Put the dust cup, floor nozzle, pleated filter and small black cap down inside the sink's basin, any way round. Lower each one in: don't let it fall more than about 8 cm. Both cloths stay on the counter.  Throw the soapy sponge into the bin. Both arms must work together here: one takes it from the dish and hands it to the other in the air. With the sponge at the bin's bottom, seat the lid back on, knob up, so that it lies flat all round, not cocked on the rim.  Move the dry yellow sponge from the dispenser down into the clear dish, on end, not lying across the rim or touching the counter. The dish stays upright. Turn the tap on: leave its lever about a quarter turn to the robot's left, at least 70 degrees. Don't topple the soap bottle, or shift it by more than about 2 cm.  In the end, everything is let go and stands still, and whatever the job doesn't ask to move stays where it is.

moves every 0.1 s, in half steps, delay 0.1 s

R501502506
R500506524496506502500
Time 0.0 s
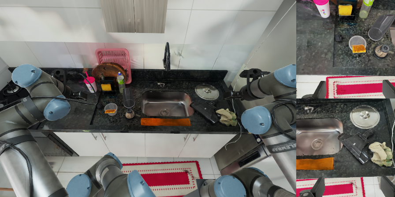C550 R612641361502588548600500496088 L406645364504589546600495500088

R502514550492514505500
R507522578489522507500
R513536601485526507500
R519554621483532508500
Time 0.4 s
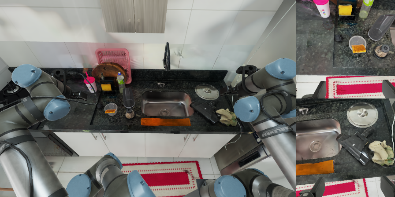C550 R613644371503590543599502488088 L406645364504589546600495500088

R526574636479536510500
R539598647479540510500
R552618652477542512500
R563642647477544512500
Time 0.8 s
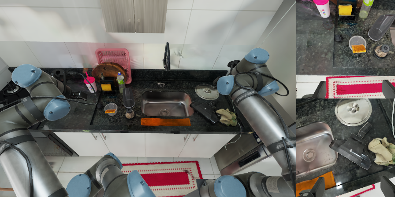C550 R617655392506594532595505469088 L406645364504589546600495500088

R573660638477544512500
R579674623479544510500
R582680607481542508500
R580676587481538508500
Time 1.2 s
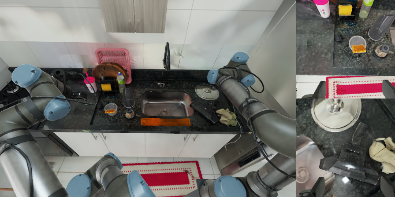C550 R631686419506599515580504441088 L406645364504589546600495500088

R574664568483534508500
R565642548487528507500
R549612530490522505500
R532572517494514503500
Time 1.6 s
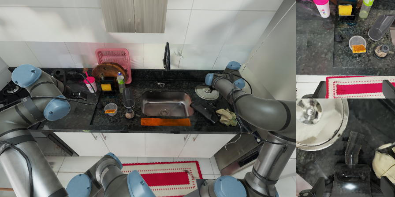C550 R643712430504600505568501426088 L406645364504589546600495500088

R515532507496506502500
R504508504
hold
hold
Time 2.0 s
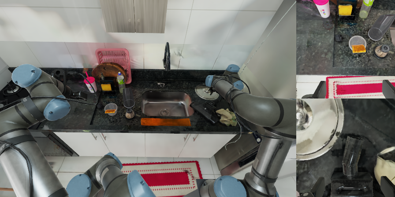C550 R647721432502600502563500423088 L406645364504589546600495500088

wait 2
R496528498
R487588493500498500500
R478640482
R478632478500496500500
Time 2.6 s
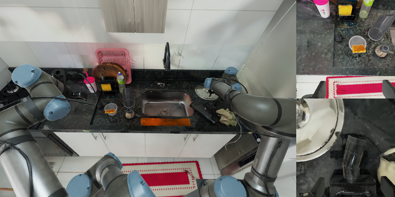C550 R646730432502600502564500423088 L406645364504589546600495500088

R487570485
R496520496
hold
hold
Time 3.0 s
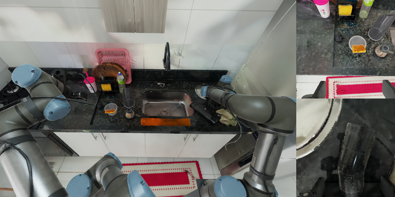C550 R643742430502600502565500424088 L406645364504589546600495500088

hold
R498500500500500500460
R498500500500500500460
R500500500500500500460
R500500500500500500460
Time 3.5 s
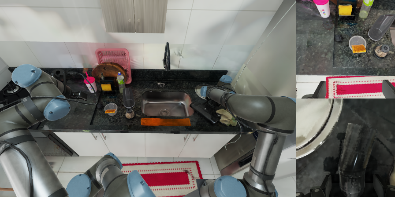C550 R643742430502600502565500424062 L406645364504589546600495500088

R500500500500500500460
R500498500500500500460
R500498500500500500460
R500498500500500500460
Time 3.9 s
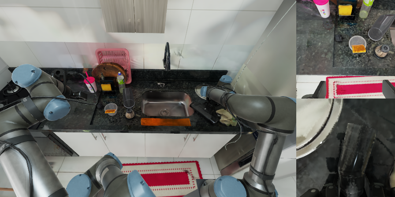C550 R643742430502600502565500424041 L406645364504589546600495500088

R500468500500500500460
R500438500
R479406508502492500490
R457398514502484500490
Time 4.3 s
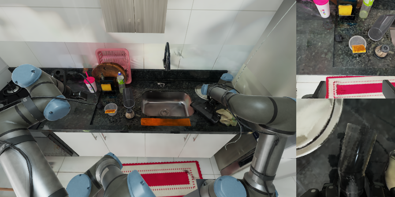C550 R643736430502600501565500424041 L406645364504589546600495500088

R424404521502472500490
R408416526500466500490
R396426529500460500490
R398426529500460500490
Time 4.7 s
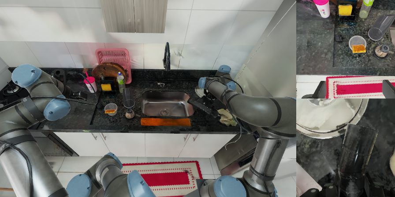C550 R630721433502600502577500436040 L406645364504589546600495500088

R398426527502460500490
R398426527502462500490
R396426529502460500490
R396424529500460500490
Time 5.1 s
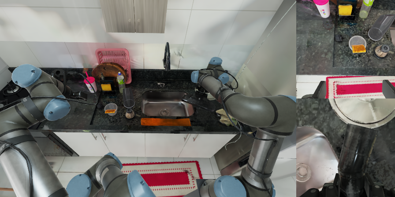C550 R612708438501600503590500457040 L406645364504589546600495500088

R396426527500460500490
R398428527500462500490
R398432527500462500490
R398430527500462500490
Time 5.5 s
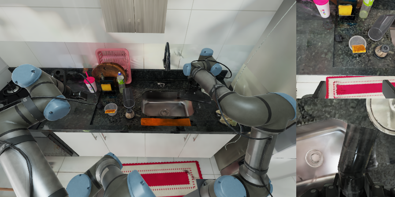C550 R593695443501600503598500480040 L406645364504589546600495500088

R408440524500466500490
R422448521500470500490
R455472512500482500490
R480488506500492500490
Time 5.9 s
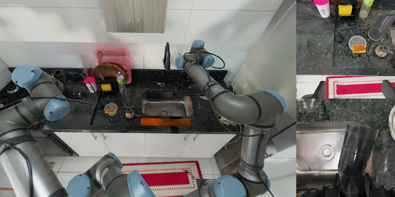C550 R578684447500600503600500500040 L406645364504589546600495500088

hold
hold
hold
R497514506
R486556519
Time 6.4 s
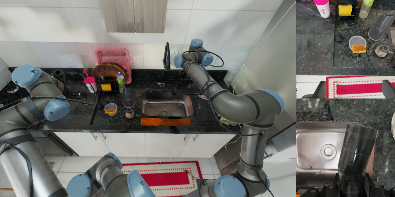C550 R577684448500600503600500502040 L406645364504589546600495500088

R471614535
R458674544
R452718543
R449746533
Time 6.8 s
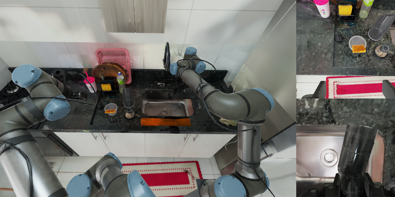C550 R572700453500600503600500502040 L406645364504589546600495500088

R451760516
R458756498
R466738481
R473704472
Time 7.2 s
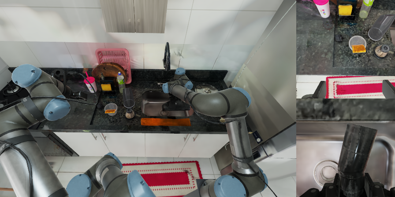C550 R563750456500600503600500502040 L406645364504589546600495500088

R481658472
R490600477500498500490
R497546488
R500512496
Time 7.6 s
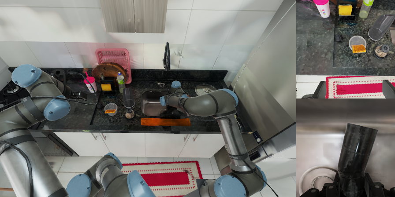C550 R560776452500600503600500502040 L406645364504589546600495500088

hold
hold
hold
R500500500500500500519
R500500500500500500519
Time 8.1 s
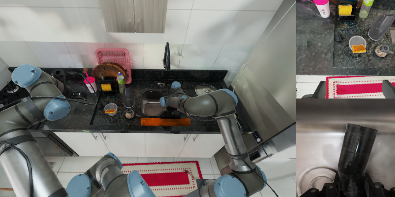C550 R560777452500600503600500503040 L406645364504589546600495500088

R500498500500500500519
R500498500500500500512
R500472500
R498446500
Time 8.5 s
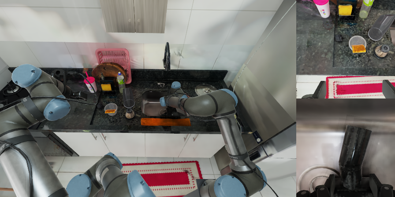C550 R560777452500600503600500503059 L406645364504589546600495500088

R506412501
R512398503
R512428503
R506464503
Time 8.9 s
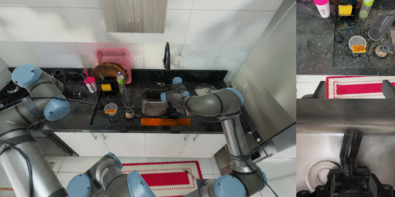C550 R561763452500600503600500503059 L406645364504589546600495500088

hold
hold
R533474509504502500470
R566450518508504499470
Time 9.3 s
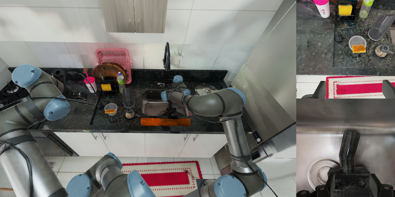C550 R562761452500600503600500503059 L406645364504589546600495500088

R593432526510504501471
R593434526510504501488
R593436526508504501500
R593434524510506499500
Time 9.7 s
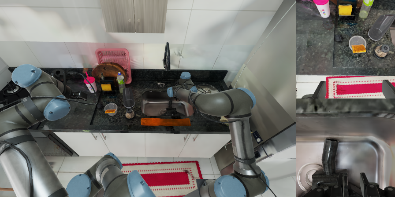C550 R577750456500600509600500500029 L406645364504589546600495500088

R580442521508504499500
R570448518508504499500
R539472511
R519486506
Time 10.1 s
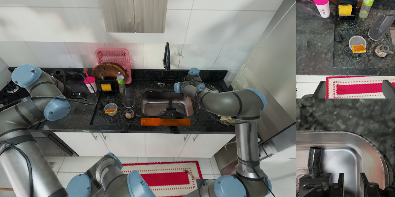C550 R589742460500599513600500498029 L406645364504589546600495500088

hold
hold
hold
R523496512
R584486541
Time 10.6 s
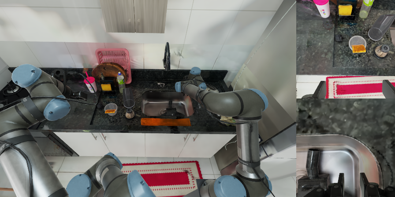C550 R592740461500599514600500497029 L406645364504589546600495500088

R669476571
R740470581
R769468564
R749472540
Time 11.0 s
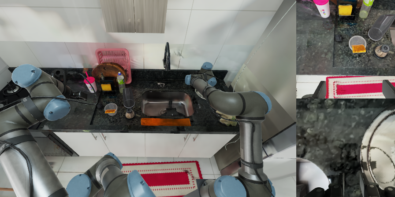C550 R616736471500599514600500497029 L406645364504589546600495500088

R674482516
R583494505
R520502498
hold
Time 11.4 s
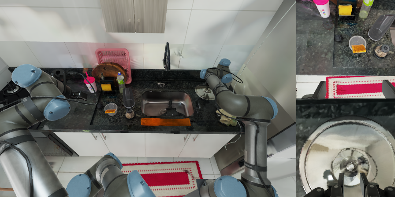C550 R650731476501599514600500497029 L406645364504589546600495500088

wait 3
R501530506
R499584514
R499606516
R499570510
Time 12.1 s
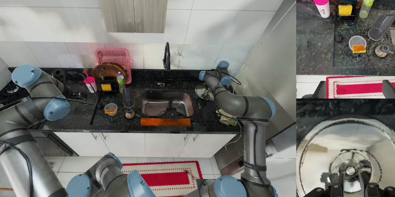C550 R651740477500599514600500497029 L406645364504589546600495500088

R498522502
hold
hold
hold
R500500498500500500472
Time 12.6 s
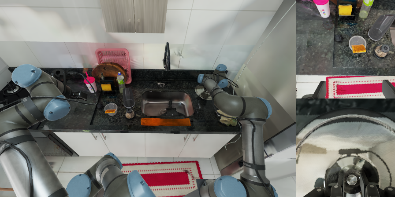C550 R650745478500599514600500497029 L406645364504589546600495500088

R500500498500500500472
R500500500500500500474
R500496502500500500483
R500472500500500500484
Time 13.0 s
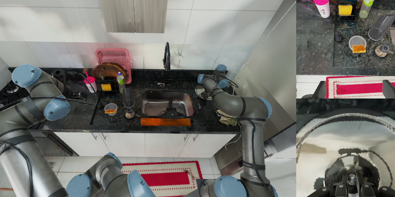C550 R650746478500599514600500497017 L406645364504589546600495500088

R498450496500500500484
R482430476
R466426457
R459440445
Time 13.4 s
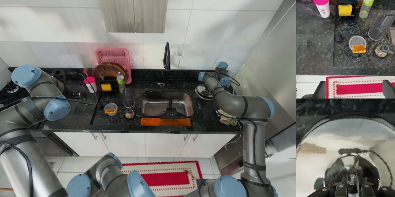C550 R649738475500599513600500497017 L406645364504589546600495500088

R465450451
R481472472
R493484489
R500496502
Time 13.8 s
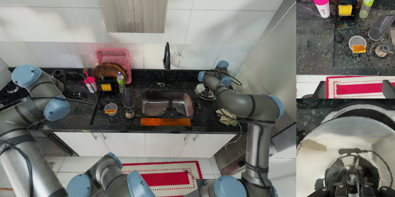C550 R643730467500599513600500497017 L406645364504589546600495500088

hold
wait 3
R493502495
R476508480
R452518456
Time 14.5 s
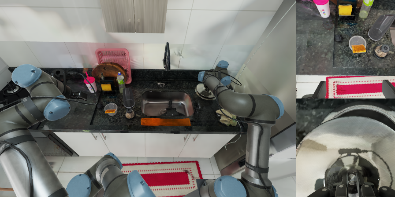C550 R642731467500599514600500497017 L406645364504589546600495500088

R433524430
R421530409
R420532393
R423534386
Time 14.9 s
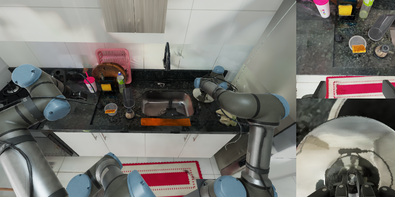C550 R631736454500599514600500497017 L406645364504589546600495500088

R436530389
R449524406
R468514439
R486506473
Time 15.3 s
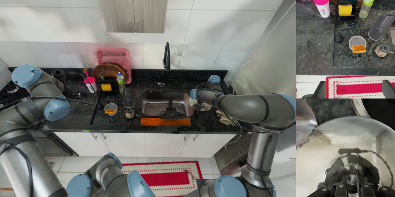C550 R620741435500599514600500497017 L406645364504589546600495500088

R497500494
hold
hold
hold
R500498500500500500514
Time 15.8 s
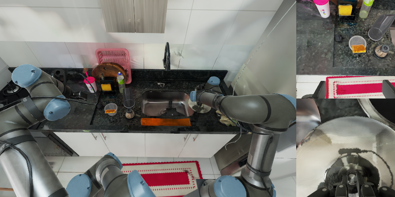C550 R619742433500599514600500497017 L406645364504589546600495500088

R500498500500500500512
R500498500500500500512
hold
R500476496
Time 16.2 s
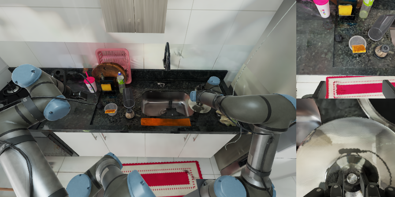C550 R619741433500599514600500497029 L406645364504589546600495500088

R499454494
R481428490
R465422487
R455428486
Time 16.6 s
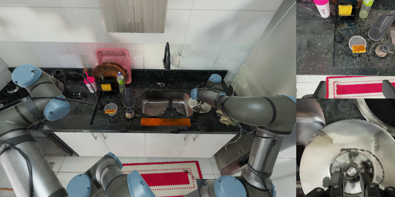C550 R618735432500599514600500497029 L406645364504589546600495500088

R459440488
R475468492
R488484497
hold
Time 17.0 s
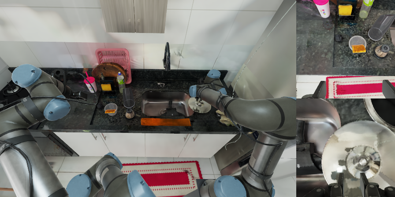C550 R611723430500599514600500497029 L406645364504589546600495500088

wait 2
L500498504
L499496516496500496500
L501492536491498495500
L501488560487496491500
L507490582483496489500
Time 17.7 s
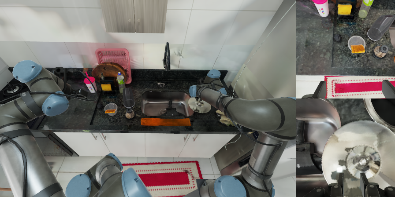C550 R611723430500599514600500497029 L406645368506590543600493501088

L513496603479496490500
L529510622475494490500
L545526639473494494500
L562542653472494497500
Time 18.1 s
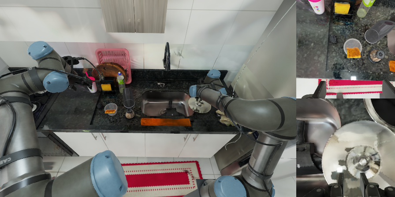C550 R611723430500599514600500497029 L409644384510594533599488505088

L583560659472494501500
L603578657472492503500
L622592648474494506500
L633602635477494508500
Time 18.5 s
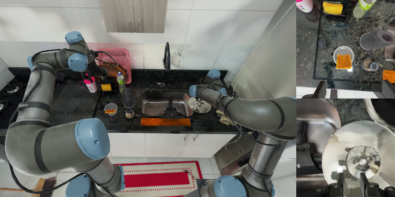C550 R611723430500599514600500497029 L425656415509599514599489512088

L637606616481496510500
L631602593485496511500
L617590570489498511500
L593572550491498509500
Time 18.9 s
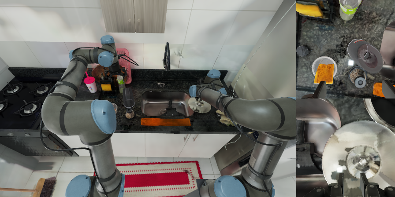C550 R611723430500599514600500497029 L449675434503600503599497515088

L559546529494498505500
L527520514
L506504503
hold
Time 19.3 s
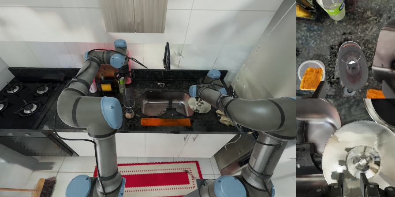C550 R611723430500599514600500497029 L459683439500600499599500516088

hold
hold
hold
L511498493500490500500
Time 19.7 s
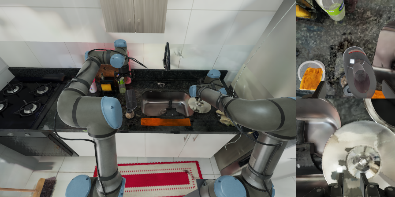C550 R611723430500599514600500497029 L459683439500600500599500516088

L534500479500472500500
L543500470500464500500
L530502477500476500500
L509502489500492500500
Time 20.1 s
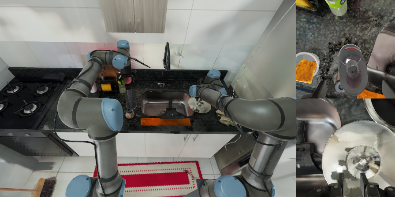C550 R611723430500599514600500497029 L464682436500600500595500531088

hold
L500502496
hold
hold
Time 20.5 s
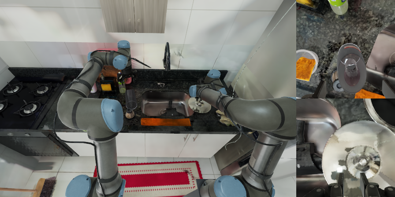C550 R611723430500599514600500497029 L464683436500600500595500533088

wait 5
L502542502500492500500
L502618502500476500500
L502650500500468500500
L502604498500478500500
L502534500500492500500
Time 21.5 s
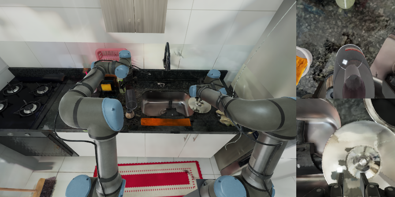C550 R611723430500599514600500497029 L464700435500600500589500545088

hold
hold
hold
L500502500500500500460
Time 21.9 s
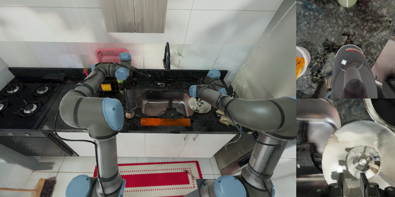C550 R611723430500599514600500497029 L464702435500600500589500546088

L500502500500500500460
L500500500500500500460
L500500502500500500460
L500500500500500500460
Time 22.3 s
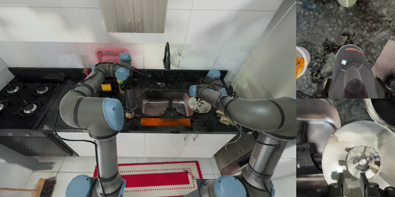C550 R611723430500599514600500497029 L464702435500600500589500546068

L500500500500500500460
L500472500500500500460
L500446500
L524416500
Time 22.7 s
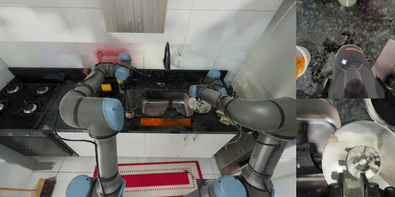C550 R611723430500599514600500497029 L464701435500600499589501546068

L550406499
L580412497
L590422494
L596432493
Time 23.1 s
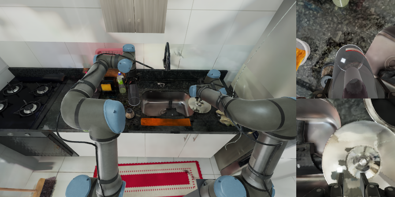C550 R611723430500599514600500497029 L474686434500600499589501546068

L596432493
L584440494
L574448495
L540468498
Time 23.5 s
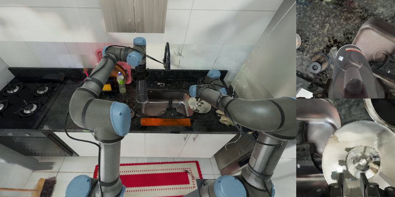C550 R611723430500599514600500497029 L490675433500600500589501546068

L518482500
L500496502
L498496502
L498496502
L498496502
L500496502
L500496502
L500496502
hold
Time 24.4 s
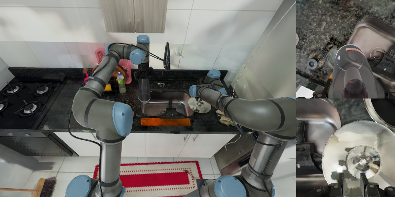C550 R611723430500599514600500497029 L494673432500600500589500546068

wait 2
L504518504
L519570514
L538644523
L556716519
L561752507
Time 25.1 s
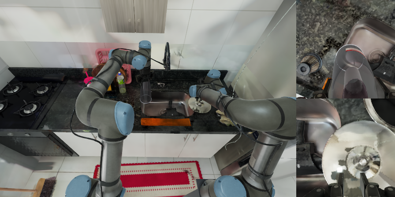C550 R611723430500599514600500497029 L498687436500600501589500546068

L557760487
L549742469
L536698459
L523632466
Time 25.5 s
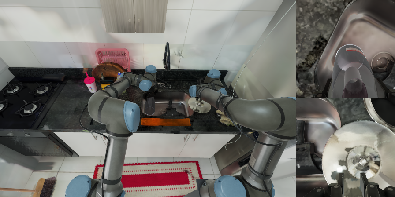C550 R611723430500599514600500497029 L507730434500600501589500546068

L510564477
L503522490
L501508492
L499506494
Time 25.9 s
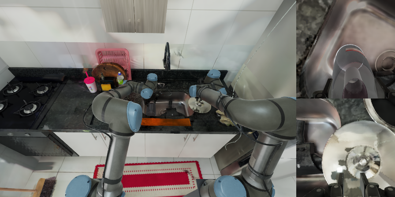C550 R611723430500599514600500497029 L509741432500600501589500546068

L499506494
L499506494
L502504496
hold
hold
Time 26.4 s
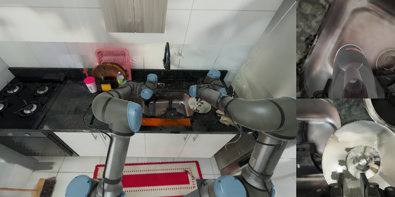C550 R611723430500599514600500497029 L509742431500600500589500546068

hold
hold
L500500500500500500520
L500500500500500500520
L500498502500500500520
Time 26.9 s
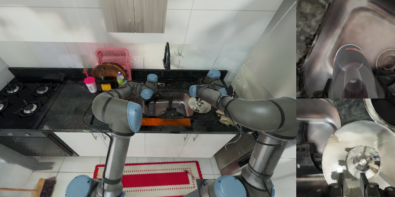C550 R611723430500599514600500497029 L509742431500600500589500546070

L500498502500500500516
L500476500
L500454502
L500424502
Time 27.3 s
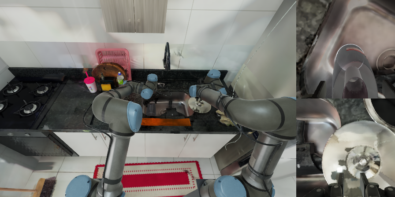C550 R611723430500599514600500497029 L509742430500600499589501546088

L500410504
L500410504
L500422504
L500452504
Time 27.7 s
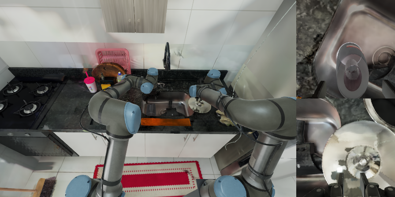C550 R611723430500599514600500497029 L509729430500600499589501546088

L500476502
L500492502
L500494502
L500494502
L500494502
L500496502
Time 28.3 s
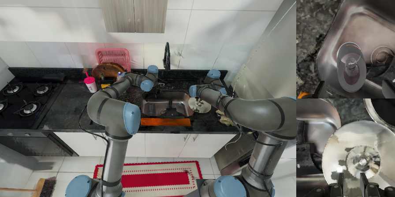C550 R611723430500599514600500497029 L509723431500600500589501546088

L500496502
hold
hold
L488496497500504500500
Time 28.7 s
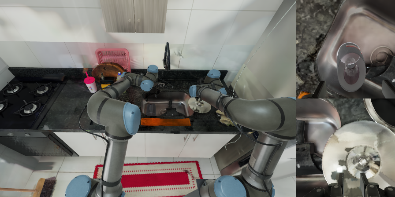C550 R611723430500599514600500497029 L509723431500600500589500546088

L457486488500512500500
L413474472500522500500
L375466451498530500500
L356462435498538500500
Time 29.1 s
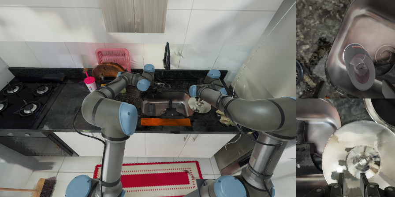C550 R611723430500599514600500497029 L503720429500600500591500541088

L350466419498540500500
L357474410500542500500
L375484409500536502500
L402492420500530502500
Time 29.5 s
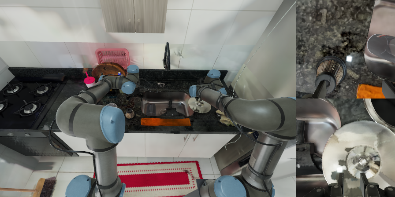C550 R611723430500599514600500497029 L474712415500600500599500515088

L439498445498518500500
L471502472498510500500
L493504491
L499506494
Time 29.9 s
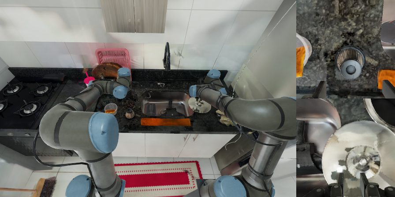C550 R611723430500599514600500497029 L464711407500600500600500503088

L499506494
L499506494
L499506494
L500504496
L500504496
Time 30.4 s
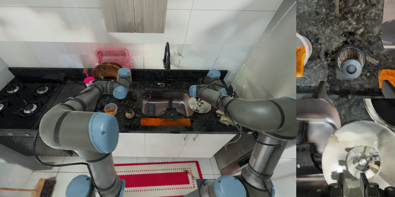C550 R611723430500599514600500497029 L464711406500600500600500503088

hold
hold
hold
hold
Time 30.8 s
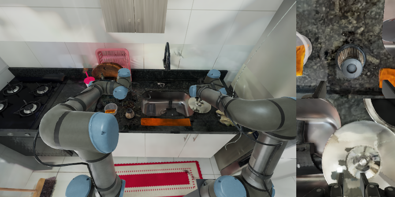C550 R611723430500599514600500497029 L464712406500600500600500503088

L500536504
L499604506
L496634502
L496592498
L496530498
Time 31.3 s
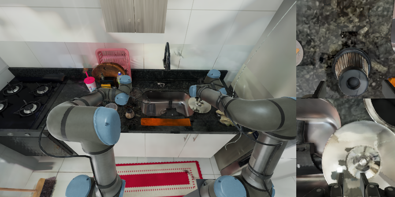C550 R611723430500599514600500497029 L464727406500600500600500503088

hold
hold
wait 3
L500500500500500500460
L500500500500500500460
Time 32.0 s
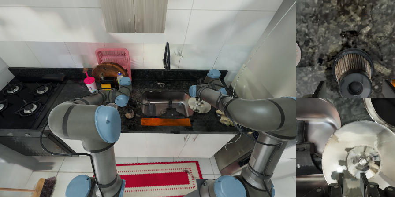C550 R611723430500599514600500497029 L463729406500600500600500503088

L500500500500500500460
L500498500500500500460
L500498500500500500460
L502496498500500500460
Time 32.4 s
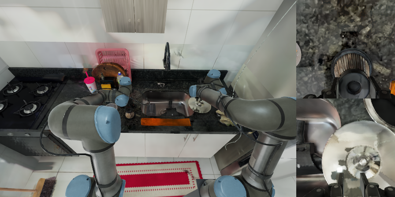C550 R611723430500599514600500497029 L463729406500600500600500503050

L502496502500500500460
L502496500500500500460
L502462502
L504430504
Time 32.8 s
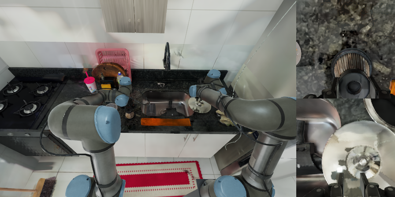C550 R611723430500599514600500497029 L463729406500600499600500503050

L527402532502494500490
L551402556502490500490
L573408580502486500490
L578416581502486500490
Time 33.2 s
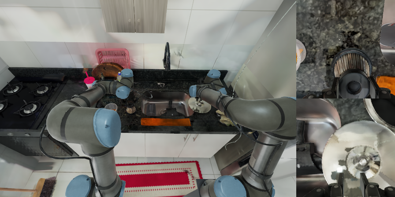C550 R611723430500599514600500497029 L467716409499600499600501506049

L580422585502484500490
L580422585502484500490
L582422585502486500490
L582420585502486500490
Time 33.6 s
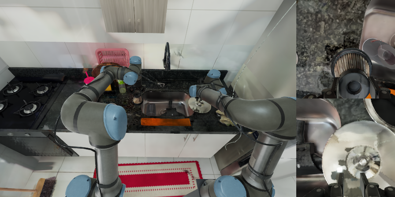C550 R611723430500599514600500497029 L482700426499600499599501516049

L582422583500486498490
L580422583500484498490
L573432574500486500490
L564438565502488500490
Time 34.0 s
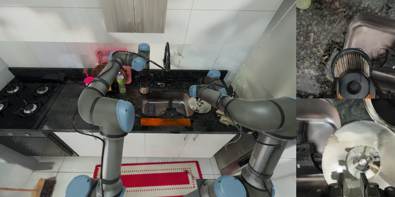C550 R611723430500599514600500497029 L496687440500600499597501525049

L537464537
L518482516
L502496500
L502496500
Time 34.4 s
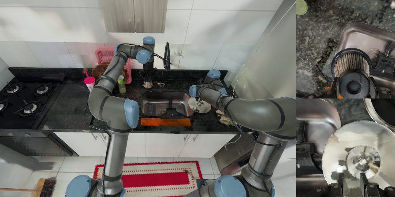C550 R611723430500599514600500497029 L502681447500600499596500529049

L502496500
L502496500
L502494500
L502496500
L502496500
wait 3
L503518508
L512570527
L524646548
L533726557
L535772551
L531796537
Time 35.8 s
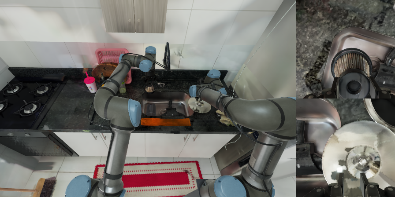C550 R611723430500599514600500497029 L507707455500600501596500529049

L526794516
L520770498
L513718485
L505646484
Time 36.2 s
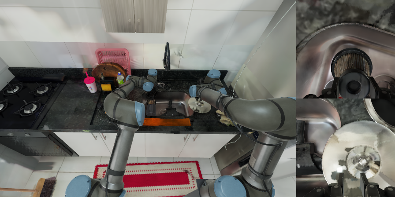C550 R611723430500599514600500497029 L512755459500600501596500529049

L501572486
L499526492
L499510494
L497510494
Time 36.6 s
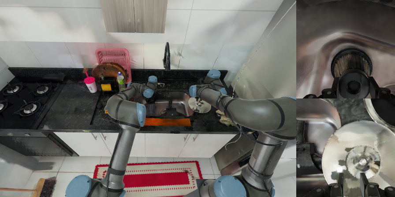C550 R611723430500599514600500497029 L512768458500600500596500529049

L497508494
L498508496
L498506498
L498506498
hold
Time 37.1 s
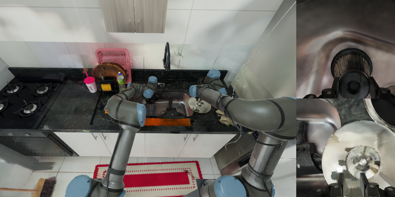C550 R611723430500599514600500497029 L512769457500600500596500529049

hold
L500500500500500500527
L500500500500500500527
L500500500500500500527
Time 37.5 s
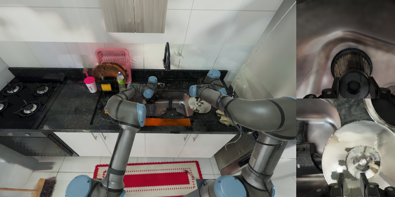C550 R611723430500599514600500497029 L512769457500600500596500529051

L500500500500500500523
L500468500500500500510
L498436500
L484394495500494500500
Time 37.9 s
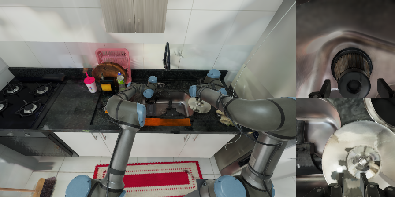C550 R611723430500599514600500497029 L512767457500600499596500529076

L470374497502488500500
L441378487502476500500
L420396481500470500500
L400412477500462500500
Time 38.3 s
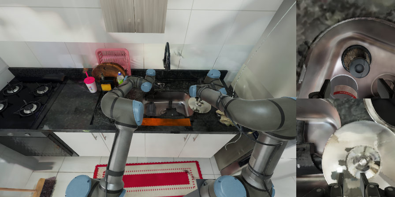C550 R611723430500599514600500497029 L505747455500600500593500538076

L394416477500460500500
L391420474500458500500
L391420476502458500500
L393420475500458500500
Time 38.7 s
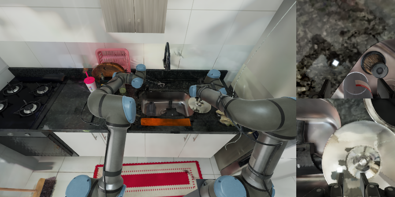C550 R611723430500599514600500497029 L488735451500600499582501557076

L393422475500458500500
L393420475500460500500
L391422474502460500500
L404430477502464500500
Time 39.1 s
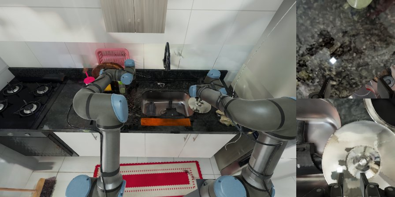C550 R611723430500599514600500497029 L469722447500600499565501576076

L416438479500468500500
L453462488500482500500
L479482494500492500500
hold
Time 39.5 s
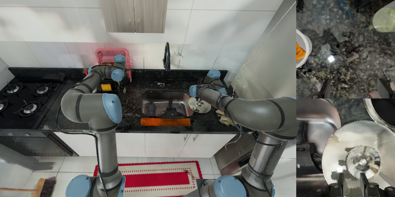C550 R611723430500599514600500497029 L454711443500600499549501587076

L502496500
L502494500
L500494500
L500496500
hold
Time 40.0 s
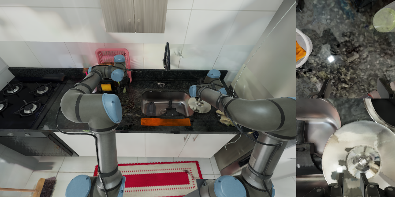C550 R611723430500599514600500497029 L454711443500600500549500587076

L464508499500490500500
L373532491500468500500
L262562469500440500500
L201580439500422500500
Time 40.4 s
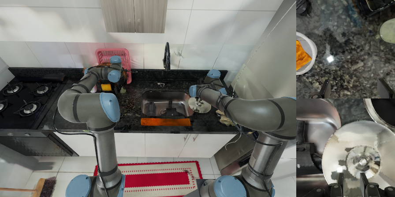C550 R611723430500599514600500497029 L441714442500600500538500592076

L299554450500446500500
L334544441500454500500
L389530454500468500500
L404526458500472500500
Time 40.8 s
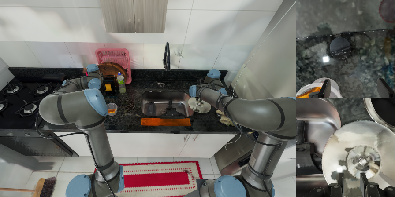C550 R611723430500599514600500497029 L403724432500600499504501600076

L475506490500492500500
hold
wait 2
L498538502
L498604502
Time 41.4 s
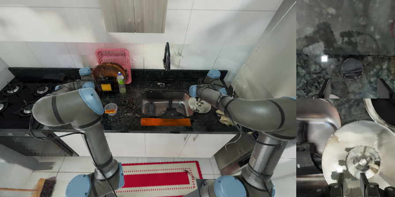C550 R611723430500599514600500497029 L396727429500600499496501600076

L498636500
L500594496
L500532498
hold
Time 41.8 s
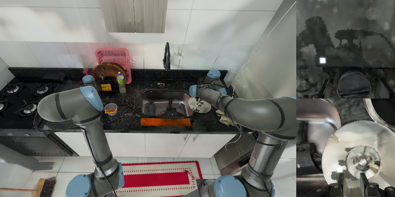C550 R611723430500599514600500497029 L396744429500600500496500600076

hold
hold
L500502500500500500460
L500502500500500500460
L500502500500500500460
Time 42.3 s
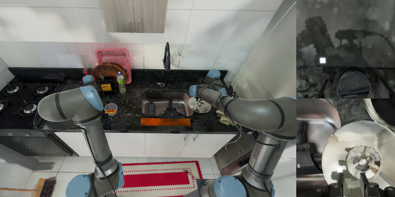C550 R611723430500599514600500497029 L396744429500600500496500600069

L500500500500500500460
L500500500500500500460
L500500500500500500460
L500472500500500500460
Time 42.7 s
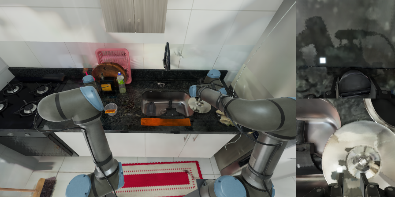C550 R611723430500599514600500497029 L396744429500600500496501600050

L500444500
L508406497500504502490
L516388499503506506490
L541388488503512510490
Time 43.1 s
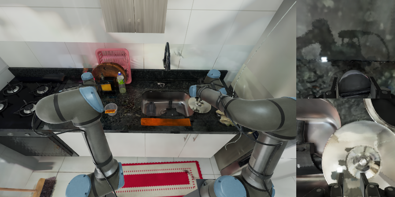C550 R611723430500599514600500497029 L397734428500600499497501600050

L559398481503514512490
L578412473503520516490
L587424464502522518490
L593432463502522518490
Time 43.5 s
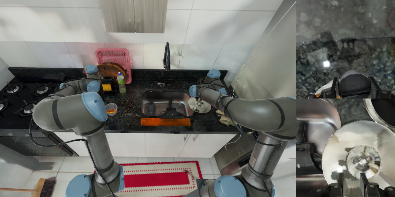C550 R611723430500599514600500497029 L407717425492600501507500600050

L591432462502522518490
L579440467501518516490
L568448472501518514490
L539470484501510508490
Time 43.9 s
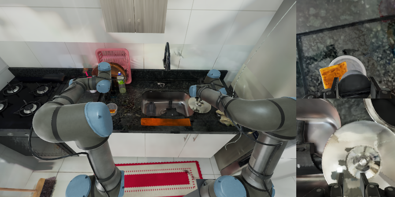C550 R611723430500599514600500497029 L423706418482598503520500598050

L517486492
hold
hold
hold
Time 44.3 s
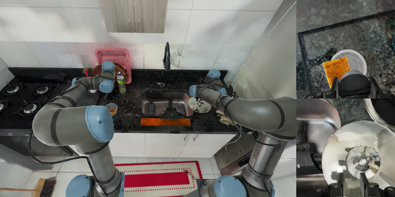C550 R611723430500599514600500497029 L426703417480598504523501597050

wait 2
L507498507
L530500525
L565504554
L606506581
L641514598500500498490
L678524600
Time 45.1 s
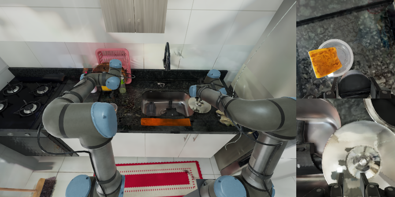C550 R611723430500599514600500497029 L439704426479598504523501597050

L709536596
L736548581
L753558562
L760568537
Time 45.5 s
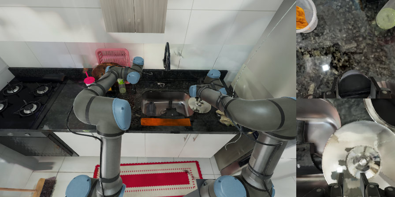C550 R611723430500599514600500497029 L477711442480598504523501597050

L756574509
L742576486
L714574471
L679564462
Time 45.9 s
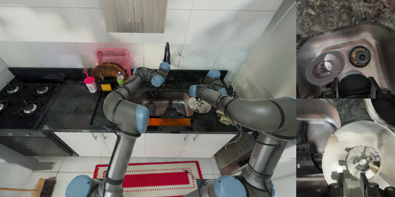C550 R611723430500599514600500497029 L521724443480598504523501597050

L635552464
L584532474
L537516489
L510502499
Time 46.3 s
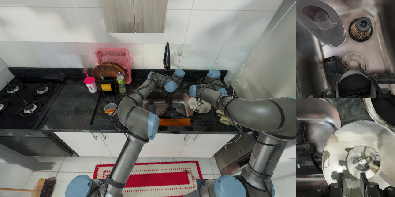C550 R611723430500599514600500497029 L544733438480598504523501597050

hold
hold
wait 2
L492558527
L467684575
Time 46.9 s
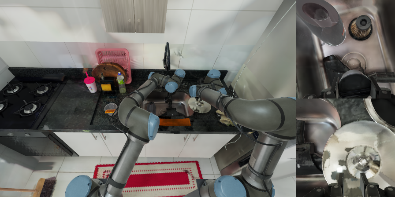C550 R611723430500599514600500497029 L544733438480598504523501597050

L438802610
L447728579
L458660544
L481556516
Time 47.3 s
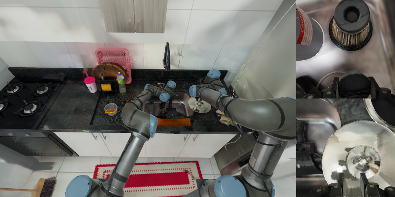C550 R611723430500599514600500497029 L536773452480598504523501597050

L485544513
L498498504
L498496502
hold
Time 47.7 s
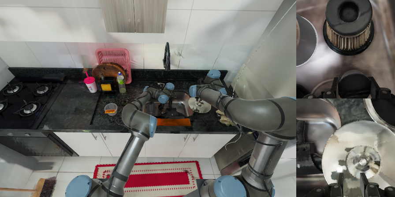C550 R611723430500599514600500497029 L535779453480598504523501597050

hold
hold
L500500500500500502538
L500500500500500502538
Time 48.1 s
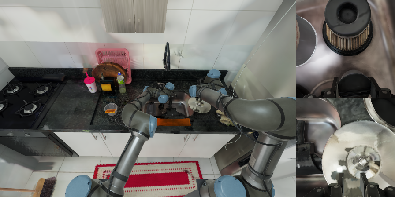C550 R611723430500599514600500497029 L534779454480598504523501597050

L500500500500500502538
L502500500500500500532
L508474497500500500520
L514446497500500500508
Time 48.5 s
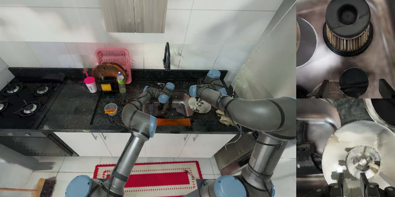C550 R611723430500599514600500497029 L534779454479598504523501597084

L513408485500508498500
L508390475500518496500
L498384456498528496500
L494390450496534496500
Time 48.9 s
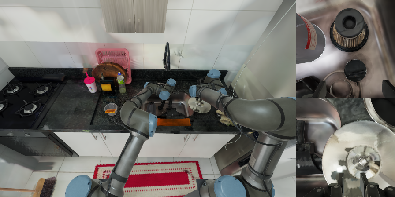C550 R611723430500599514600500497029 L536764450481598505529501596088

L491390445496536496500
L491390447496538496500
L491392445496536496500
L491392447494536497500
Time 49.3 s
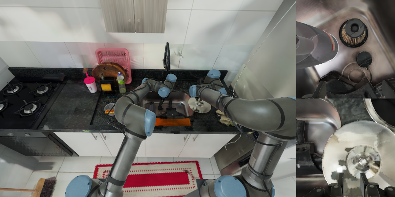C550 R611723430500599514600500497029 L534744441485599506550502587088

L490406451494532497500
L492418459496528498500
L494456474498516498500
L497480488500506500500
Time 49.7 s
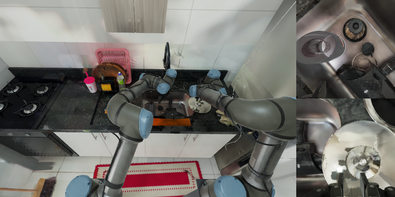C550 R611723430500599514600500497029 L533728433488599506565504576088

hold
hold
L492498499
L474494502498504500500
L447488509498510500500
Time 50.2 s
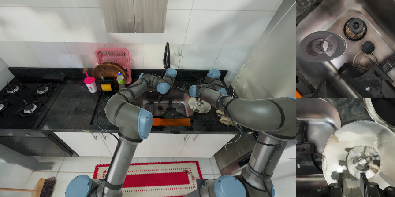C550 R611723430500599514600500497029 L533727432488599506566504575088

L417482516496514500500
L393476516496518498500
L373472513494522499500
L354470505494526497500
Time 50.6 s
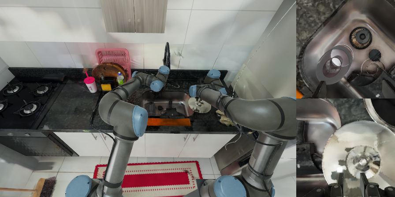C550 R611723430500599514600500497029 L520724434488599505572505570088

L339470498494528499500
L328470487494530497500
L325470478494532497500
L324474466493534495500
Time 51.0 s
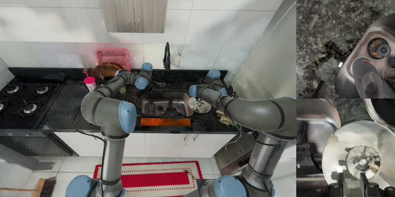C550 R611723430500599514600500497029 L489718434491600502584506554088

L327476455496534496500
L334482445496534496500
L345484434498532496500
L359490428497532494500
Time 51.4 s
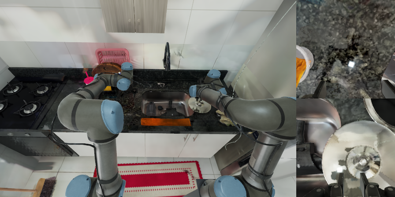C550 R611723430500599514600500497029 L459714426494600501594505535088

L373492425497530494500
L389496426497528494500
L405498428498524496500
L424502435500522496500
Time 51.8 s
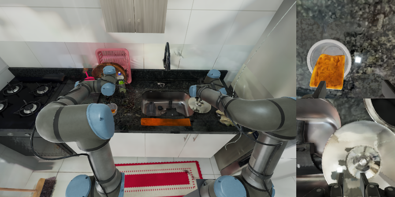C550 R611723430500599514600500497029 L436713412498600500599502517088

L441502447500518498500
L456504458500514498500
L474502474500508500500
L487502487
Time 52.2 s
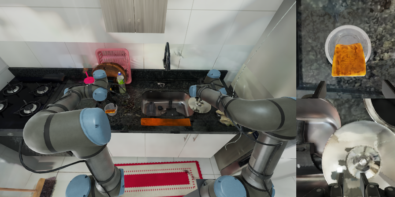C550 R611723430500599514600500497029 L426713403500600500600500506088

L498500496
hold
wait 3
L500538502
L502606504500496500500
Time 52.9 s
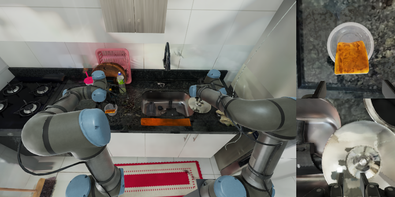C550 R611723430500599514600500497029 L425713402499600500600501505088

L504634502500494500500
L504590498
L502528498
hold
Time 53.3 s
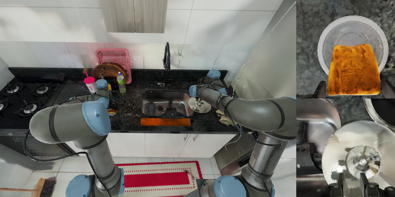C550 R611723430500599514600500497029 L426731403499600500600501508088

hold
hold
R500500500500500500532 L502502500500500498460
R500500500500500500532 L502500500500500498460
R500500500500500500530 L500500500500500500460
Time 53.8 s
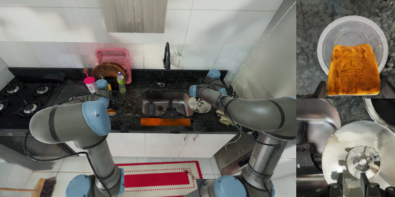C550 R611723430500599514600500497037 L426731403500600500600500508081

R500500500500500500517 L498500500498500500460
R474480496495504507500 L498476500500500500460
R445458493489508513500 L500452502500500500460
R411430490486512519500 L498420504502500500460
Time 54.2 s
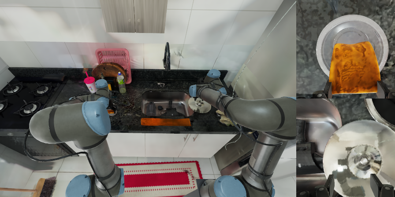C550 R608722430499599512600502496061 L426730402500600499600500508068

R401420489484514522500 L499406508
R395414489482516524500 L509400507
R395416489482516524500 L515400509504498498490
R394416487482514524500 L553408505507494489490
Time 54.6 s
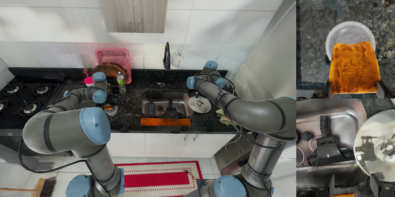C550 R591708428486599502598514486061 L426715402500600499600500508068

R396418487482514524500 L585412506512488481490
R399418489482514524500 L613420506514486475490
R399420489484516522500 L613420506516486474490
R398424487482514522500 L613420506514486475490
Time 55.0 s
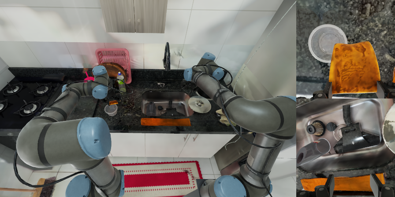C550 R575695426473596494594525477061 L439702402510599504599490513068

R398422487482514522500 L615418506514486477490
R399420489482514522500 L615420506514486475490
R399422489482516522500 L615420504514488475490
R399424489482516522500 L613420506516486474490
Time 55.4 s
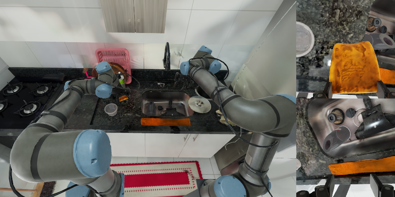C550 R554679423458589486586535464061 L462687402526596514594472521068

R401424489482514524500 L615420504514486477490
R399424489482514522500 L615418506516486474490
R401422489482514522500 L615420504514488475490
R399422489482514522500 L615418506516486474490
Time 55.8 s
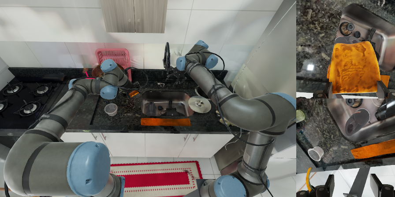C550 R536665421444581481577542452061 L482675402538589525586456526068

R401422489482514524500 L615418504514486475490
R409430490484514522500 L603424503512488477490
R419438491486512517500 L591432502510490479490
R451464496491506509500 L555458503507494489490
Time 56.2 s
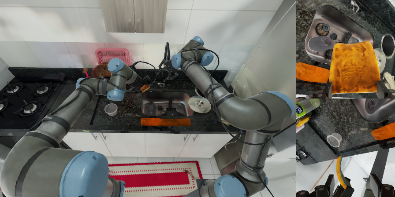C550 R519652419432570478566546441061 L501662403549580535576442529068

R478484500 L526478504505496493490
L502492504
L500492502
hold
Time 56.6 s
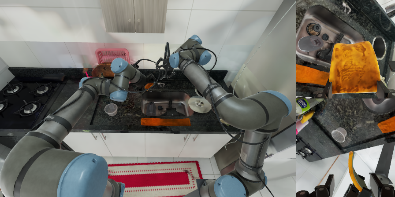C550 R515648419430567477564546438061 L506658403551577538573438529068

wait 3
R477520494
R438558481
R419576473
R446548479
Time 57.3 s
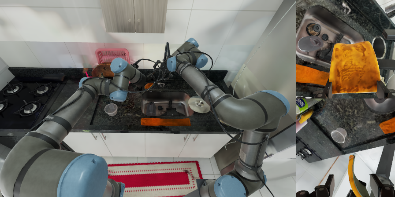C550 R508655418430567477564546438061 L506658403551577538573438529068

R483510491
R500494498
R500496498
R500496498
R500496498
R500496498
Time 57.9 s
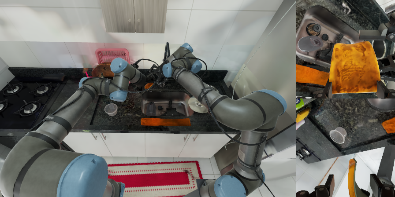C550 R504659416430567477564546438061 L506658403551577538573438529068

hold
hold
R500500500500500500460
R500500500500500500460
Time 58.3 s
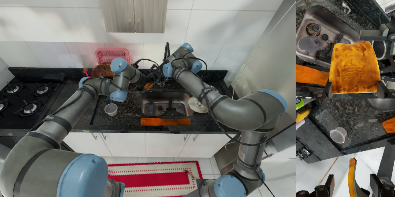C550 R504659416430567477564546438061 L506658403551577538573438529068

R500498500500500500460
R500498500500500500460
R500498500500500500475
R500498500502500500483
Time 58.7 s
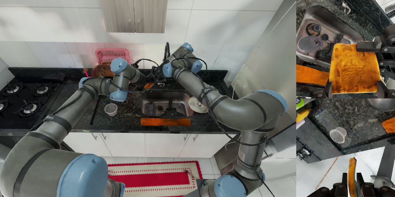C550 R504659416430567477564546438012 L506658403551577538573438528068

R500498500502500502495
R500498500500500502495
R500500500500500500495
hold
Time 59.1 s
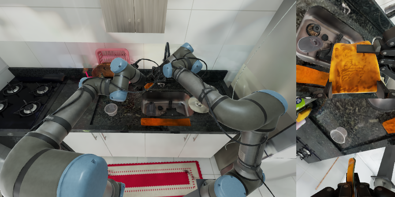C550 R504658416429567478564547439006 L506657403551577538573438528068

hold
hold
hold
L502502500498500500521
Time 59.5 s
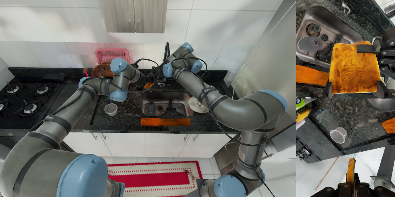C550 R504658416430568478564546439006 L506657403551577538573438528068

L502502500498500500521
L491486493498500500521
L481468486500500500516
L466444477
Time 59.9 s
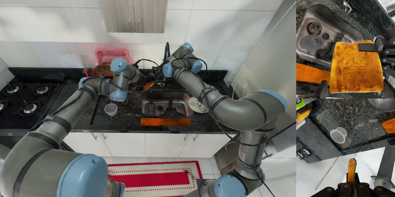C550 R504658416430568478564547439006 L506658403551578537573438529084

L462434475
L462434477
L468442479
L481464490
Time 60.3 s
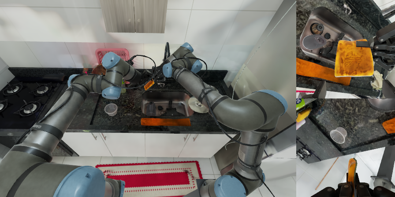C550 R504658416430568478564547439006 L499648397551578537573438529088

L492480497
L500492504
L500492502
L500492502
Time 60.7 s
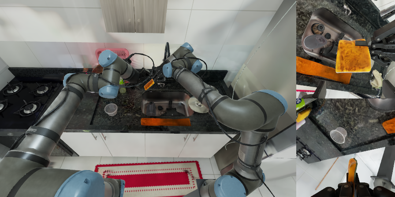C550 R504658416430568478564546439005 L497645396551578537573438529088

L500496502
hold
hold
hold
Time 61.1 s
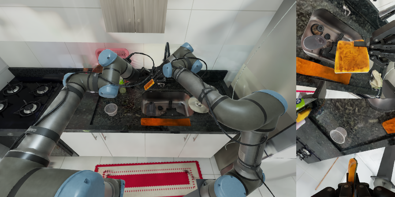C550 R504659416430568478564546439005 L497644396551577538573438529088

hold
R509504507502500500495
R532520525512500497495
R569542554523498490495
R608566581537494483495
R646578603546490476495
R681588614551488469495
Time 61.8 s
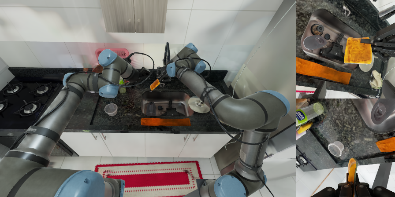C550 R514664423434573486567550445005 L497644397551577538573438529088

R713594617551486461495
R737594611550482455495
R756588601546480450495
R765578589542478448495
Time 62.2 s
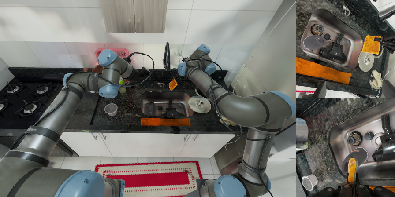C550 R556682446456589509584545471005 L497644397551577538573438529088

R765570570531478445495
R751560550523478448495
R728546534518482450495
R693534521512484459495
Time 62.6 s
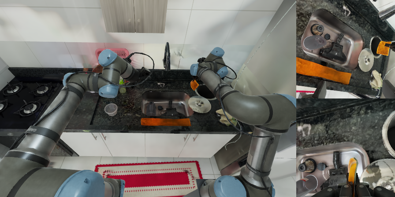C550 R603693458484596523598518490005 L497644397551577538573438529088

R647526509507488469495
R593518504502492482495
R542508502501498492495
R510506501
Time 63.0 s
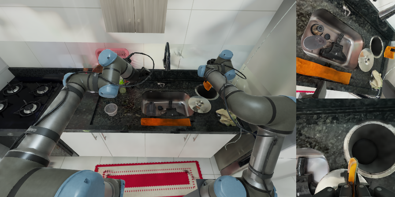C550 R627697459500596528600501497005 L497644397551577538573438529088

hold
hold
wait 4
R509518515
R535558549
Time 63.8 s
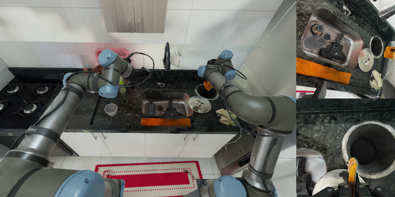C550 R628697460501596528600500497005 L497644397551577538573438529088

R570610588
R596648606
R597652594
R572616562
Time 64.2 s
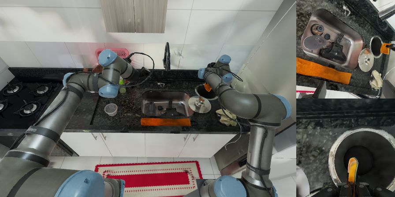C550 R638713472501596528600500497005 L497644397551577538573438529088

R537558527
R511516507
hold
hold
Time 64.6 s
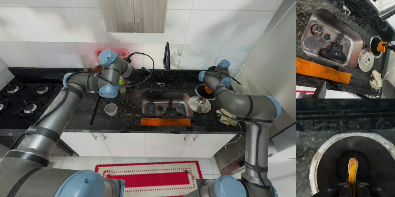C550 R646728480501596527600500497005 L497644397551577538573438529088

hold
R502498500500500500523
R502498500500500500523
R502498500500500500523
R500498500500500500510
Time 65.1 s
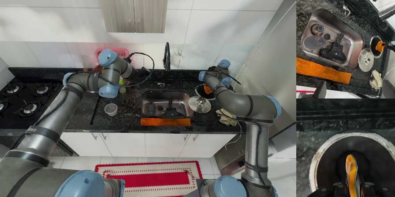C550 R647727480501596527600500497023 L497644397551577538573438529088

R495484490
R490468483
R491470485
R493482495
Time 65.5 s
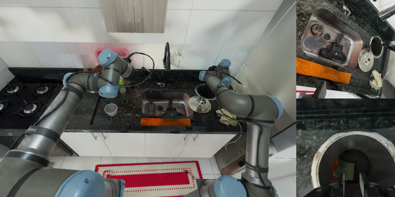C550 R646726478500596527600500497028 L497644397551577538573438529088

hold
hold
hold
hold
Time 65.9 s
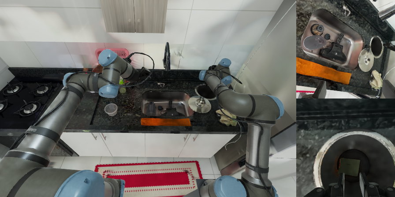C550 R645724478501596527600500497028 L497644397551577538573438529088

hold
hold
hold
R493500493
R473502470496500500500
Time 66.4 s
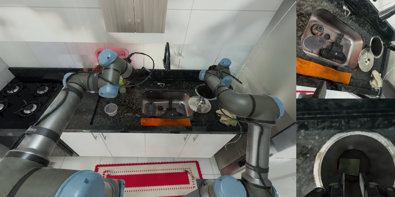C550 R645723477501596527600500497028 L497644397551577538573438529088

R446504437494500501500
R423506403490500501500
R412510375488500501500
R411512357488498501500
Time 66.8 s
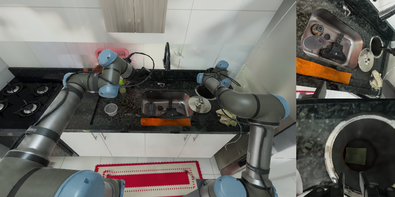C550 R635725465500597523600500497028 L497644397551577538573438529088

R418516349488498499500
R431516356490500499500
R449516380492500499500
R469512420494500501500
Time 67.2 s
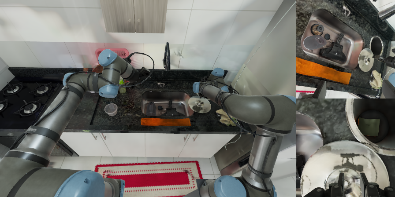C550 R621727439500599515600500498028 L497644397551577538573438529088

R487506465
R497502492
hold
hold
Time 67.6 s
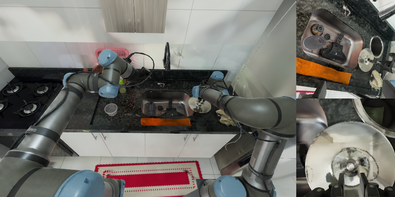C550 R619728431500599513600500498028 L497644397551577538573438529088

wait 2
R501528506
R501580516
R501606516
R503574508
R502526500
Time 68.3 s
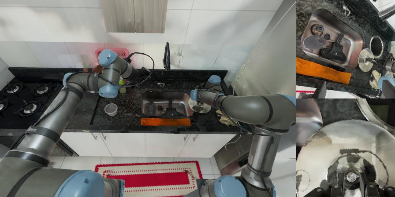C550 R619740434500599514600500498028 L497644397551577538573438529088

hold
hold
hold
R500502500500500500472
R500502500500500500472
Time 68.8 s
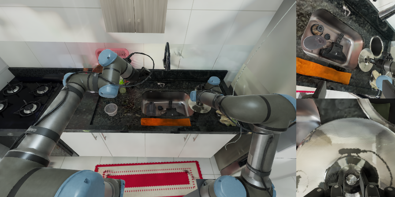C550 R619742434500599514600500498028 L497644397551577538573438529088

R500500500500500500474
R500500500500500500484
R509476511500500500484
R516452525500500500484
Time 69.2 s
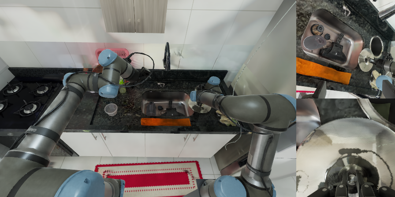C550 R619742434500599513600500498017 L497644397551577538573438529088

R530438543
R535440553
R528464540
R512484517
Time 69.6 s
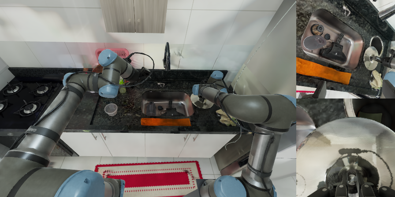C550 R624733441500599513600500498017 L497644397551577538573438529088

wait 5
R503498512
R518500539
R537506577
R558518605
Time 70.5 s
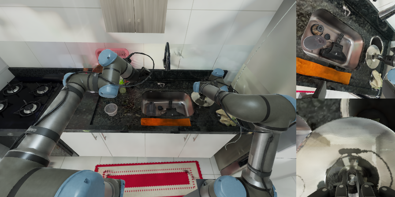C550 R626731446500599514600500498017 L497644397551577538573438529088

R571524620
R583532619
R586536609
R582538589
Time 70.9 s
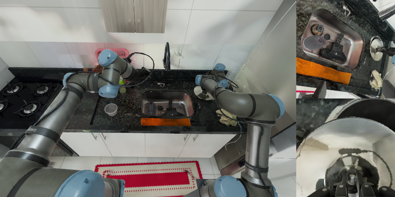C550 R639735466500599514600500498017 L497644397551577538573438529088

R566534566
R546524540
R520514516
R506506503
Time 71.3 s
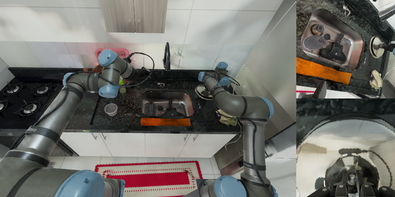C550 R650740478500599514600500498017 L497644397551577538573438529088

R500504498
hold
hold
hold
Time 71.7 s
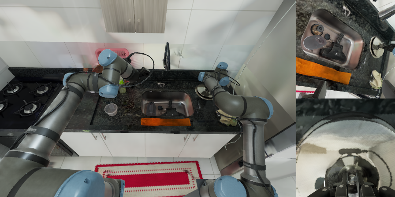C550 R650740478500599513600500498017 L497644397551577538573438529088

hold
R500504502
R500508502
R500512500
R500512500
R500512498
R500510500
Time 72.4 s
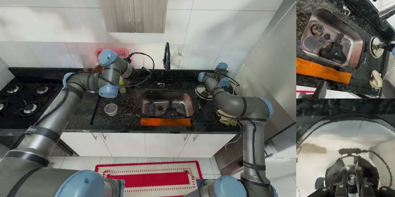C550 R650741478500599514600500498017 L497644397551577538573438529088

R500510500
R500510498
R500510498
R500510498
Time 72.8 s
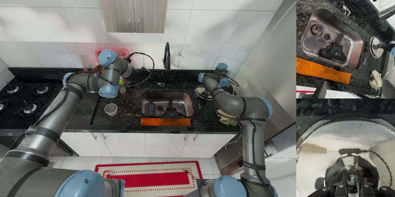C550 R650743478500599514600500498017 L497644397551577538573438529088

R500508500
R500510500
R500510500
R500510498
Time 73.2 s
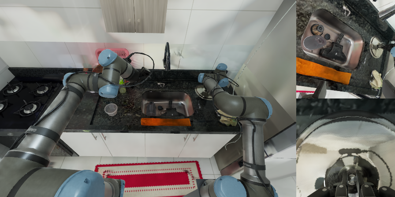C550 R650744478500599514600500498017 L497644397551577538573438529088

R500508500
R500510498
R500506500
R500506500
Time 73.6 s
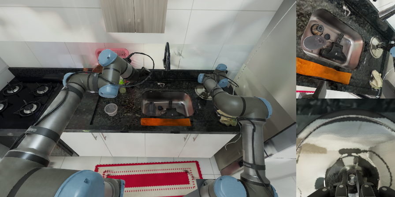C550 R650745478500599514600500498017 L497644397551577538573438529088

R500504500
R500504498
hold
hold
hold
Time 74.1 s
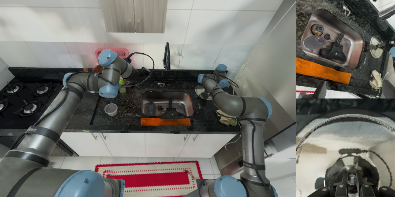C550 R650745478500599513600500498017 L497644397551577538573438529088

R500500500500500500514
R500500500500500500512
R500500500500500500512
hold
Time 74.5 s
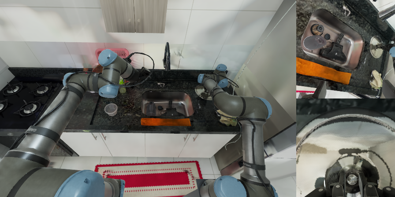C550 R650745478500599513600500498027 L497644397551577538573438529088

R497470494
R495442488
R473416464
R453414448
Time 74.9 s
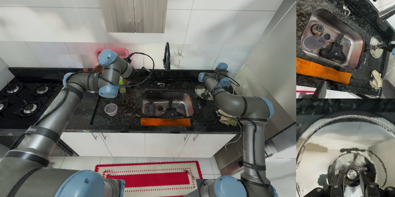C550 R650740476500599513600500498029 L497644397551577538573438529088

R444422441
R451432450
R471462470
R487482487
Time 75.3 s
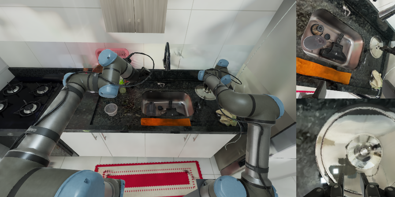C550 R641727467500599513600500498029 L497644397551577538573438529088

hold
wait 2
L493506513502502502500
L474522545509502507500
L444546593515504515500
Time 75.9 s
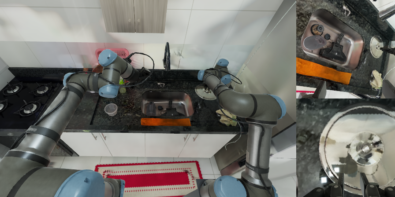C550 R640726466500599513600500498029 L497645397551577538573438529088

L412574638524504522500
L381602669527506530500
L350618686531506535500
L322642687530506541500
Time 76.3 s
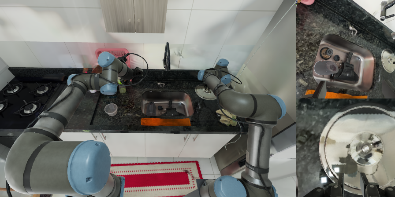C550 R640726466500599513600500498029 L484656418543577546581444519088

L301650679530506545500
L287658658526506548500
L283660632522504548500
L291654605518504547500
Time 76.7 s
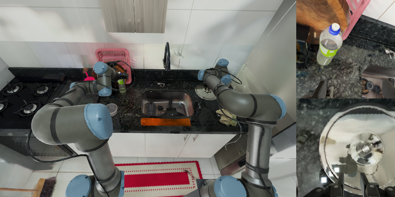C550 R640726466500599513600500498029 L446687452521577560595469506088

L308640576514504545500
L336620551509504537500
L372590532507502530500
L419558517504500518500
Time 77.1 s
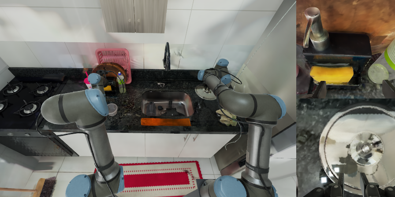C550 R640726466500599513600500498029 L413711465503575566600494502088

L463522507501500508500
L488502503
L496496502
L496494504
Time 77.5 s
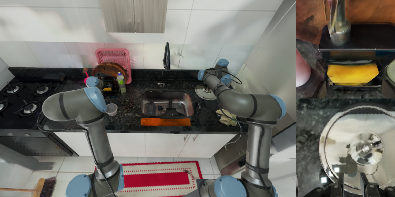C550 R640726466500599513600500498029 L406717467499575566600500502088

L496494504
L498496502
hold
hold
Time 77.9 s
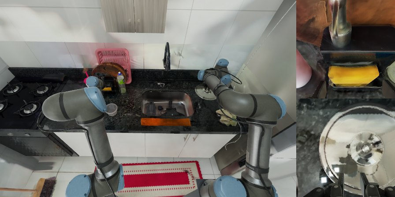C550 R640726466500599513600500498029 L406716467499575566600500502088

L499514514502502500500
L500544540502506500500
L501558550500508500500
L501542534
L503514510
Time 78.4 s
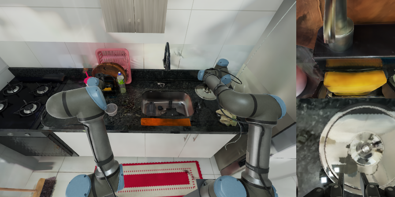C550 R640726466500599513600500498029 L405723473501574567600500499088

L504504500
hold
hold
hold
hold
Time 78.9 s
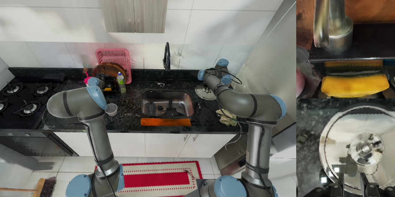C550 R640726466500599513600500498029 L406724474501574567600500498088

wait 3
L500500500500500500460
L500498500500500500460
L500498500500500500460
L500498500500500500460
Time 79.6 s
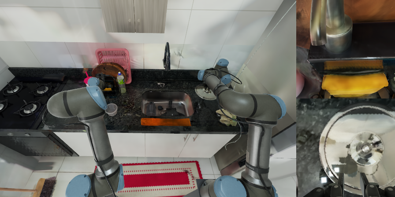C550 R640726466500599513600500498029 L406724474501575567600500498076

L500476500500500500460
L500454498500500500460
L500422496
L500410496
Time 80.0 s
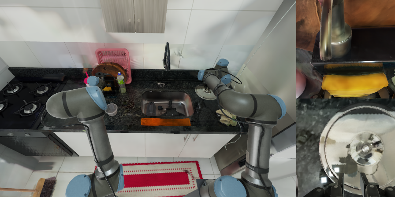C550 R640726466500599513600500498029 L406720473502575566600500498076

L498412496
L498426496
L498456498
L498478500
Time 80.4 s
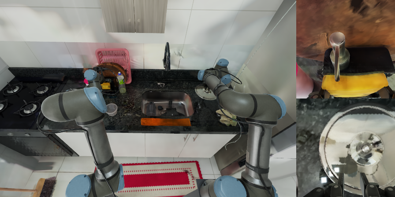C550 R640726466500599513600500498029 L406706472502575566600500498076

L498494500
L498496500
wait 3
L503498490
L516494458500498500490
L534494411
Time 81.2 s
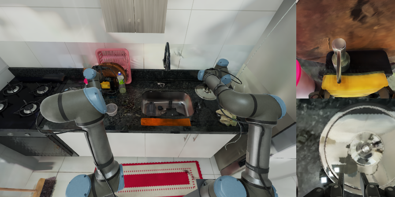C550 R640726466500599513600500498029 L406704472502575567600500498076

L550496365498496500490
L561500334498496500490
L566506315498494500490
L563514312
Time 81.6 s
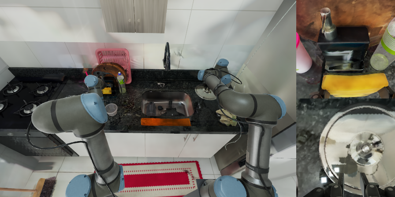C550 R640726466500599513600500498029 L415702448500575566600500500076

L557520326498496500490
L545520357
L532518405
L514510455
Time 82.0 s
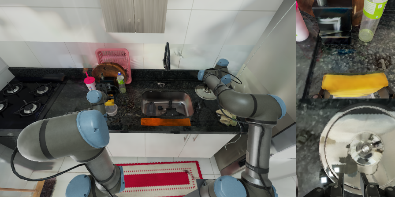C550 R640726466500599513600500498029 L424705420498575566600500503076

L505508486
L502506496
L502506496
L502506496
L502506496
L502504496
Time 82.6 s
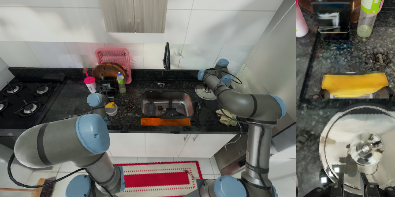C550 R640726466500599513600500498029 L425705416498575566600500503076

hold
hold
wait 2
L500522502
L498568504
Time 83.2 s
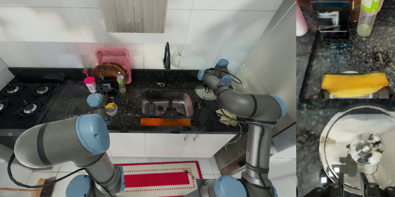C550 R640726466500599513600500498029 L425706416498575566600500503076

L500612502
L500606498
L502558496
L500516498
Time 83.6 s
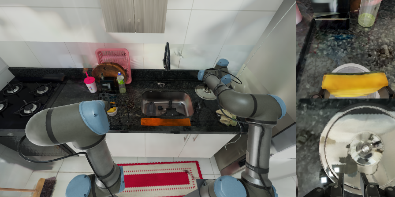C550 R640726466500599513600500498029 L425722416498575566600500503076

hold
hold
hold
L500500500500498500514
L500500500500498500512
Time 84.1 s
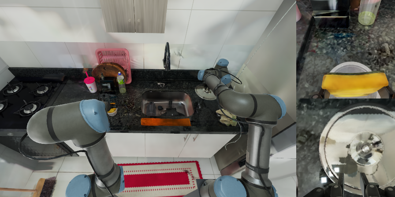C550 R640726466500599513600500498029 L425723416498575566600500503076

L500500500500498500512
L500500500500500500510
L500478482
L501458466
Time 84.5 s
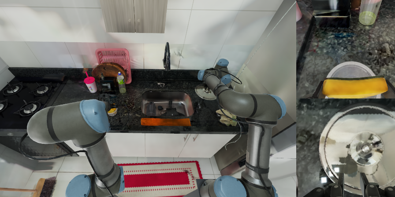C550 R640726466500599513600500498029 L425722415498576566600500503088

L495430442
L490420437
L480410434
L474410438
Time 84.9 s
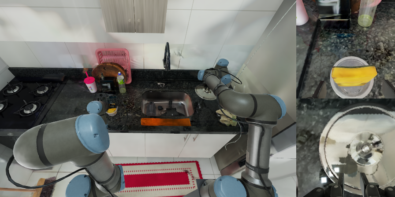C550 R640726466500599513600500498029 L424711406498576565600500503088

L473420446
L476430454
L486462475
L493484489
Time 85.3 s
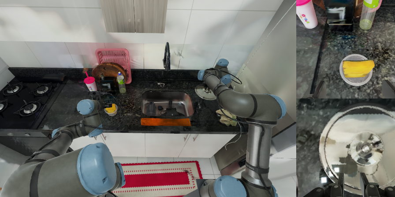C550 R640726466500599513600500498029 L420697397498575566600500503088

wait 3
R498500502
R493498511504504502500
R488498521506510503500
R479498532511516507500
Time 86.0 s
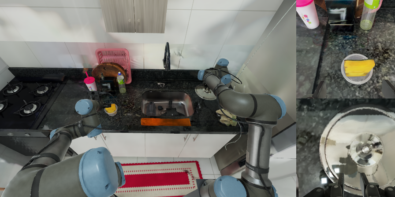C550 R640725467500599515600501496029 L419696396498576566600500503088

R472498543513520509500
R464498551517522513500
R457496560520526516500
R452492567520528520500
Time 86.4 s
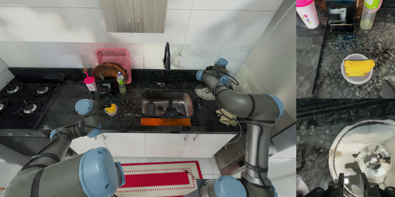C550 R635724475496597524598508484029 L419696396498576566600500503088

R444488573522532524500
R441484576522532526500
R435478576525534532500
R431474577523534536500
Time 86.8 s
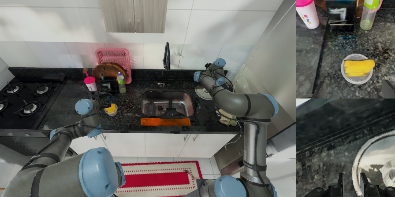C550 R625720488488591540591526468029 L419696396498575566600500503088

R424468575524534540500
R420464571522534542500
R418458566522532546500
R415454560521528550500
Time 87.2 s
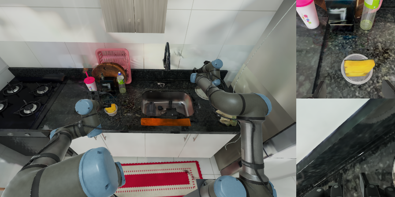C550 R614714500479581554576549457029 L419696396498575566600500503088

R414450554521524552500
R412448544517522555500
R411448536515518555500
R410446526513514557500
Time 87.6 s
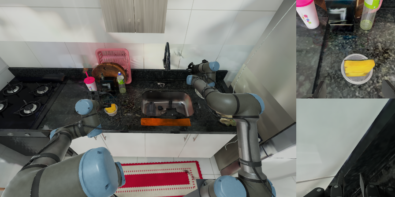C550 R597702511464561570544578455029 L419696396498575566600500503088

R413448516511510557500
R414448506507506558500
R417452497505502554500
R419454489505498552500
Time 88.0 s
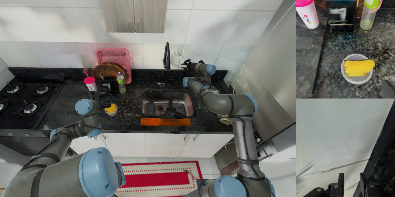C550 R582692514450541576511591459029 L419696396498575566600500503088

R422458481502496550500
R428462476500492548500
R433466472500490544500
R439472467500488540500
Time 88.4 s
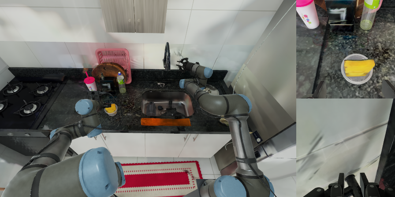C550 R570683511439524576487591461029 L419696396498575566600500503088

R443478465497488536500
R449482464497488532500
R455488466497488528500
R461490467496488524500
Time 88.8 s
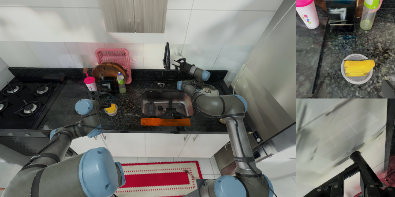C550 R559677504429507571467585458029 L419696396498575566600500503088

R467496473496488518500
R474498478497490514500
R480502484499492510500
R487504489499496508500
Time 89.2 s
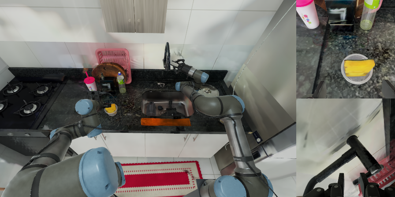C550 R554675499425500566460580455029 L419696396498575566600500503088

R493506495
R496506498
R498508500
R498508500
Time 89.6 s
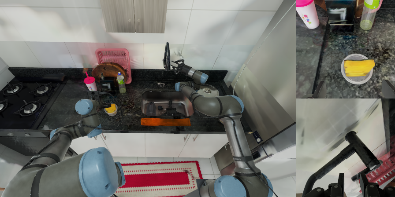C550 R553675498424498565459579454029 L419696396498575566600500503088

R498506500
R498506500
R498506500
R500504502
R500504502
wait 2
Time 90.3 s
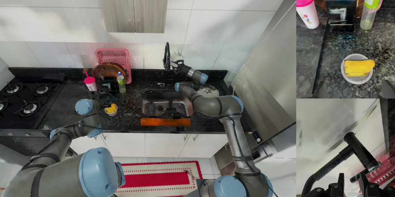C550 R553676498424498565459579454029 L419696396498575566600500503088

hold
hold
R488498501500500500472
R476496502500500500472
R466496505500500500473
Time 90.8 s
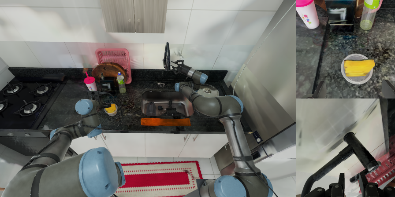C550 R552676498424498565459578454019 L419696396498575566600500503088

R466494505500500500490
R466494505
R466498505
R468496505
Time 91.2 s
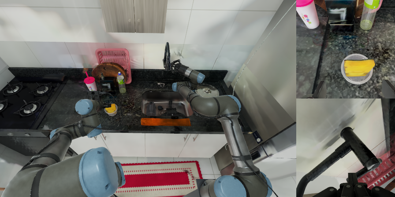C550 R546675499424498565459578454000 L419696396498575566600500503088

R468502505
R468508503
R466512503
R468510501
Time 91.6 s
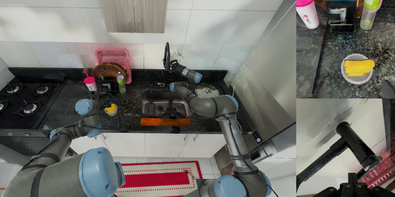C550 R540675500424498565459578454000 L419696396498575566600500503088

R468508501
R472508501
R474510502
R478508502
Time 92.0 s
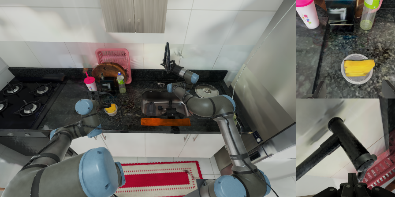C550 R535676500424498565459578454000 L419696396498575566600500503088

R478508502
R480508500
R486504501
R515486493
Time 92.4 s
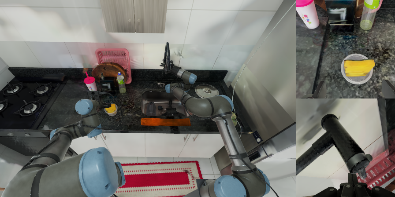C550 R531678500424498565459578454000 L419696396498575566600500503088

R541470488
R539470486
R518478494
R500494498
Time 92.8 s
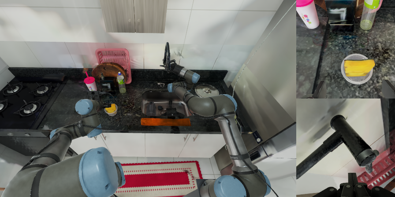C550 R536675499424498565459578453000 L419696396498576566600500503088

R500494500
R500494500
R500494500
R500496500
R500496500
hold
R521482490500500500540
R543468482500500500540
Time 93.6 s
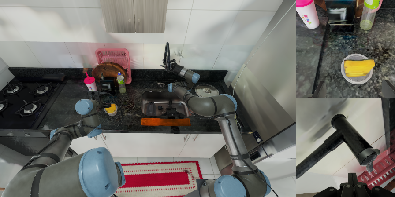C550 R536674499424498565459578454002 L419696396498576566600500503088

R574448469500500500540
R585442466500500500540
R595436461500500500540
R593436463500500500540
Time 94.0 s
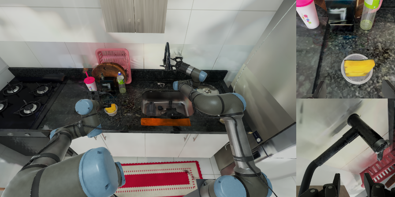C550 R549665494424498565459578454049 L419696396498576566600500503088

R583444468500500500533
R572452471500500500520
R541474484500500500507
R517490492
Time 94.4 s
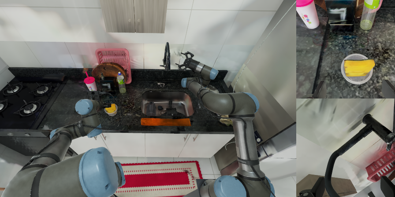C550 R561656489424498565459579454088 L419696396498576566600500503088

hold
R500504500
R500504500
R500504500
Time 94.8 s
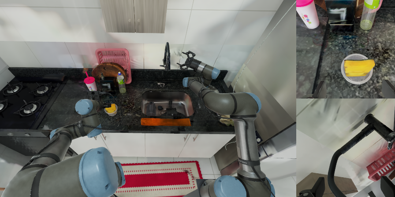C550 R564654488424498565459579454088 L419696396498576566600500503088

hold
hold
hold
hold
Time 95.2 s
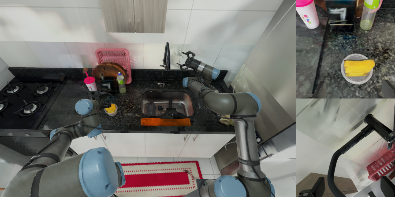C550 R564654488424498565459579454088 L419696396498576566600500503088

hold
hold
hold
hold
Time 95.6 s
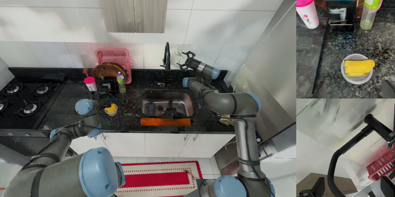C550 R564654487424498565459579454088 L419696396498576566600500503088

done
